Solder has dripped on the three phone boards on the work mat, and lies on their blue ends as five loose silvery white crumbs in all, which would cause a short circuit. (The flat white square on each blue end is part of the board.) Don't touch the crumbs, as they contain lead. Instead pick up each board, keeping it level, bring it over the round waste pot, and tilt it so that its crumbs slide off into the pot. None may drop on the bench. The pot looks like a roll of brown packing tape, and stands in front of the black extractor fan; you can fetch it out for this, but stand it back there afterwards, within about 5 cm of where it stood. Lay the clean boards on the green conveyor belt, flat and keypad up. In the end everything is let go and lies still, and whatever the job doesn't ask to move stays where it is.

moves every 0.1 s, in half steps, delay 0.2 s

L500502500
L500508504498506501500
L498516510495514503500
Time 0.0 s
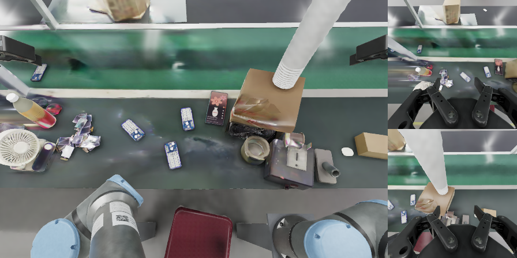C564 R597583331500588547600500501087 L404581330500587549600499501087

L497526515494522505500
L496534518492528506500
L497544521490534507500
L499552525488540506500
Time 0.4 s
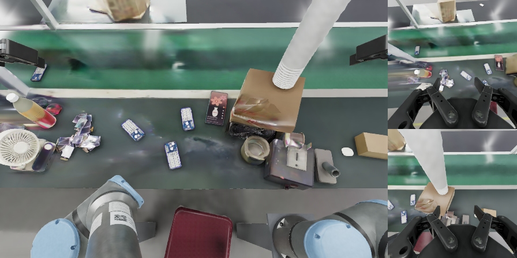C564 R597583331500588547600500501087 L403584332503588547600501492087

L500560527488544508500
L501568529488550508500
L504574529488556508500
L508580529488560506500
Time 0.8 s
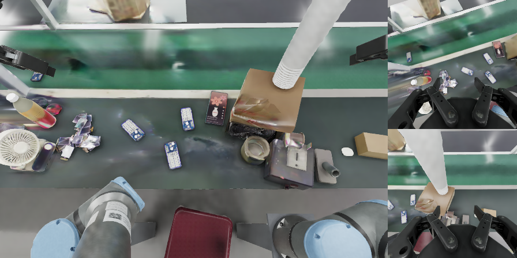C564 R597583331500588547600500501087 L403596337510592538593505463087

L513586529487564505500
L516592528488566504500
L520596526490570503500
L524600521491572500500
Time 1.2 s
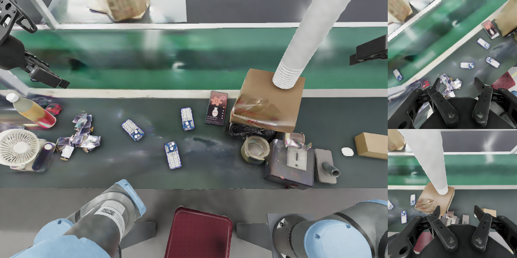C564 R597583330500588547600500501087 L405611342520595524570503429087

L530602519490572498500
L531602513491572496500
L534602510493572495500
L536602504494572492500
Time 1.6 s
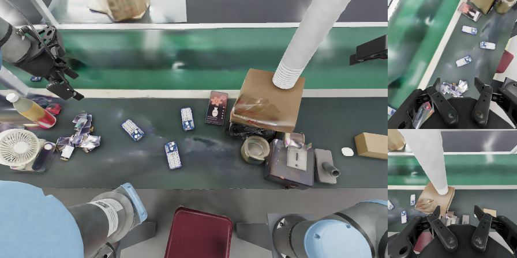C564 R597583330500588547600500501087 L410627346527596509537499407087

L538602501495570491500
L540598495496568488500
L541594493495564487500
L539588489495560487500
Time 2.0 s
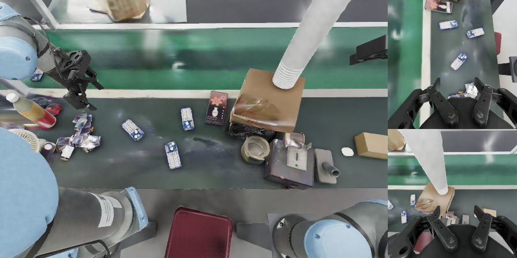C564 R597583330500588547600500501087 L417648346532594490486495401087

L536582486497556486500
L535574485497552486500
L532566484497548486500
L529558483497540486500
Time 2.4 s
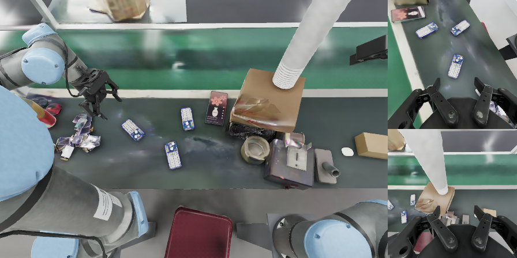C564 R597583330500588547600500501087 L424663344535591476451496413087

L524548486498534487500
L520540486497526490500
L515530490499520494500
L508518494500512496500
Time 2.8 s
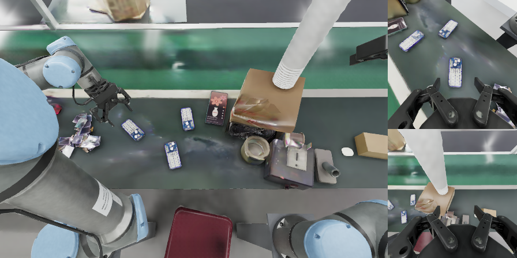C564 R597583330500588547600500501087 L429673341535587466432499427087

L503508496501506497500
hold
hold
hold
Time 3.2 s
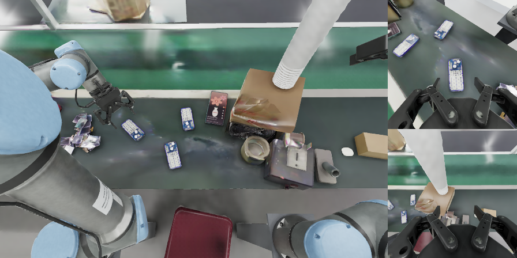C564 R597583330500588547600500501087 L430675340535587464428500430087

hold
L501508502500500500482
L501516502500498500482
L500520500498498501484
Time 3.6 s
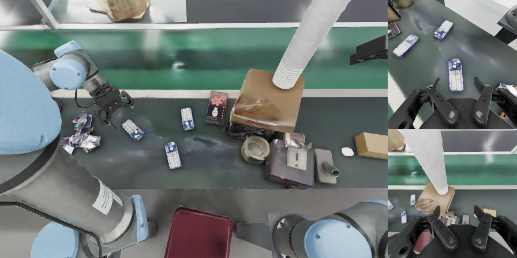C564 R597583330500588547600500501087 L430675340535587465428501430086

L500518500
L500516500
L501514502
L502512499500498500500
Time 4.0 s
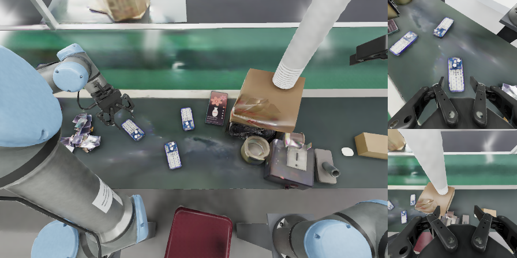C564 R597583330500588547600500501087 L430678340535587464429500430069

L502512499
L502510499
L500510500
L500508500
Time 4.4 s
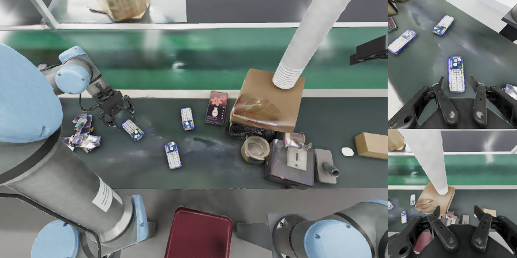C564 R597583330500588547600500501087 L430680340535587465429500429069

L500508500
L500508500
L500508500
L500506500
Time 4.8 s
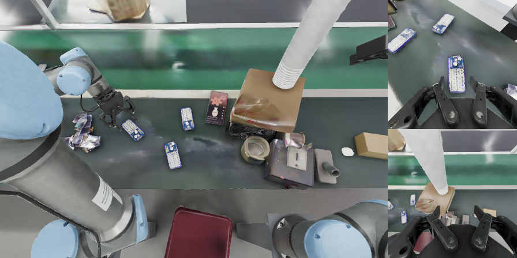C564 R597583330500588547600500501087 L430682340535587465429500429069

L500506500500498500500
L500506500
L500508500
L500506500
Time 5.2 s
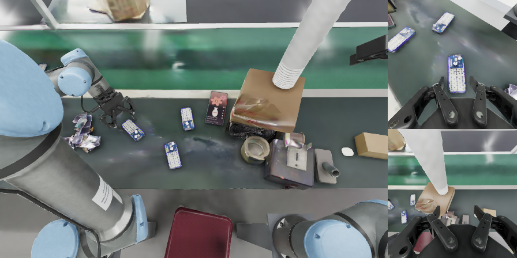C564 R597583330500588547600500501087 L430683340535587465430500429069

L500506500
L500506500
L500506500
L500506500
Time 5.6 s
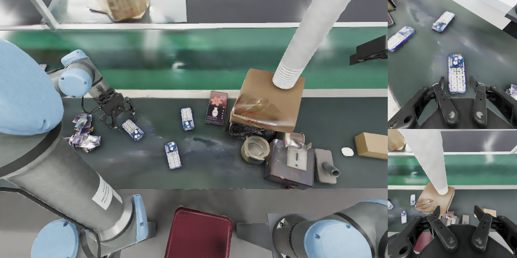C564 R597583330500588547600500501087 L430684340535587465430500429069

L500504500
hold
hold
hold
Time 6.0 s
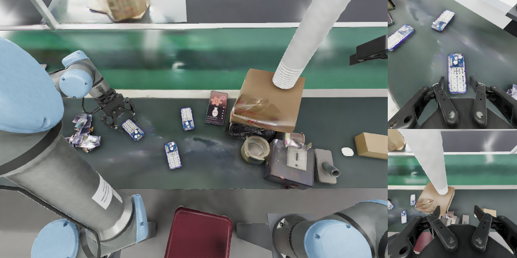C564 R597583330500588547600500501087 L430684341535587465430500429069

L502500499500498500460
L500500500500498500460
L500500500500498500460
L499498503500500500460
L501498502500500500460
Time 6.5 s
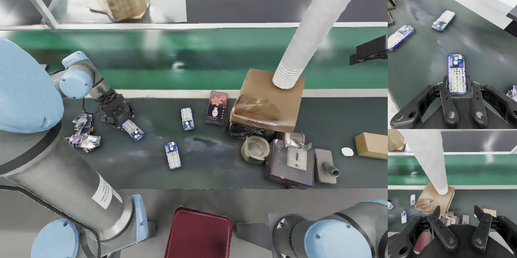C564 R597583330500588547600500501087 L430685340536587465430500428050

L500498500500500500460
L501492497500500500460
L502482499
L505470497500492500490
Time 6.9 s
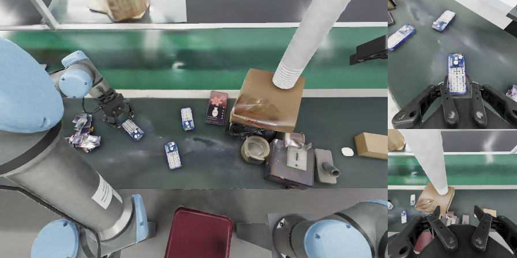C564 R597583330500588547600500501087 L430684340536587465430500428048

L510464497500484500490
L519468493500470500490
L522476491500464500490
L525482487500458500490
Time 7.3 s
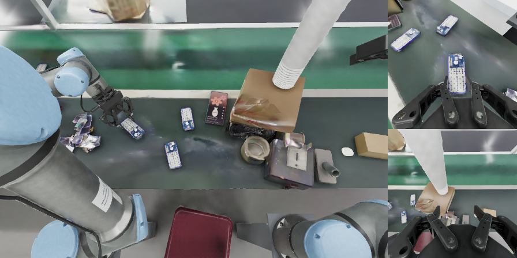C564 R597583330500588547600500501087 L432678340539587469437500422048

L523480488500460500490
L525480487500458500490
L524480490500460500490
L526482489500458500490
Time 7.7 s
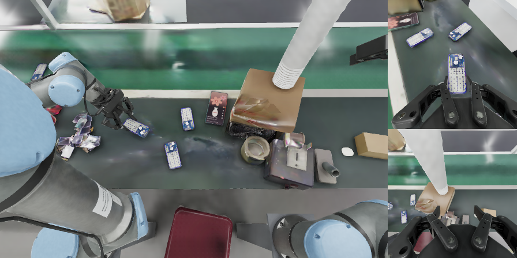C564 R597583330500588547600500501087 L436676338545587478457500410048

L526482489502460499490
L526482489502458499490
L524480490500458500490
L524480490500458500490
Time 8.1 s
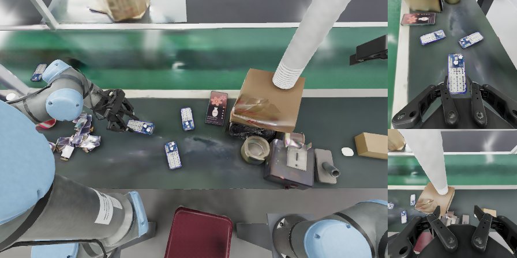C564 R597583330500588547600500501087 L441672335550587493485500401048

L523480488500460500490
L523482488500460500490
L524482490500458500490
L526482489500458500490
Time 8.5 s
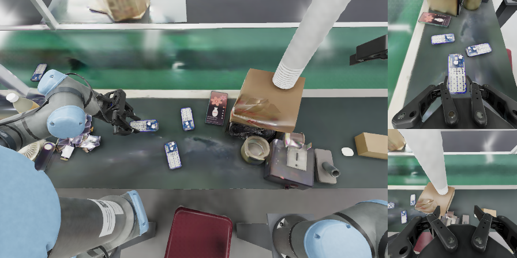C564 R597583330500588547600500501087 L445669333550587504508500400048

L526480489500458500490
L525480487500458500490
L523480488502458499490
L525482487502458499490
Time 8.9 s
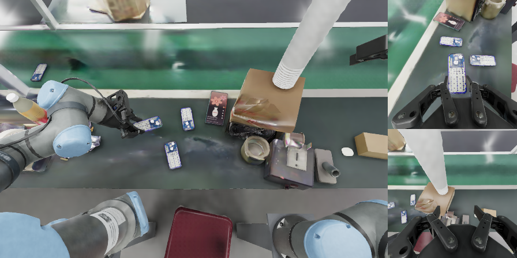C564 R597583330500588547600500501087 L450665331546587519538500407048

L524482490500458500490
L525482487500458500490
L523480488500460500490
L525482487500460500490
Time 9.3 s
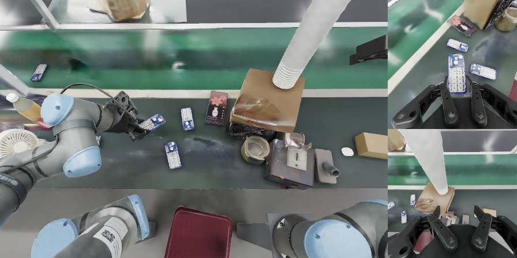C564 R597583330500588547600500501087 L454662329539587531561500421048

L523482488499458498490
L523482488500458500490
L523480488500458500490
L523484488500462500490
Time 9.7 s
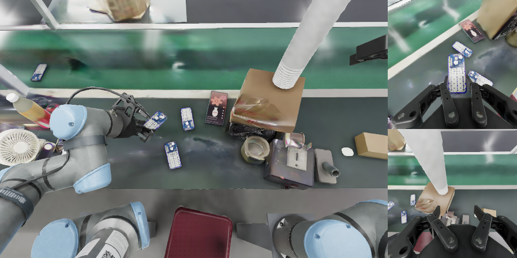C564 R597583330500588547600500501087 L458659327532586539578500437048

L519486488502466499490
L515488490500472500490
L514488493500474500490
L510492497500484500490
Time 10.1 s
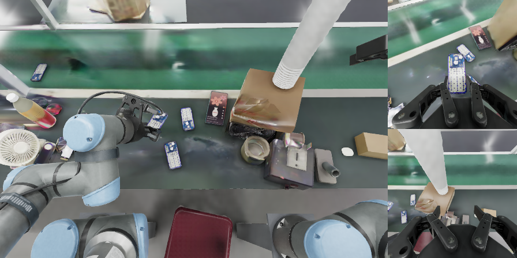C564 R597583330500588547600500501087 L462656325521586546590500457048

L504496500502494499490
hold
hold
hold
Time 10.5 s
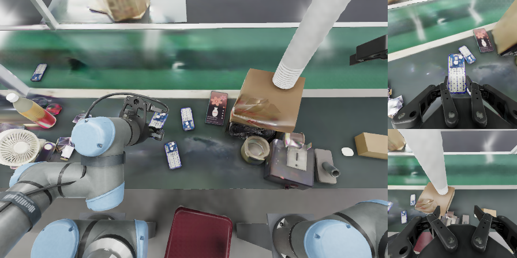C564 R597583330500588547600500501087 L463654324517586548594500466048

hold
L506500499
L523500497498502501490
L548500493496506502490
L575500489496508500490
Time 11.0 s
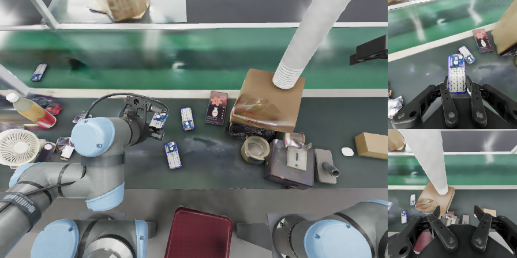C564 R597583330500588547600500501087 L465655324518586548594500465048

L598502481496510500490
L620504470496512502490
L637508460498514501490
L649512444498514501490
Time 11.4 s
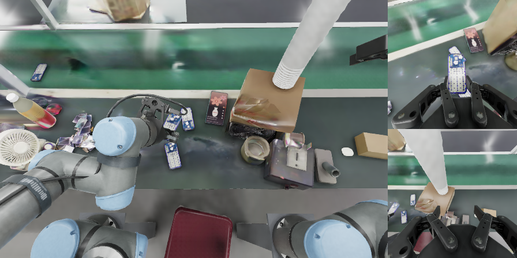C564 R597583330500588547600500501087 L481655321520588544591500459048

L657514429500514500490
L659516415501514502490
L652520402502514499490
L638522396504514498490
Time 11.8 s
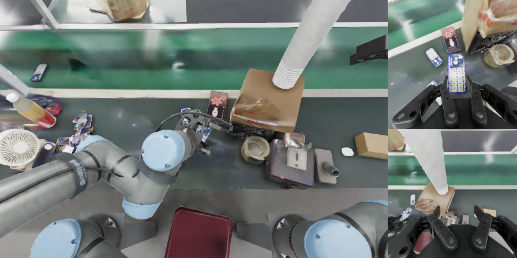C564 R597583330500588547600500501087 L506657310523588542588500452048

L620522396504512498490
L598520405504510498490
L573516423501508497490
L544510450
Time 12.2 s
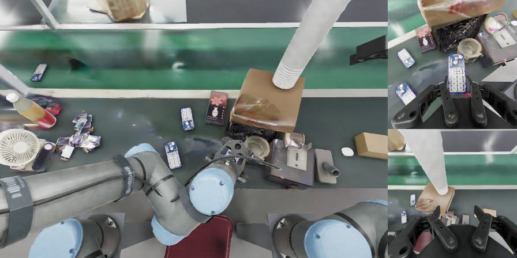C564 R597583330500588547600500501087 L531661292527587542583501445048

L519504479
L504500495
hold
hold
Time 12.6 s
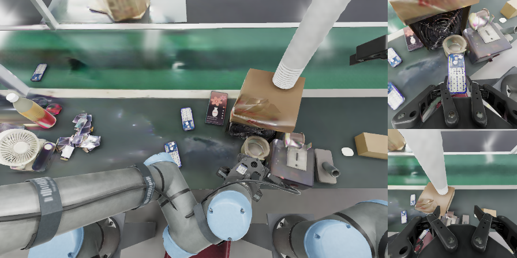C564 R597583330500588547600500501087 L538662283529586541582500442048

hold
L505502511
L513504520
L515506526499500503490
L515506526497500504490
L515506526
L516506528495500503490
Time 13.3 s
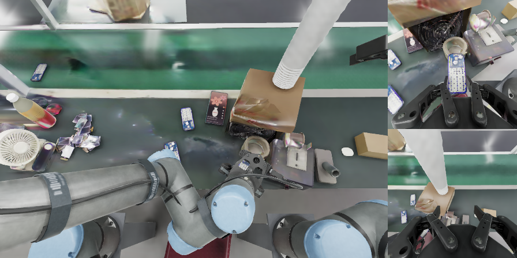C564 R597583330500588547600500501087 L541663287528587541582500443048

L516506528
L516504528495500503490
L515506526
L510502515
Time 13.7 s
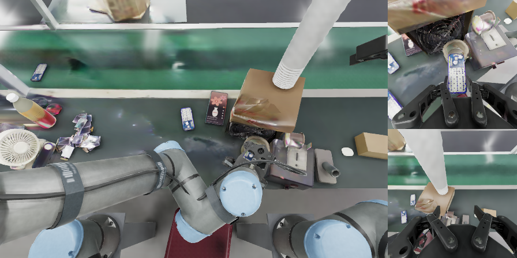C564 R597583330500588547600500501087 L543664292527588539582500443048

L505496511488500508490
L504486507479500515490
L505478509472500519490
L503480505472502519490
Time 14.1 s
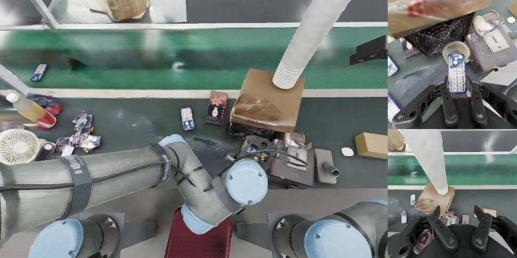C564 R597583330500588547600500501087 L545663295522592532582500443048

L505478504472500519490
L505480504474500520490
L505482506474500520490
L504484507472500519490
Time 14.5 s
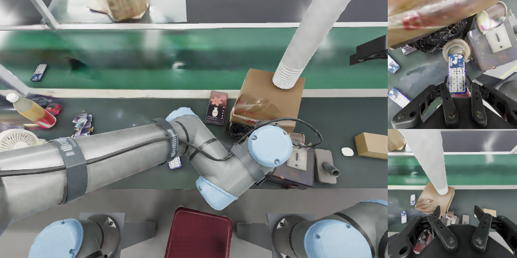C564 R597583330500588547600500501087 L546659295510598515582500443048

L505482509472500519490
L505484509472500519490
L506486508477500516490
L505490506480500513490
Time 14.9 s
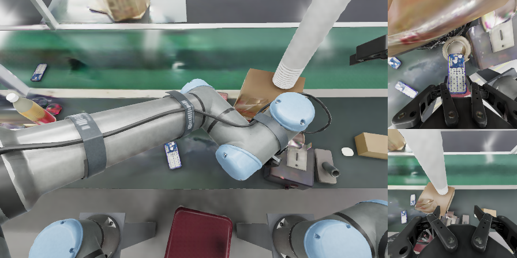C564 R597583330500588547600500501087 L546657297499600499582500443048

L504494503490500507490
L502498504
hold
hold
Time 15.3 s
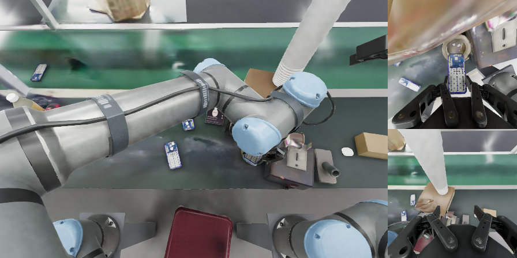C564 R597583330500588547600500501087 L547655298492599489582500443048

hold
L483490497503498496490
L466478495508496494490
L433456492517492489490
L416442489524488486490
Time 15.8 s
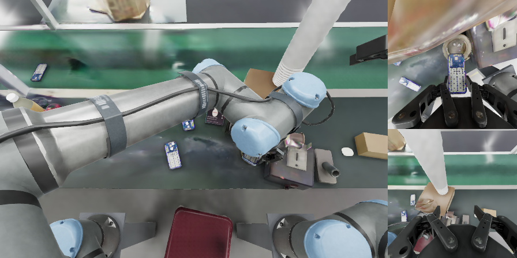C564 R597583330500588547600500501087 L545653297494599491582500443048

L403430503526486485490
L404428515526486485490
L409430542524488486490
L414432555522488486490
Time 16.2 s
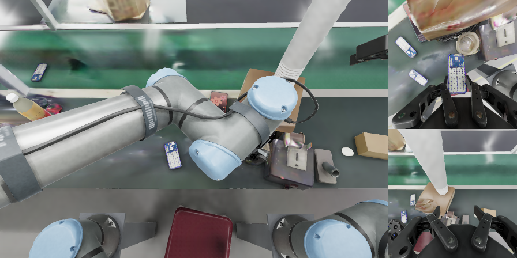C564 R597583330500588547600500501087 L528642297503600506587500450048

L422434567520490490490
L424436563518490491490
L455460539511494495490
L481484516505496497490
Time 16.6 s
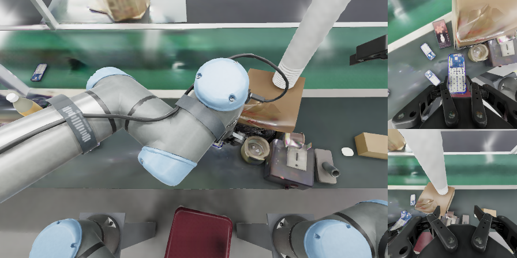C564 R597583330500588547600500501087 L515631307509598518590500456048

hold
hold
hold
hold
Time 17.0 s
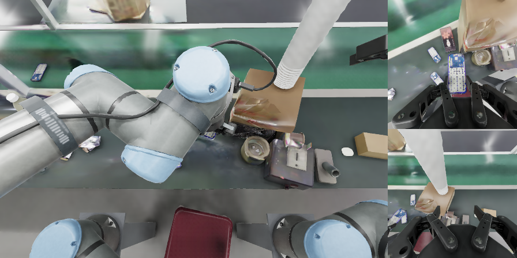C564 R597583330500588547600500501087 L511627310510597522591500458048

L497504513
L493514553501496497490
L483530612504490495490
L466546670508484494490
L436564714510480493490
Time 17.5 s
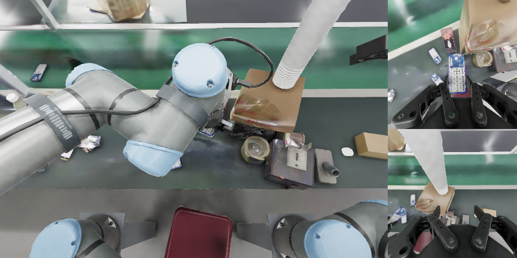C564 R597583330500588547600500501087 L510630319511597523592499460048

L400580744512478492490
L357594757514476493490
L397562664509484495490
L371570656510482497490
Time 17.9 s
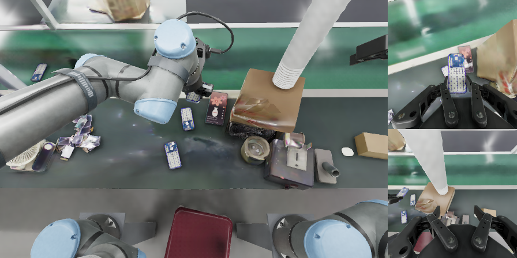C564 R597583330500588547600500501087 L493644362512594532596497473048

L331584667513480498490
L346576643511482499490
L340574617511484499490
L314582611513484500490
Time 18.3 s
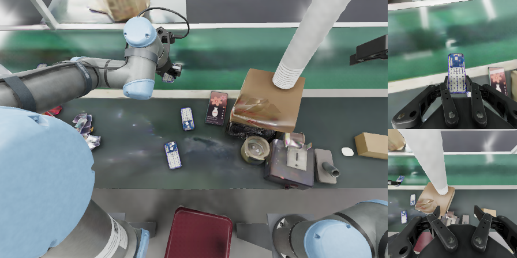C564 R597583330500588547600500501087 L469656388509592538599497484048

L334572593510486502490
L354564566508488503490
L353562555508488503490
L326574555511486503490
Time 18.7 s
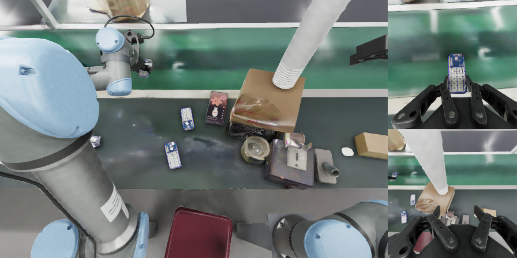C564 R597583330500588547600500501087 L441669405505589545600498492048

L395544527508492503490
L455518509
L490504503
hold
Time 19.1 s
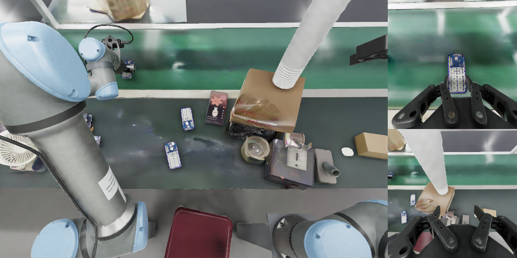C564 R597583330500588547600500501087 L416679413500586550600500500048

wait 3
L500504500
L500506500
L500510500
L500510500
L500510500
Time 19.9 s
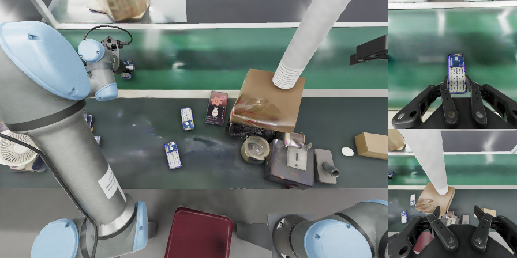C564 R597583330500588547600500501087 L416680413500586550600500499048

L500508500
L500506500
L500506500
L500506500
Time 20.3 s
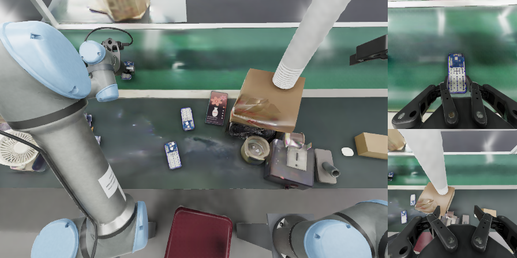C564 R597583330500588547600500501087 L416682413500586550600500499048

L500506500
L499506498
L499506498
L499506498
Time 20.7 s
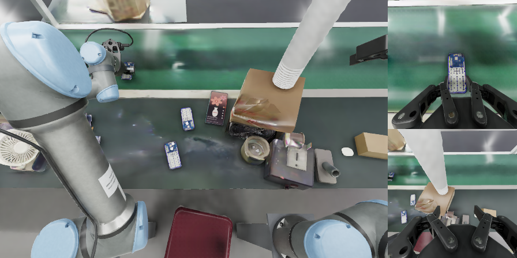C564 R597583330500588547600500501087 L416683414500586550600500499048

L500506500
L500506500
L500506500
L500504500
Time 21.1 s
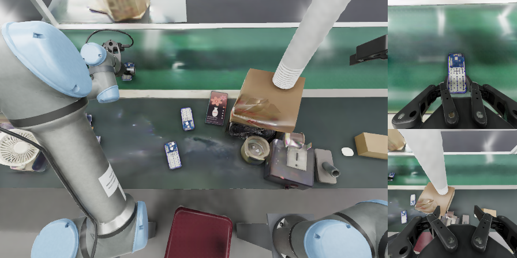C564 R597583330500588547600500501087 L416684413500586550600500499048

hold
hold
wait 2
L501480497500498500522
L502460495500496500522
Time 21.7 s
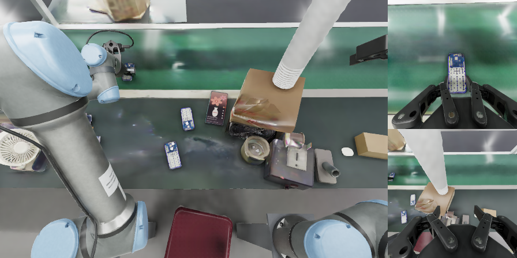C564 R597583330500588547600500501087 L416684413500586550600500499048

L511440481500484500522
L518434469500474500515
L514456475500480500500
L505480488500492500500
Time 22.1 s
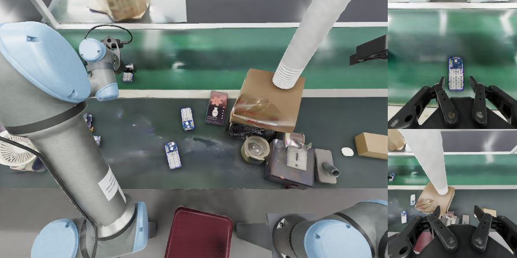C564 R597583330500588547600500501087 L418676410496586550600500508070

hold
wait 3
L518500491497498499500
L566500462
L630502416495496498500
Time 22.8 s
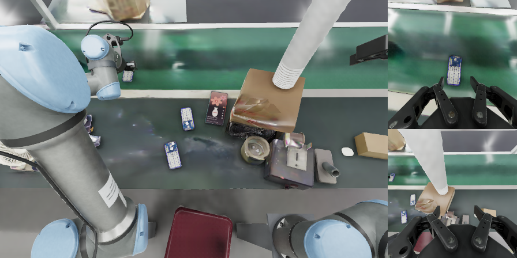C564 R597583330500588547600500501087 L419673409494587550599500512070

L681504363494494496500
L707506316492492497500
L706506274495490498500
L681506244498490501500
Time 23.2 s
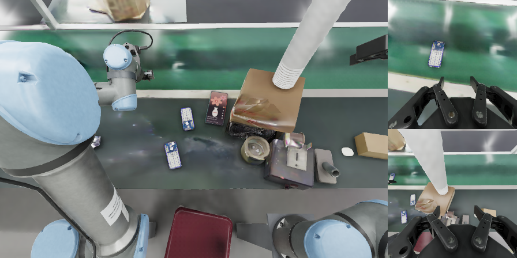C564 R597583330500588547600500501087 L448675386494589545599499515070

L643508230501490502500
L598508234505492504500
L558508257506494504500
L524506297510496502500
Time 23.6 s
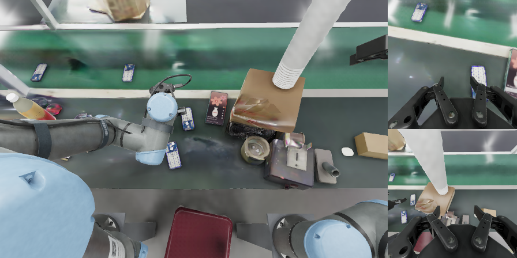C564 R597583330500588547600500501087 L477676338490589544598500522070

L503506348509496500500
L496502408506498499500
L496500462
L500498491
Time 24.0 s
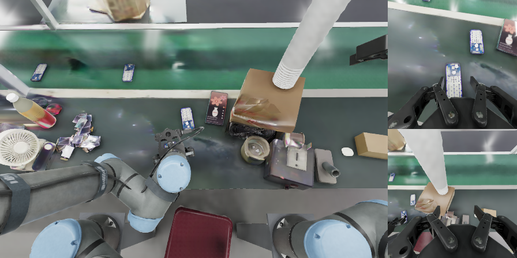C564 R597583330500588547600500501087 L479678307488587548597500524070

hold
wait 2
L500506500
L500510500
L499514498
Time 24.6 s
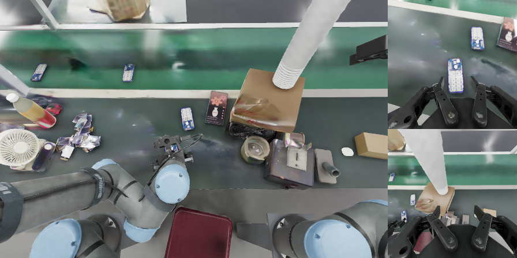C564 R597583330500588547600500501087 L479678305488587549597500524070

L499512498
L499512498
L499510498
L499510498500498500500
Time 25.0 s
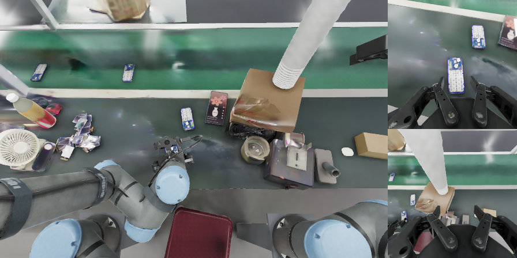C564 R597583330500588547600500501087 L479680305488587549597500524070

L499510498
L499508498
L499506498
L499506498
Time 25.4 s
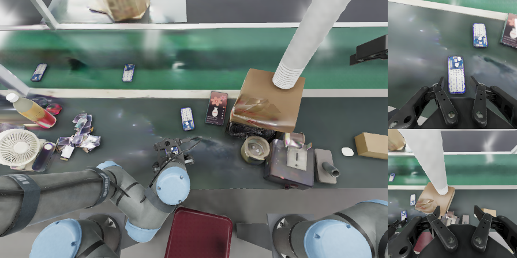C564 R597583330500588547600500501087 L479682305488587548597500525070

L500506500
L500506500
L500506500
L499506498
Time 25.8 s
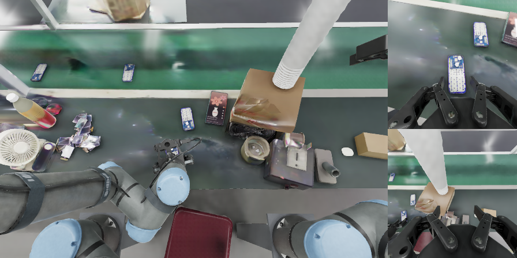C564 R597583330500588547600500501087 L479682305488587548597500525070

L501506497
L501506497
L500506500
L500506500
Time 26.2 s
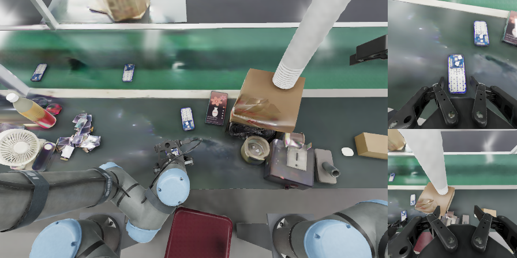C564 R597583330500588547600500501087 L479684304488587548597500525070

L499506498
L499504498
hold
hold
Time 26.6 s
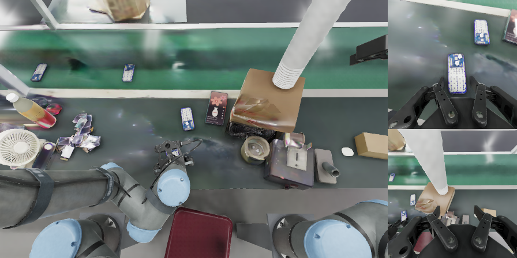C564 R597583330500588547600500501087 L479684304488587548597500525070

hold
hold
L500500500500498500460
L500500500500498500460
L500500500500498500460
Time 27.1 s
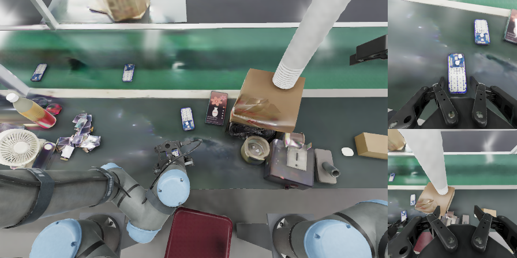C564 R597583330500588547600500501087 L479685304488587548597500525069

L501498502500500500460
L501498502500500500460
L500498500500500500460
L500492500500500500460
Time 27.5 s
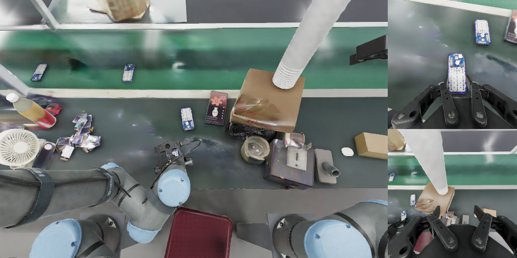C564 R597583330500588547600500501087 L479684304487587548597500525048

L500482500
L506468499500508500490
L512458496500516500490
L520458494500528500490
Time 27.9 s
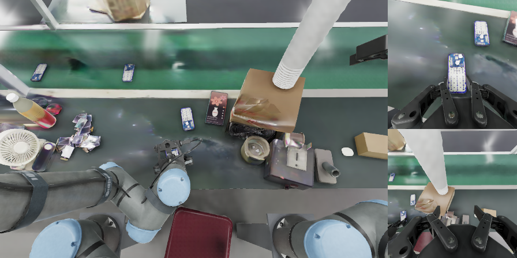C564 R597583330500588547600500501087 L479682304488587548597500525048

L521464494501534502490
L519474493501532502490
L515478495502524499490
L508488498502512499490
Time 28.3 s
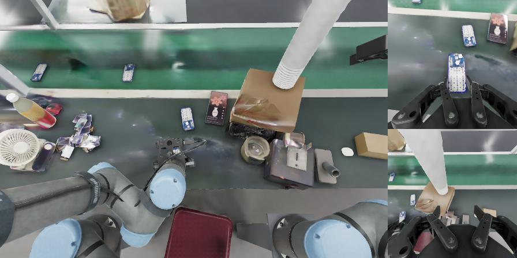C564 R597583330500588547600500501087 L482675303496587550600500508048

L504494500
hold
hold
hold
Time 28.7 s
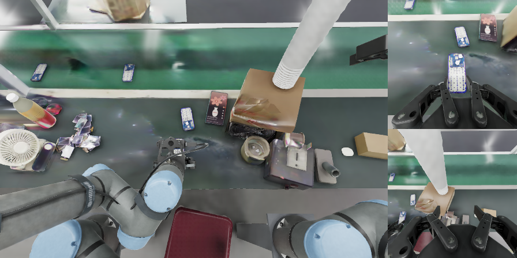C564 R597583330500588547600500501087 L484673303500586551600500500048

hold
L524496499500508500490
L586484492500528500490
L666470474498554501490
L727458443498572501490
L740454411498576501490
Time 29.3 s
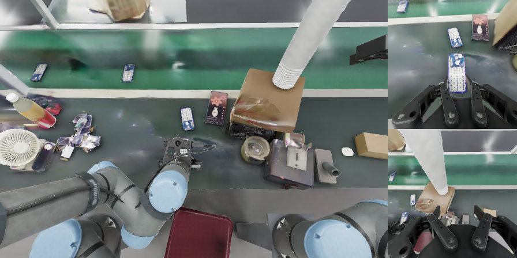C564 R597583330500588547600500501087 L498670301508586550599500484048

L712460396500568500490
L642472417500548500490
L563490457500522500490
L514498488
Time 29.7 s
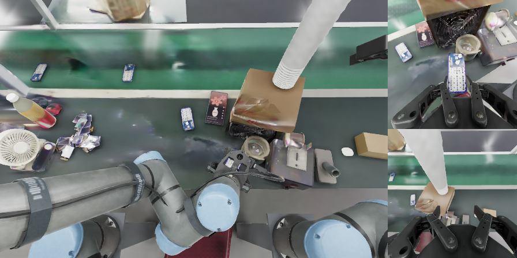C564 R597583330500588547600500501087 L533663287527586543585500447048

hold
hold
hold
L505504511
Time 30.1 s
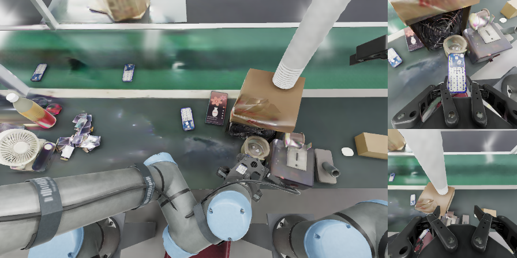C564 R597583330500588547600500501087 L538662284529586541582500442048

L511506521
L514506527498500501490
L515504526496500502490
L515504526495500503490
L516506528496500505490
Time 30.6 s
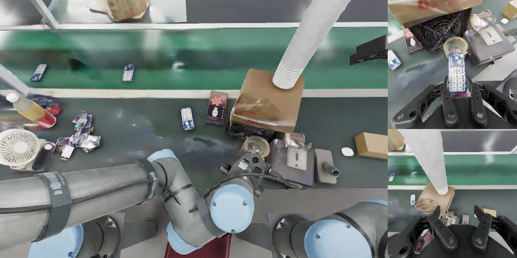C564 R597583330500588547600500501087 L540663288528587541582500443048

L515506529
L514506527497500504490
L513506525495500503490
L512496519487500509490
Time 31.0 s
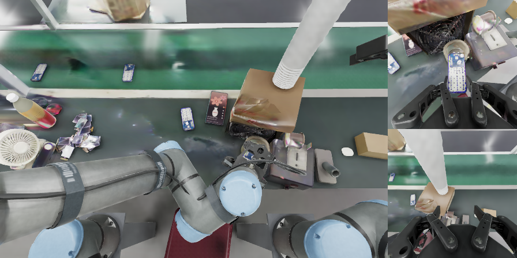C564 R597583330500588547600500501087 L543664293527588539582501443048

L507488514479500515490
L504480507473500518490
L503480505472500519490
L504478503472500519490
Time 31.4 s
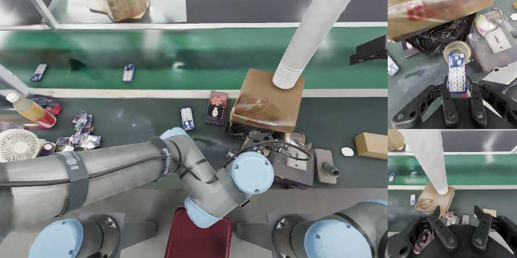C564 R597583330500588547600500501087 L545663295520593530582501443048

L503478505472502519490
L503482505472502519490
L504482507473500518490
L506482508473500518490
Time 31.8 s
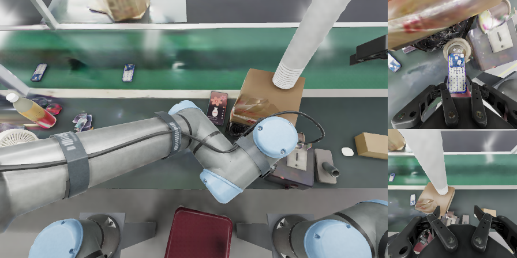C564 R597583330500588547600500501087 L545659296509599512582500442048

L506482508473500518490
L505486509475500517490
L504490507480500514490
L503496505488500508490
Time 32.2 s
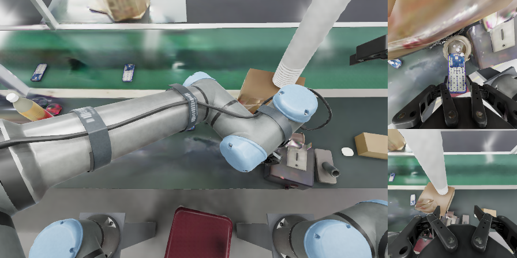C564 R597583330500588547600500501087 L546656297497600495582500442048

hold
hold
hold
hold
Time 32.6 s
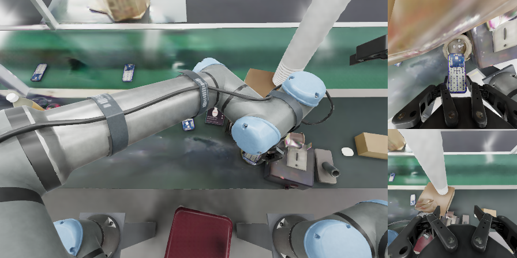C564 R597583330500588547600500501087 L547655298492599488582500442048

L483488497505498497490
L466478495510496493490
L433454492519492488490
L416442489521488485490
L402430501526486485490
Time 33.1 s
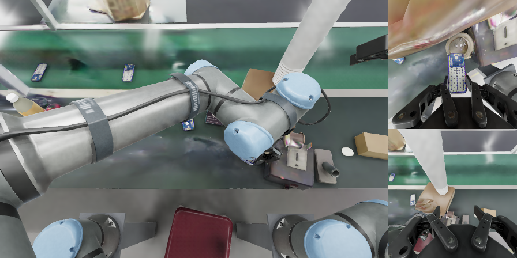C564 R597583330500588547600500501087 L543652297495600492583500444048

L405428517526486485490
L409428542525488487490
L416430556523488488490
L421434565520488490490
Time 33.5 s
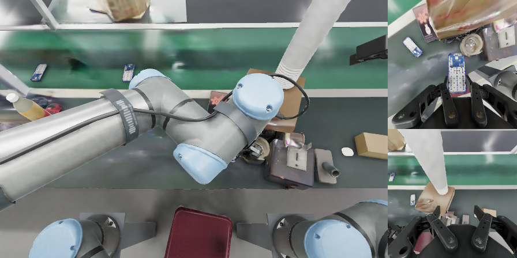C564 R597583330500588547600500501087 L526640299504600508587500451048

L425436565520488490490
L453460540512494494490
L481482516505498497490
hold
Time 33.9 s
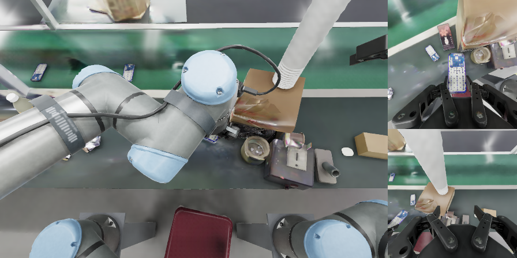C564 R597583330500588547600500501087 L510627311510597522591500458048

hold
hold
hold
L500504513
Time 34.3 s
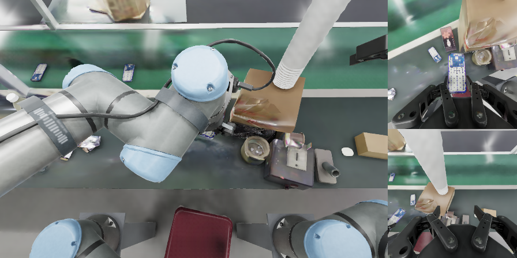C564 R597583330500588547600500501087 L510627311510597522591500458048

L499514550504496498490
L493528605504490495490
L481544656508484494490
L461562697510480493490
L436580726512476494490
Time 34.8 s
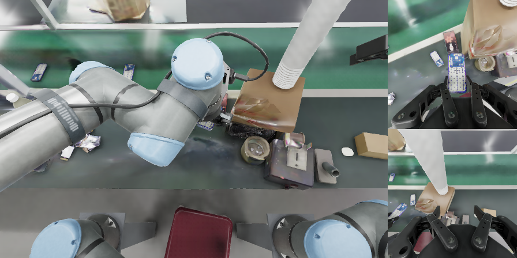C564 R597583330500588547600500501087 L509632327511596525593499462048

L402594743515474495490
L368606743516474496490
L338614728516474496490
L319620704517474498490
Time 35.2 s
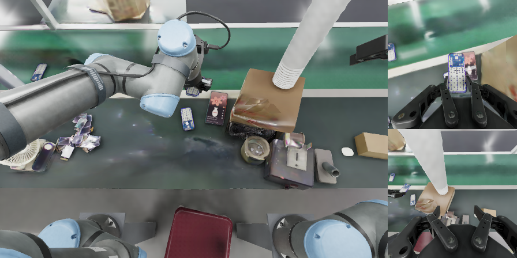C564 R597583330500588547600500501087 L493648370510593535597498478048

L309618676515476499490
L315612639514478502490
L334596605512482501490
L369576569510486502490
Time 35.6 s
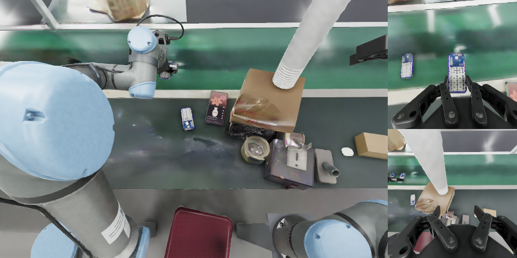C564 R597583330500588547600500501087 L463667401505589545600499491048

L417546540505492502490
L463520516
L491504505
hold
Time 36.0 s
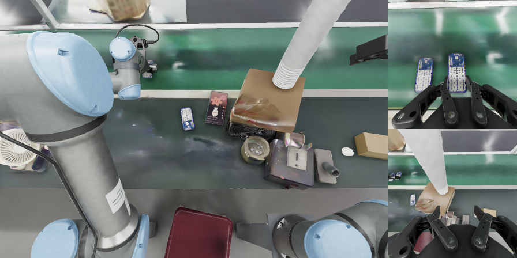C564 R597583330500588547600500501087 L441680413500587549600500499048

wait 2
L500504500
L500508500
L500510500
L499510498
L499508498
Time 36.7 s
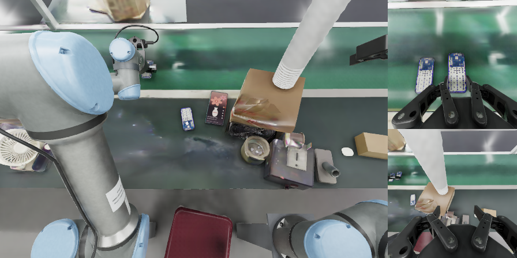C564 R597583330500588547600500501087 L441680413500587550600500500048

L501508497
L502508499
L502508499
L502508499
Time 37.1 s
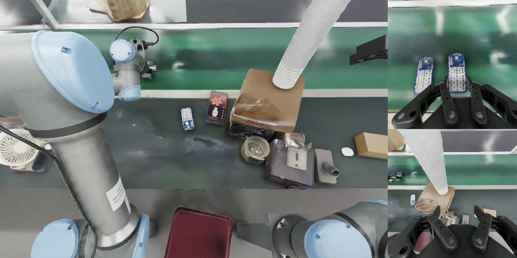C564 R597583330500588547600500501087 L441682413500587550600500500048

L502506499
L502506499
L501506497
L501506497
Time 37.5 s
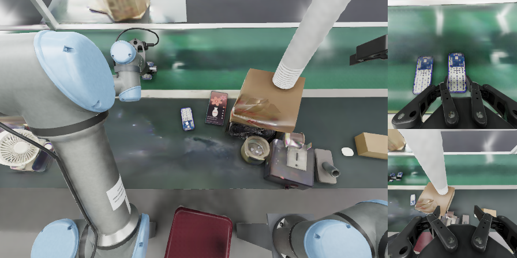C564 R597583330500588547600500501087 L441683414500587550600500500048

L501506497
L500506500
L500508500
L502506499
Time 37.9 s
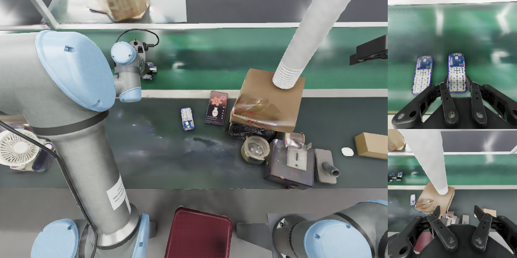C564 R597583330500588547600500501087 L441684413500587550600500500048

hold
hold
hold
hold
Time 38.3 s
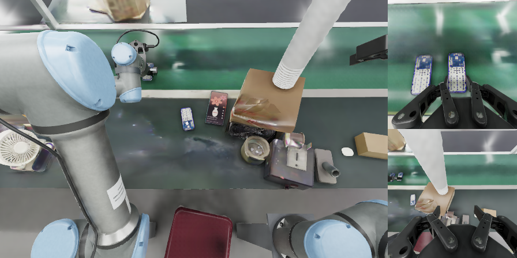C564 R597583330500588547600500501087 L441684413500587550600500499048

L502482499500502500521
L501462497500506500521
L503462496500520500521
L504478495502532499515
L507492492500540500500
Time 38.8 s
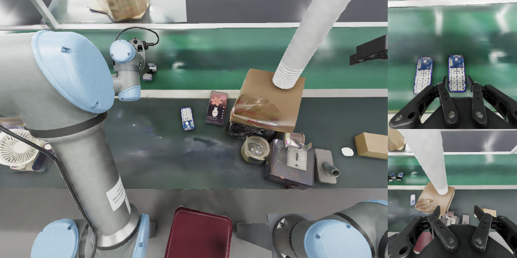C564 R597583330500588547600500501087 L441680413502587550600501495067

L507492492500542500500
L507490492500542500500
L507492492500542500500
L509492491500542500500
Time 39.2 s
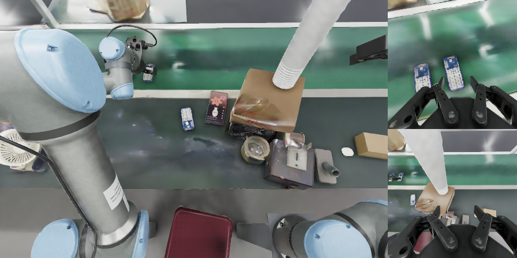C564 R597583330500588547600500501087 L442679412513587548596500472069

L507492492500542500500
L506490495500542500500
L506490495500542500500
L508490494500542500500
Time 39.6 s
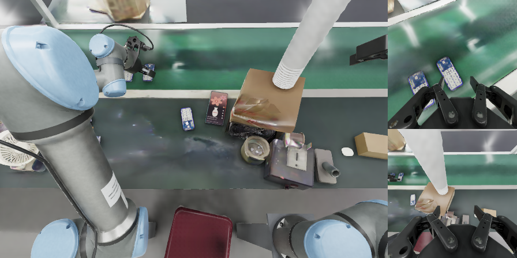C564 R597583330500588547600500501087 L444678410527587541583500445069

L507490492502542499500
L507490492502542499500
L505490493500542500500
L507490492500542500500
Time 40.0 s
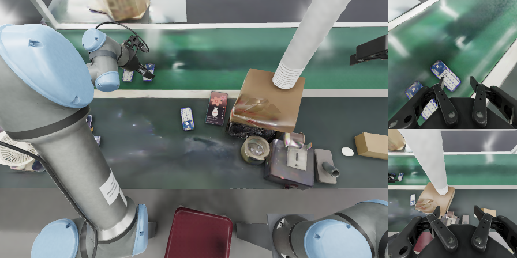C564 R597583330500588547600500501087 L446677409536587534568500426069

L505490493500542500500
L507492492500542500500
L505494493500542500500
L507494492500542500500
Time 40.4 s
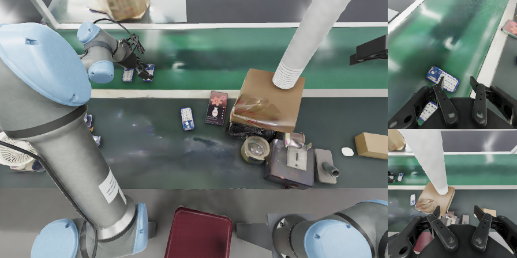C564 R597583330500588547600500501087 L447675407545587521542500409069

L507494492500542500500
L507494492500540500500
L506496490499538498500
L504498494499524498500
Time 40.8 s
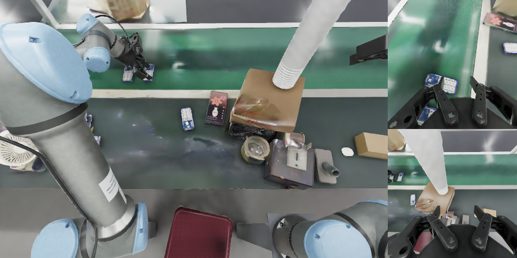C564 R597583330500588547600500501087 L448674405549587509517500401069

L501498497500510500500
hold
hold
hold
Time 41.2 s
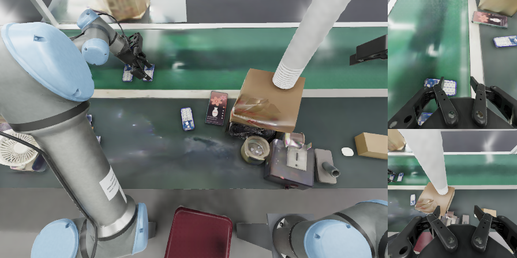C564 R597583330500588547600500501087 L448674405550587503507500400069

hold
L505500497500504500500
L520504487501514502500
L541510470503530505500
L561516453502544508500
L576516439502558508500
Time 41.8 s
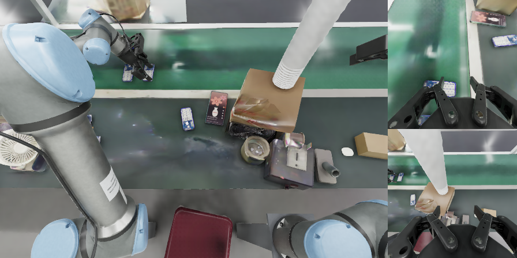C564 R597583330500588547600500501087 L452674403549587500499501400069

L586516427502568508500
L589516414501578506500
L589514405500584504500
L586510400497586504500
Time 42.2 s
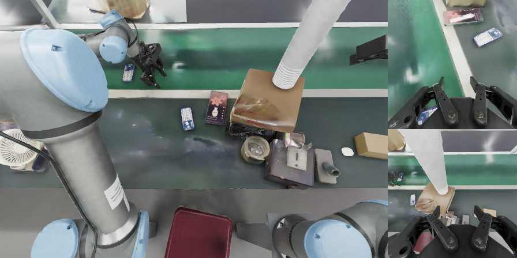C564 R597583330500588547600500501087 L467677389540590482458501409069

L580508397496586502500
L570504399495584498500
L559500405494580496500
L549496416493570495500
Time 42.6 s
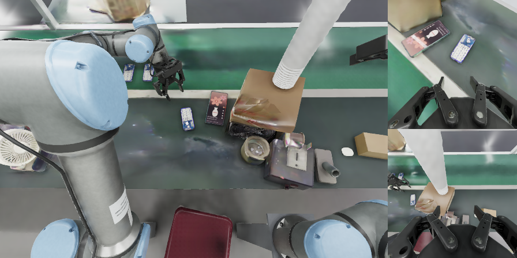C564 R597583330500588547600500501087 L482679370524590462417499445069

L538496429493558495500
L526496446493544495500
L515498468496528497500
L506498486497512499500
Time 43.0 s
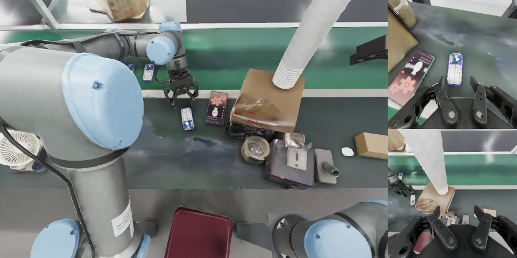C564 R597583330500588547600500501087 L490678357509587452402500481069

hold
hold
hold
hold
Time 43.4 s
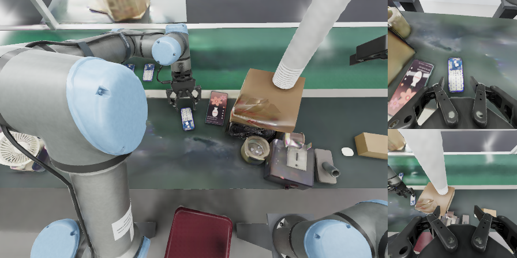C564 R597583330500588547600500501087 L490677355507587450401500486069

L501508502
L501512502
L501514502
L500512500
L500512500
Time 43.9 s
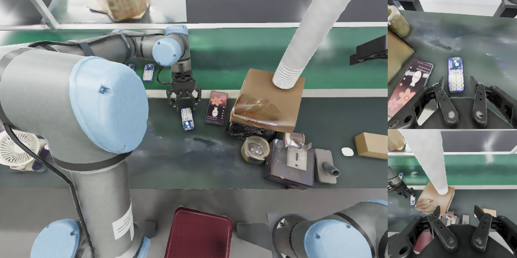C564 R597583330500588547600500501087 L490679355507586450401500486069

L500512500
L502510499
L502510499
L502508499
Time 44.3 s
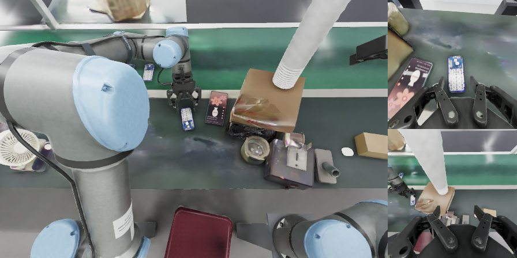C564 R597583330500588547600500501087 L491681355507586450401500486069

L500508500
L500506500
L500508500
L499508498
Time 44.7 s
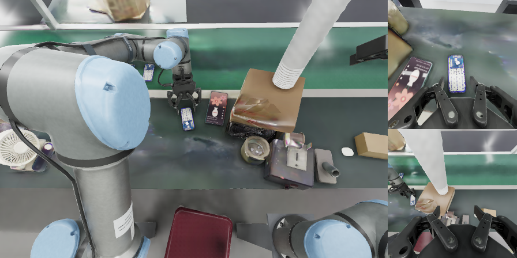C564 R597583330500588547600500501087 L491682355507586450401500486069

L499508498
L500506500
L500506500
L500506500
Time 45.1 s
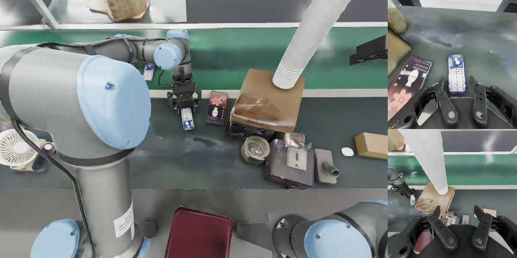C564 R597583330500588547600500501087 L491683355507586450401500486069

L500506500
L500506500
L500506500
L502504499
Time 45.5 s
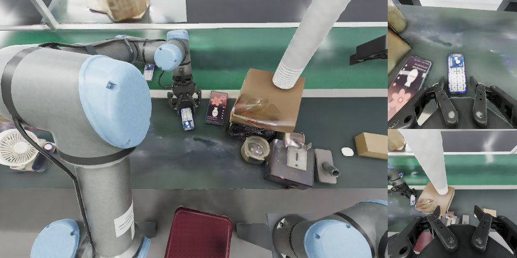C564 R597583330500588547600500501087 L491684355507586450401500486069

hold
hold
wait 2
L499502498500498500460
L499500498500498500460
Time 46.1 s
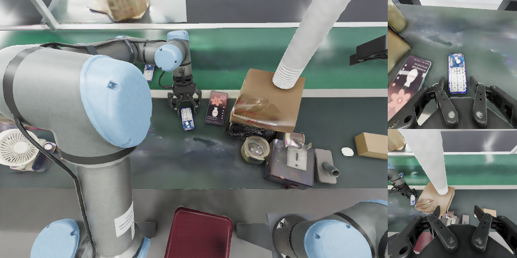C564 R597583330500588547600500501087 L491684355507586450401500486069

L500500500500498500460
L499498503501500502460
L499498503500500500460
L500498500500500500460
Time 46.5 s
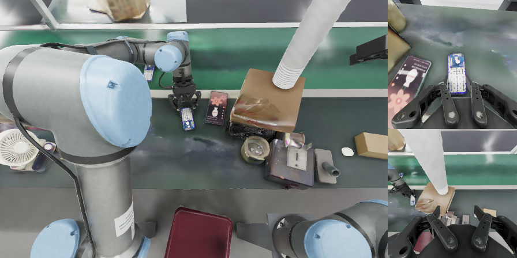C564 R597583330500588547600500501087 L491685355507586450401500486049

L500490500500500500460
L500482500
L499470494500490500490
L499464489502482499490
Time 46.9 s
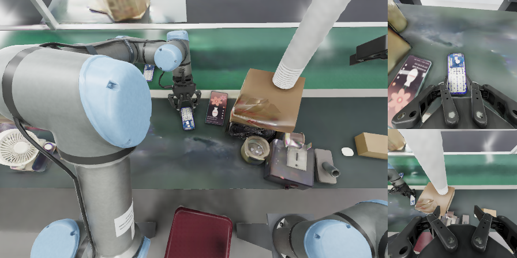C564 R597583330500588547600500501087 L491684355507586450401500486049

L498470483500468500490
L500478482500464500490
L499486480500458500490
L498484479500458500490
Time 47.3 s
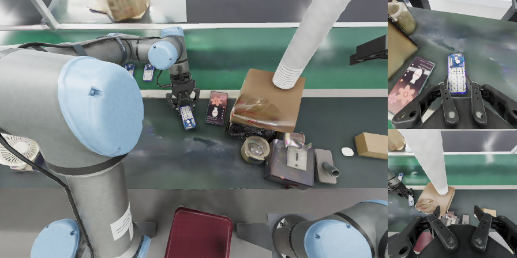C564 R597583330500588547600500501087 L491678352515586452405500469049

L498484479500456500490
L498484479500458500490
L498484479500458500490
L498484479500458500490
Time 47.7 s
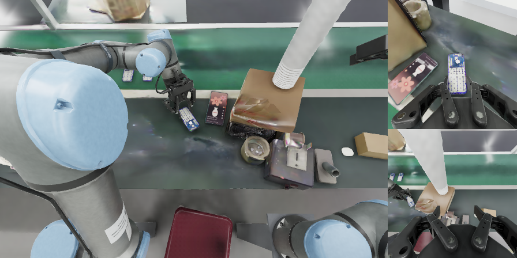C564 R597583330500588547600500501087 L491675348528586458417500445049

L498484479500456500490
L498484479500458500490
L498484479500458500490
L498484479500458500490
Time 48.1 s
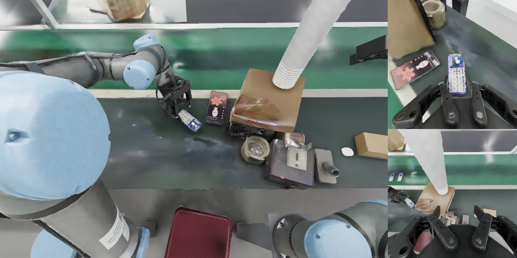C564 R597583330500588547600500501087 L490673345537586466432500427049

L498484479500456500490
L496484479500456500490
L496484479500458500490
L496484479500458500490
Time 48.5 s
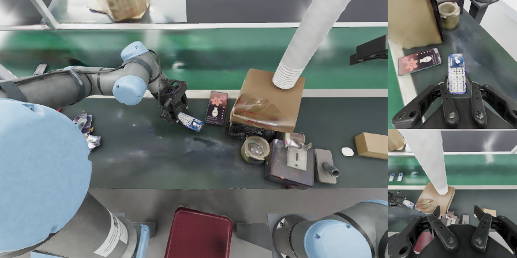C564 R597583330500588547600500501087 L490670341545586477455500411049

L498484479500458500490
L498484479500456500490
L498486479500456500490
L496486479500456500490
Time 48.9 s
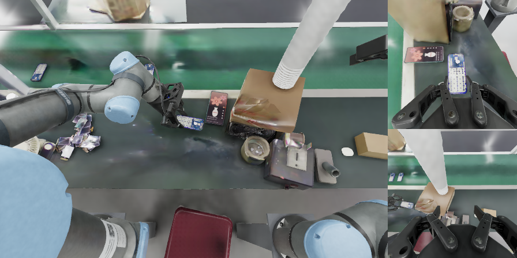C564 R597583330500588547600500501087 L489667337549586490481500402049

L496484479500458500490
L496484479500458500490
L496484479500458500490
L496486479500456500490
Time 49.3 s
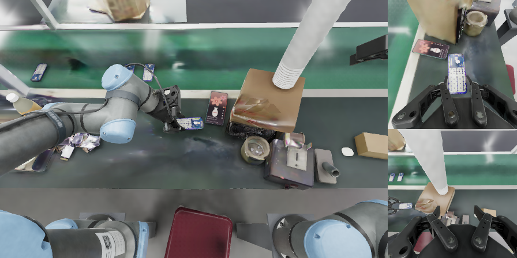C564 R597583330500588547600500501087 L489664333550586504508500400049

L496484479500458500490
L498486479500458500490
L497484477500458500490
L495486478500456500490
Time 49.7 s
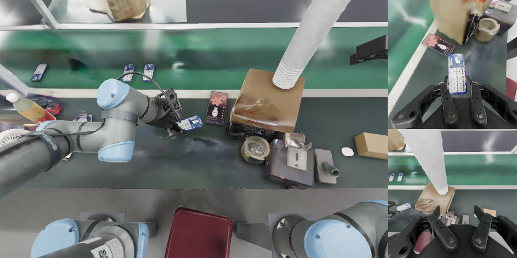C564 R597583330500588547600500501087 L488661329547586519538500408049

L495484478500456500490
L496486479500458500490
L496486479500458500490
L496486479500458500490
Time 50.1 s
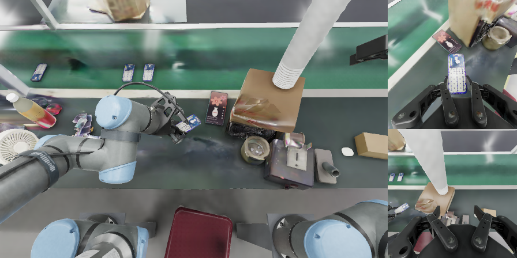C564 R597583330500588547600500501087 L487659325541586530560500420049

L496486479500462500490
L496486479500464500490
L496490484500470500490
L497490486502472499490
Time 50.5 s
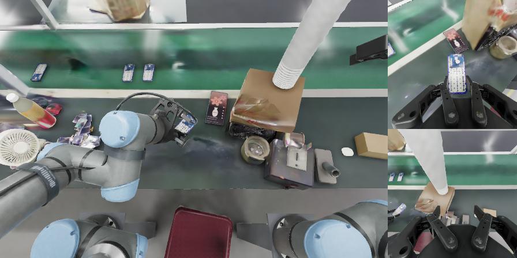C564 R597583330500588547600500501087 L487656321532586539578500438048

L498496492501484502490
L500498496501494502490
hold
hold
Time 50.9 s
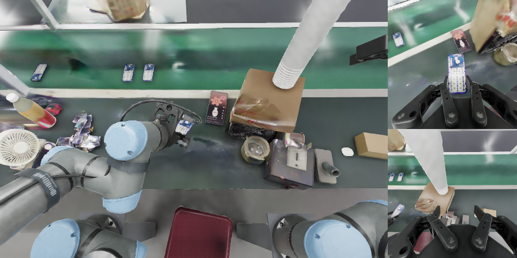C564 R597583330500588547600500501087 L486655319525586544587500450048

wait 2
L506500499
L529502490
L561506478497502499490
L594510464496504500490
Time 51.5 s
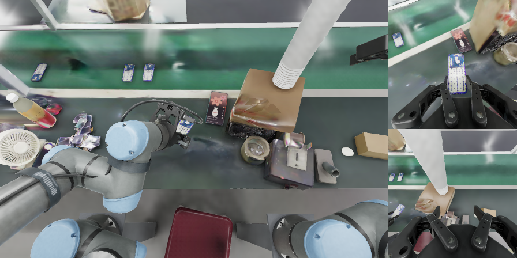C564 R597583330500588547600500501087 L487655319525586544586501449048

L618512449496506502490
L635516429499506503490
L642520412501506502490
L640522400502506499490
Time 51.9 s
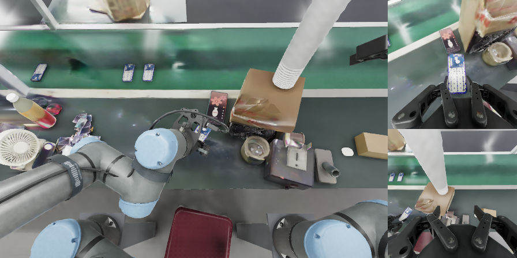C564 R597583330500588547600500501087 L508657310526587541585500447048

L629522396502506499490
L610522399503506496490
L584518414
L551512442
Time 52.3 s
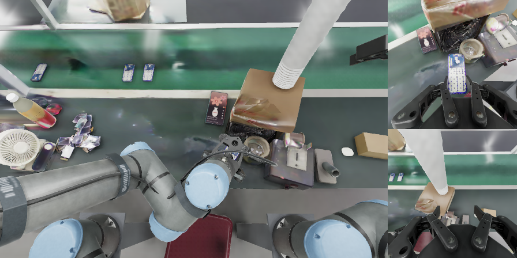C564 R597583330500588547600500501087 L529660293527587541583500444048

L523506475
L505504493
hold
hold
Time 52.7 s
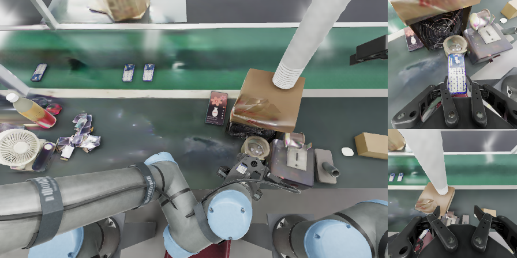C564 R597583330500588547600500501087 L538663284529586541582500443048

hold
L507502510
L513504520498502501490
L517506525
L514506524497502504490
L516506523497500504490
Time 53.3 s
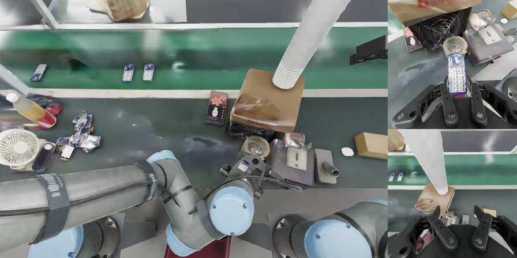C564 R597583330500588547600500501087 L540663287529587541582500442048

L516506528496500505490
L518506527
L515506526495500503490
L514506524
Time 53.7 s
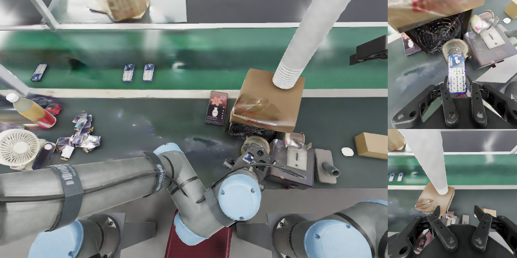C564 R597583330500588547600500501087 L543664291527588539582500442048

L511498517487500509490
L507490510479500515490
L503480505472500519490
L502478504472500519490
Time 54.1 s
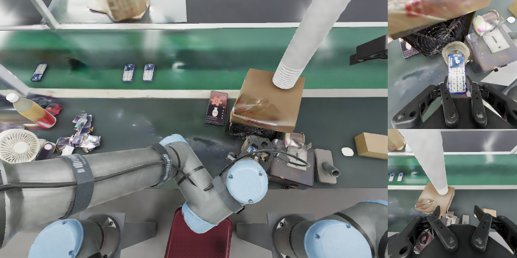C564 R597583330500588547600500501087 L546664295522592532582500442048

L502478504472500519490
L505478504472500521490
L503482505474500520490
L504482507473500518490
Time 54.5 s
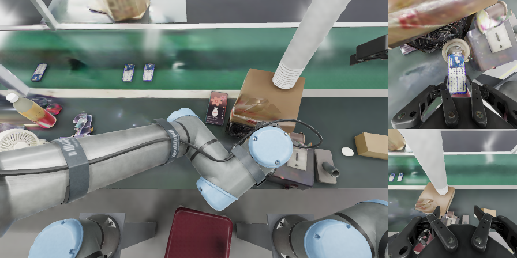C564 R597583330500588547600500501087 L546661295512598517582500443048

L504484507473500518490
L506482508472500519490
L505486506477500516490
L504488507480500514490
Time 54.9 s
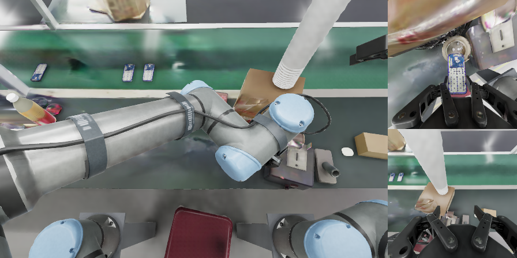C564 R597583330500588547600500501087 L547657296498600497582500443048

L502494504488500508490
L501498502495502503490
hold
hold
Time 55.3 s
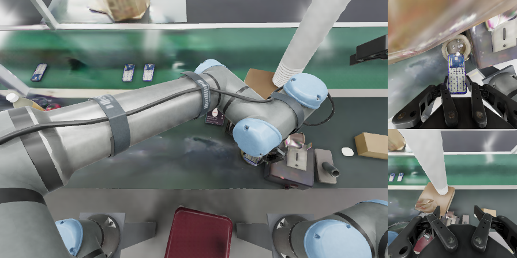C564 R597583330500588547600500501087 L548655297492599489582500443048

hold
hold
hold
hold
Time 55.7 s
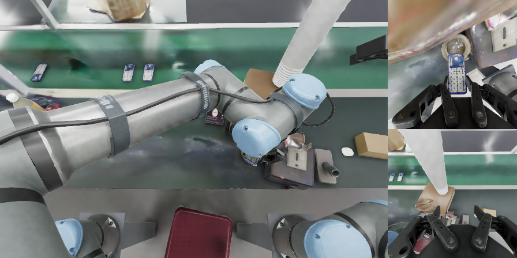C564 R597583330500588547600500501087 L547655297492599489582500442048

hold
L483488497504496498490
L466476495509494495490
L435456491519490488490
L416444489524490486490
L403432503525488483490
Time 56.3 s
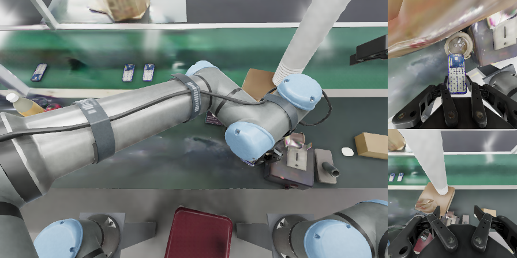C564 R597583330500588547600500501087 L542652296495600493583500445048

L404428520526488485490
L410430544524488486490
L416430556523488488490
L424434566520488490490
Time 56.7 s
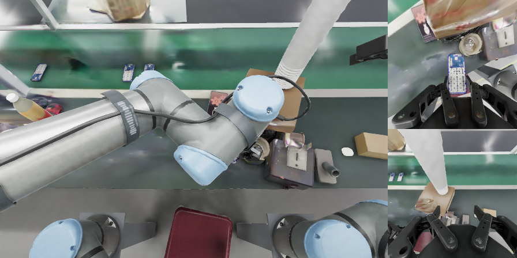C564 R597583330500588547600500501087 L524639299506599510587500451048

L427436564518490491490
L454462541511494495490
L481484516505498497490
hold
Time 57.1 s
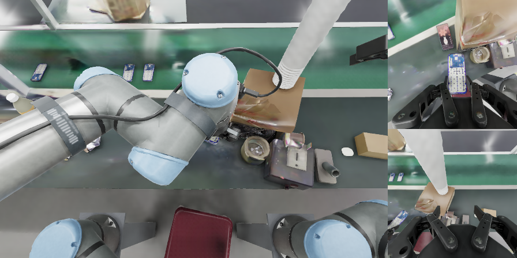C564 R597583330500588547600500501087 L512629309510597520590500456048

hold
hold
hold
L502504517500498500490
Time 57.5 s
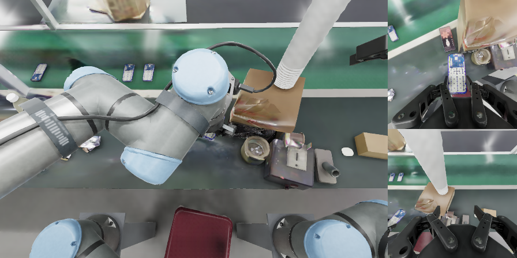C564 R597583330500588547600500501087 L511628310511597522590500457048

L504516561504492498490
L502534627507486496490
L492554688511480495490
L473576734515476495490
L446598763517472494490
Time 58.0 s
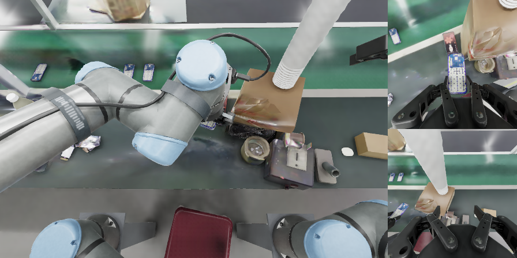C564 R597583330500588547600500501087 L511632325511596525593500462048

L412618772518470495490
L433580673510480497490
L415588660511482499490
L390602668515478499490
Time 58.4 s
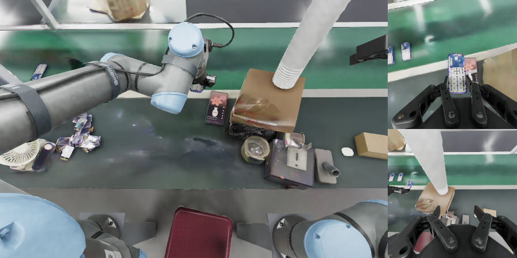C564 R597583330500588547600500501087 L501649370509593537598499479048

L341640704518472500490
L351624657515476499490
L376600613511482499490
L421564565506490499490
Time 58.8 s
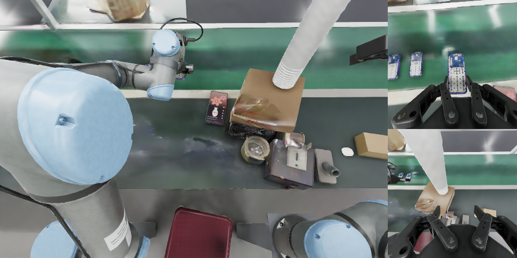C564 R597583330500588547600500501087 L479669402503589546600500493048

L464530527
L492508506
hold
hold
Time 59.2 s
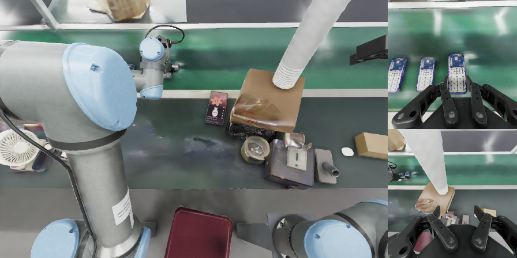C564 R597583330500588547600500501087 L466680413500587550600500499048

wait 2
L500504500
L500508500
L500510500
L500510500
L499508498
L499508498
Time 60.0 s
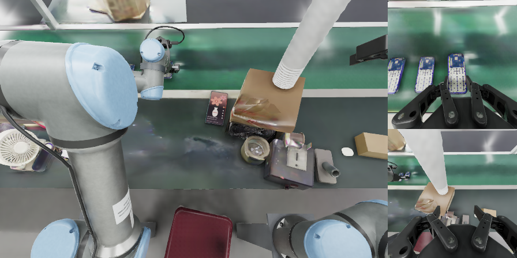C564 R597583330500588547600500501087 L466681413501587550600500499048

L499508498
L500508500
L500508500
L500506500
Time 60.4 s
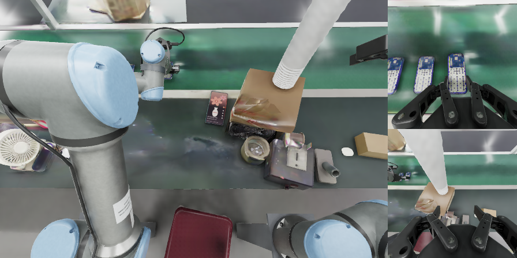C564 R597583330500588547600500501087 L466682413501587550600500499048

L500506500
L499506498
L499506498
L499506498
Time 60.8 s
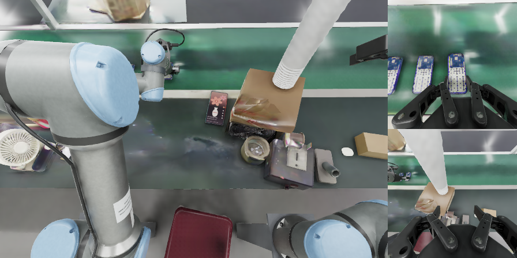C564 R597583330500588547600500501087 L466683413501587550600500499048

L500506500
L500508500
L500506500
L500504500
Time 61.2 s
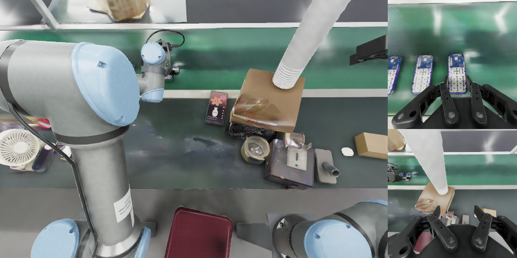C564 R597583330500588547600500501087 L466684413501587550600500499048

hold
hold
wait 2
L500496500500498500521
L500492500500500500521
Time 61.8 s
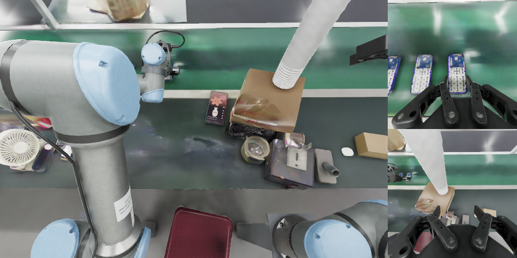C564 R597583330500588547600500501087 L466685413501587550600500499048

L499474498500500500521
L500458500501500502515
L499434489
L499420480
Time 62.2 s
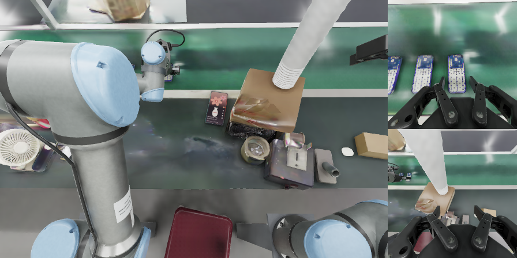C564 R597583330500588547600500501087 L466681413500587550600500499069

L500416473
L500424473
L500456482
L500480491
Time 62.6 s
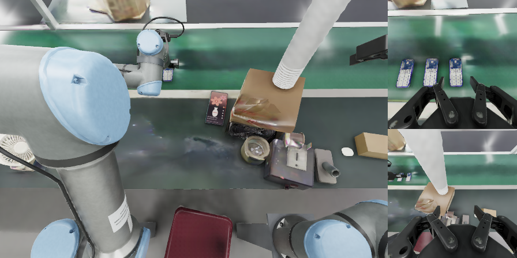C564 R597583330500588547600500501087 L466669410500587550600501500069

hold
hold
hold
hold
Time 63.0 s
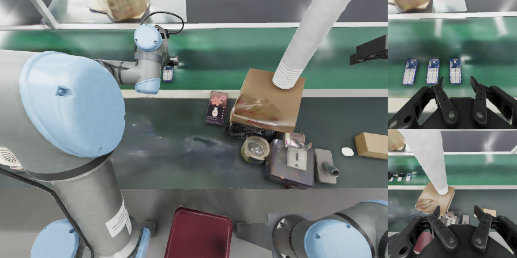C564 R597583330500588547600500501087 L466665408500587550600501500069

hold
hold
hold
hold
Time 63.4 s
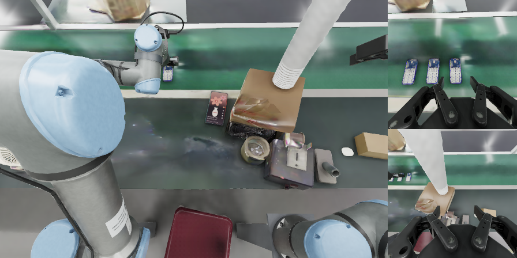C564 R597583330500588547600500501087 L466665408500587550600501500069

hold
hold
hold
hold
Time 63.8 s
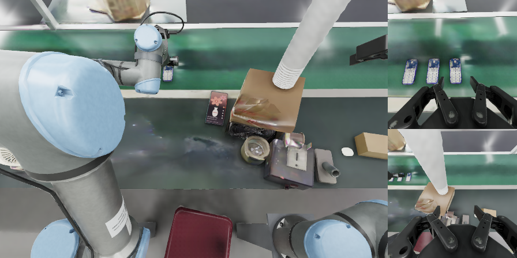C564 R597583330500588547600500501087 L466665408500587550600501500069

done
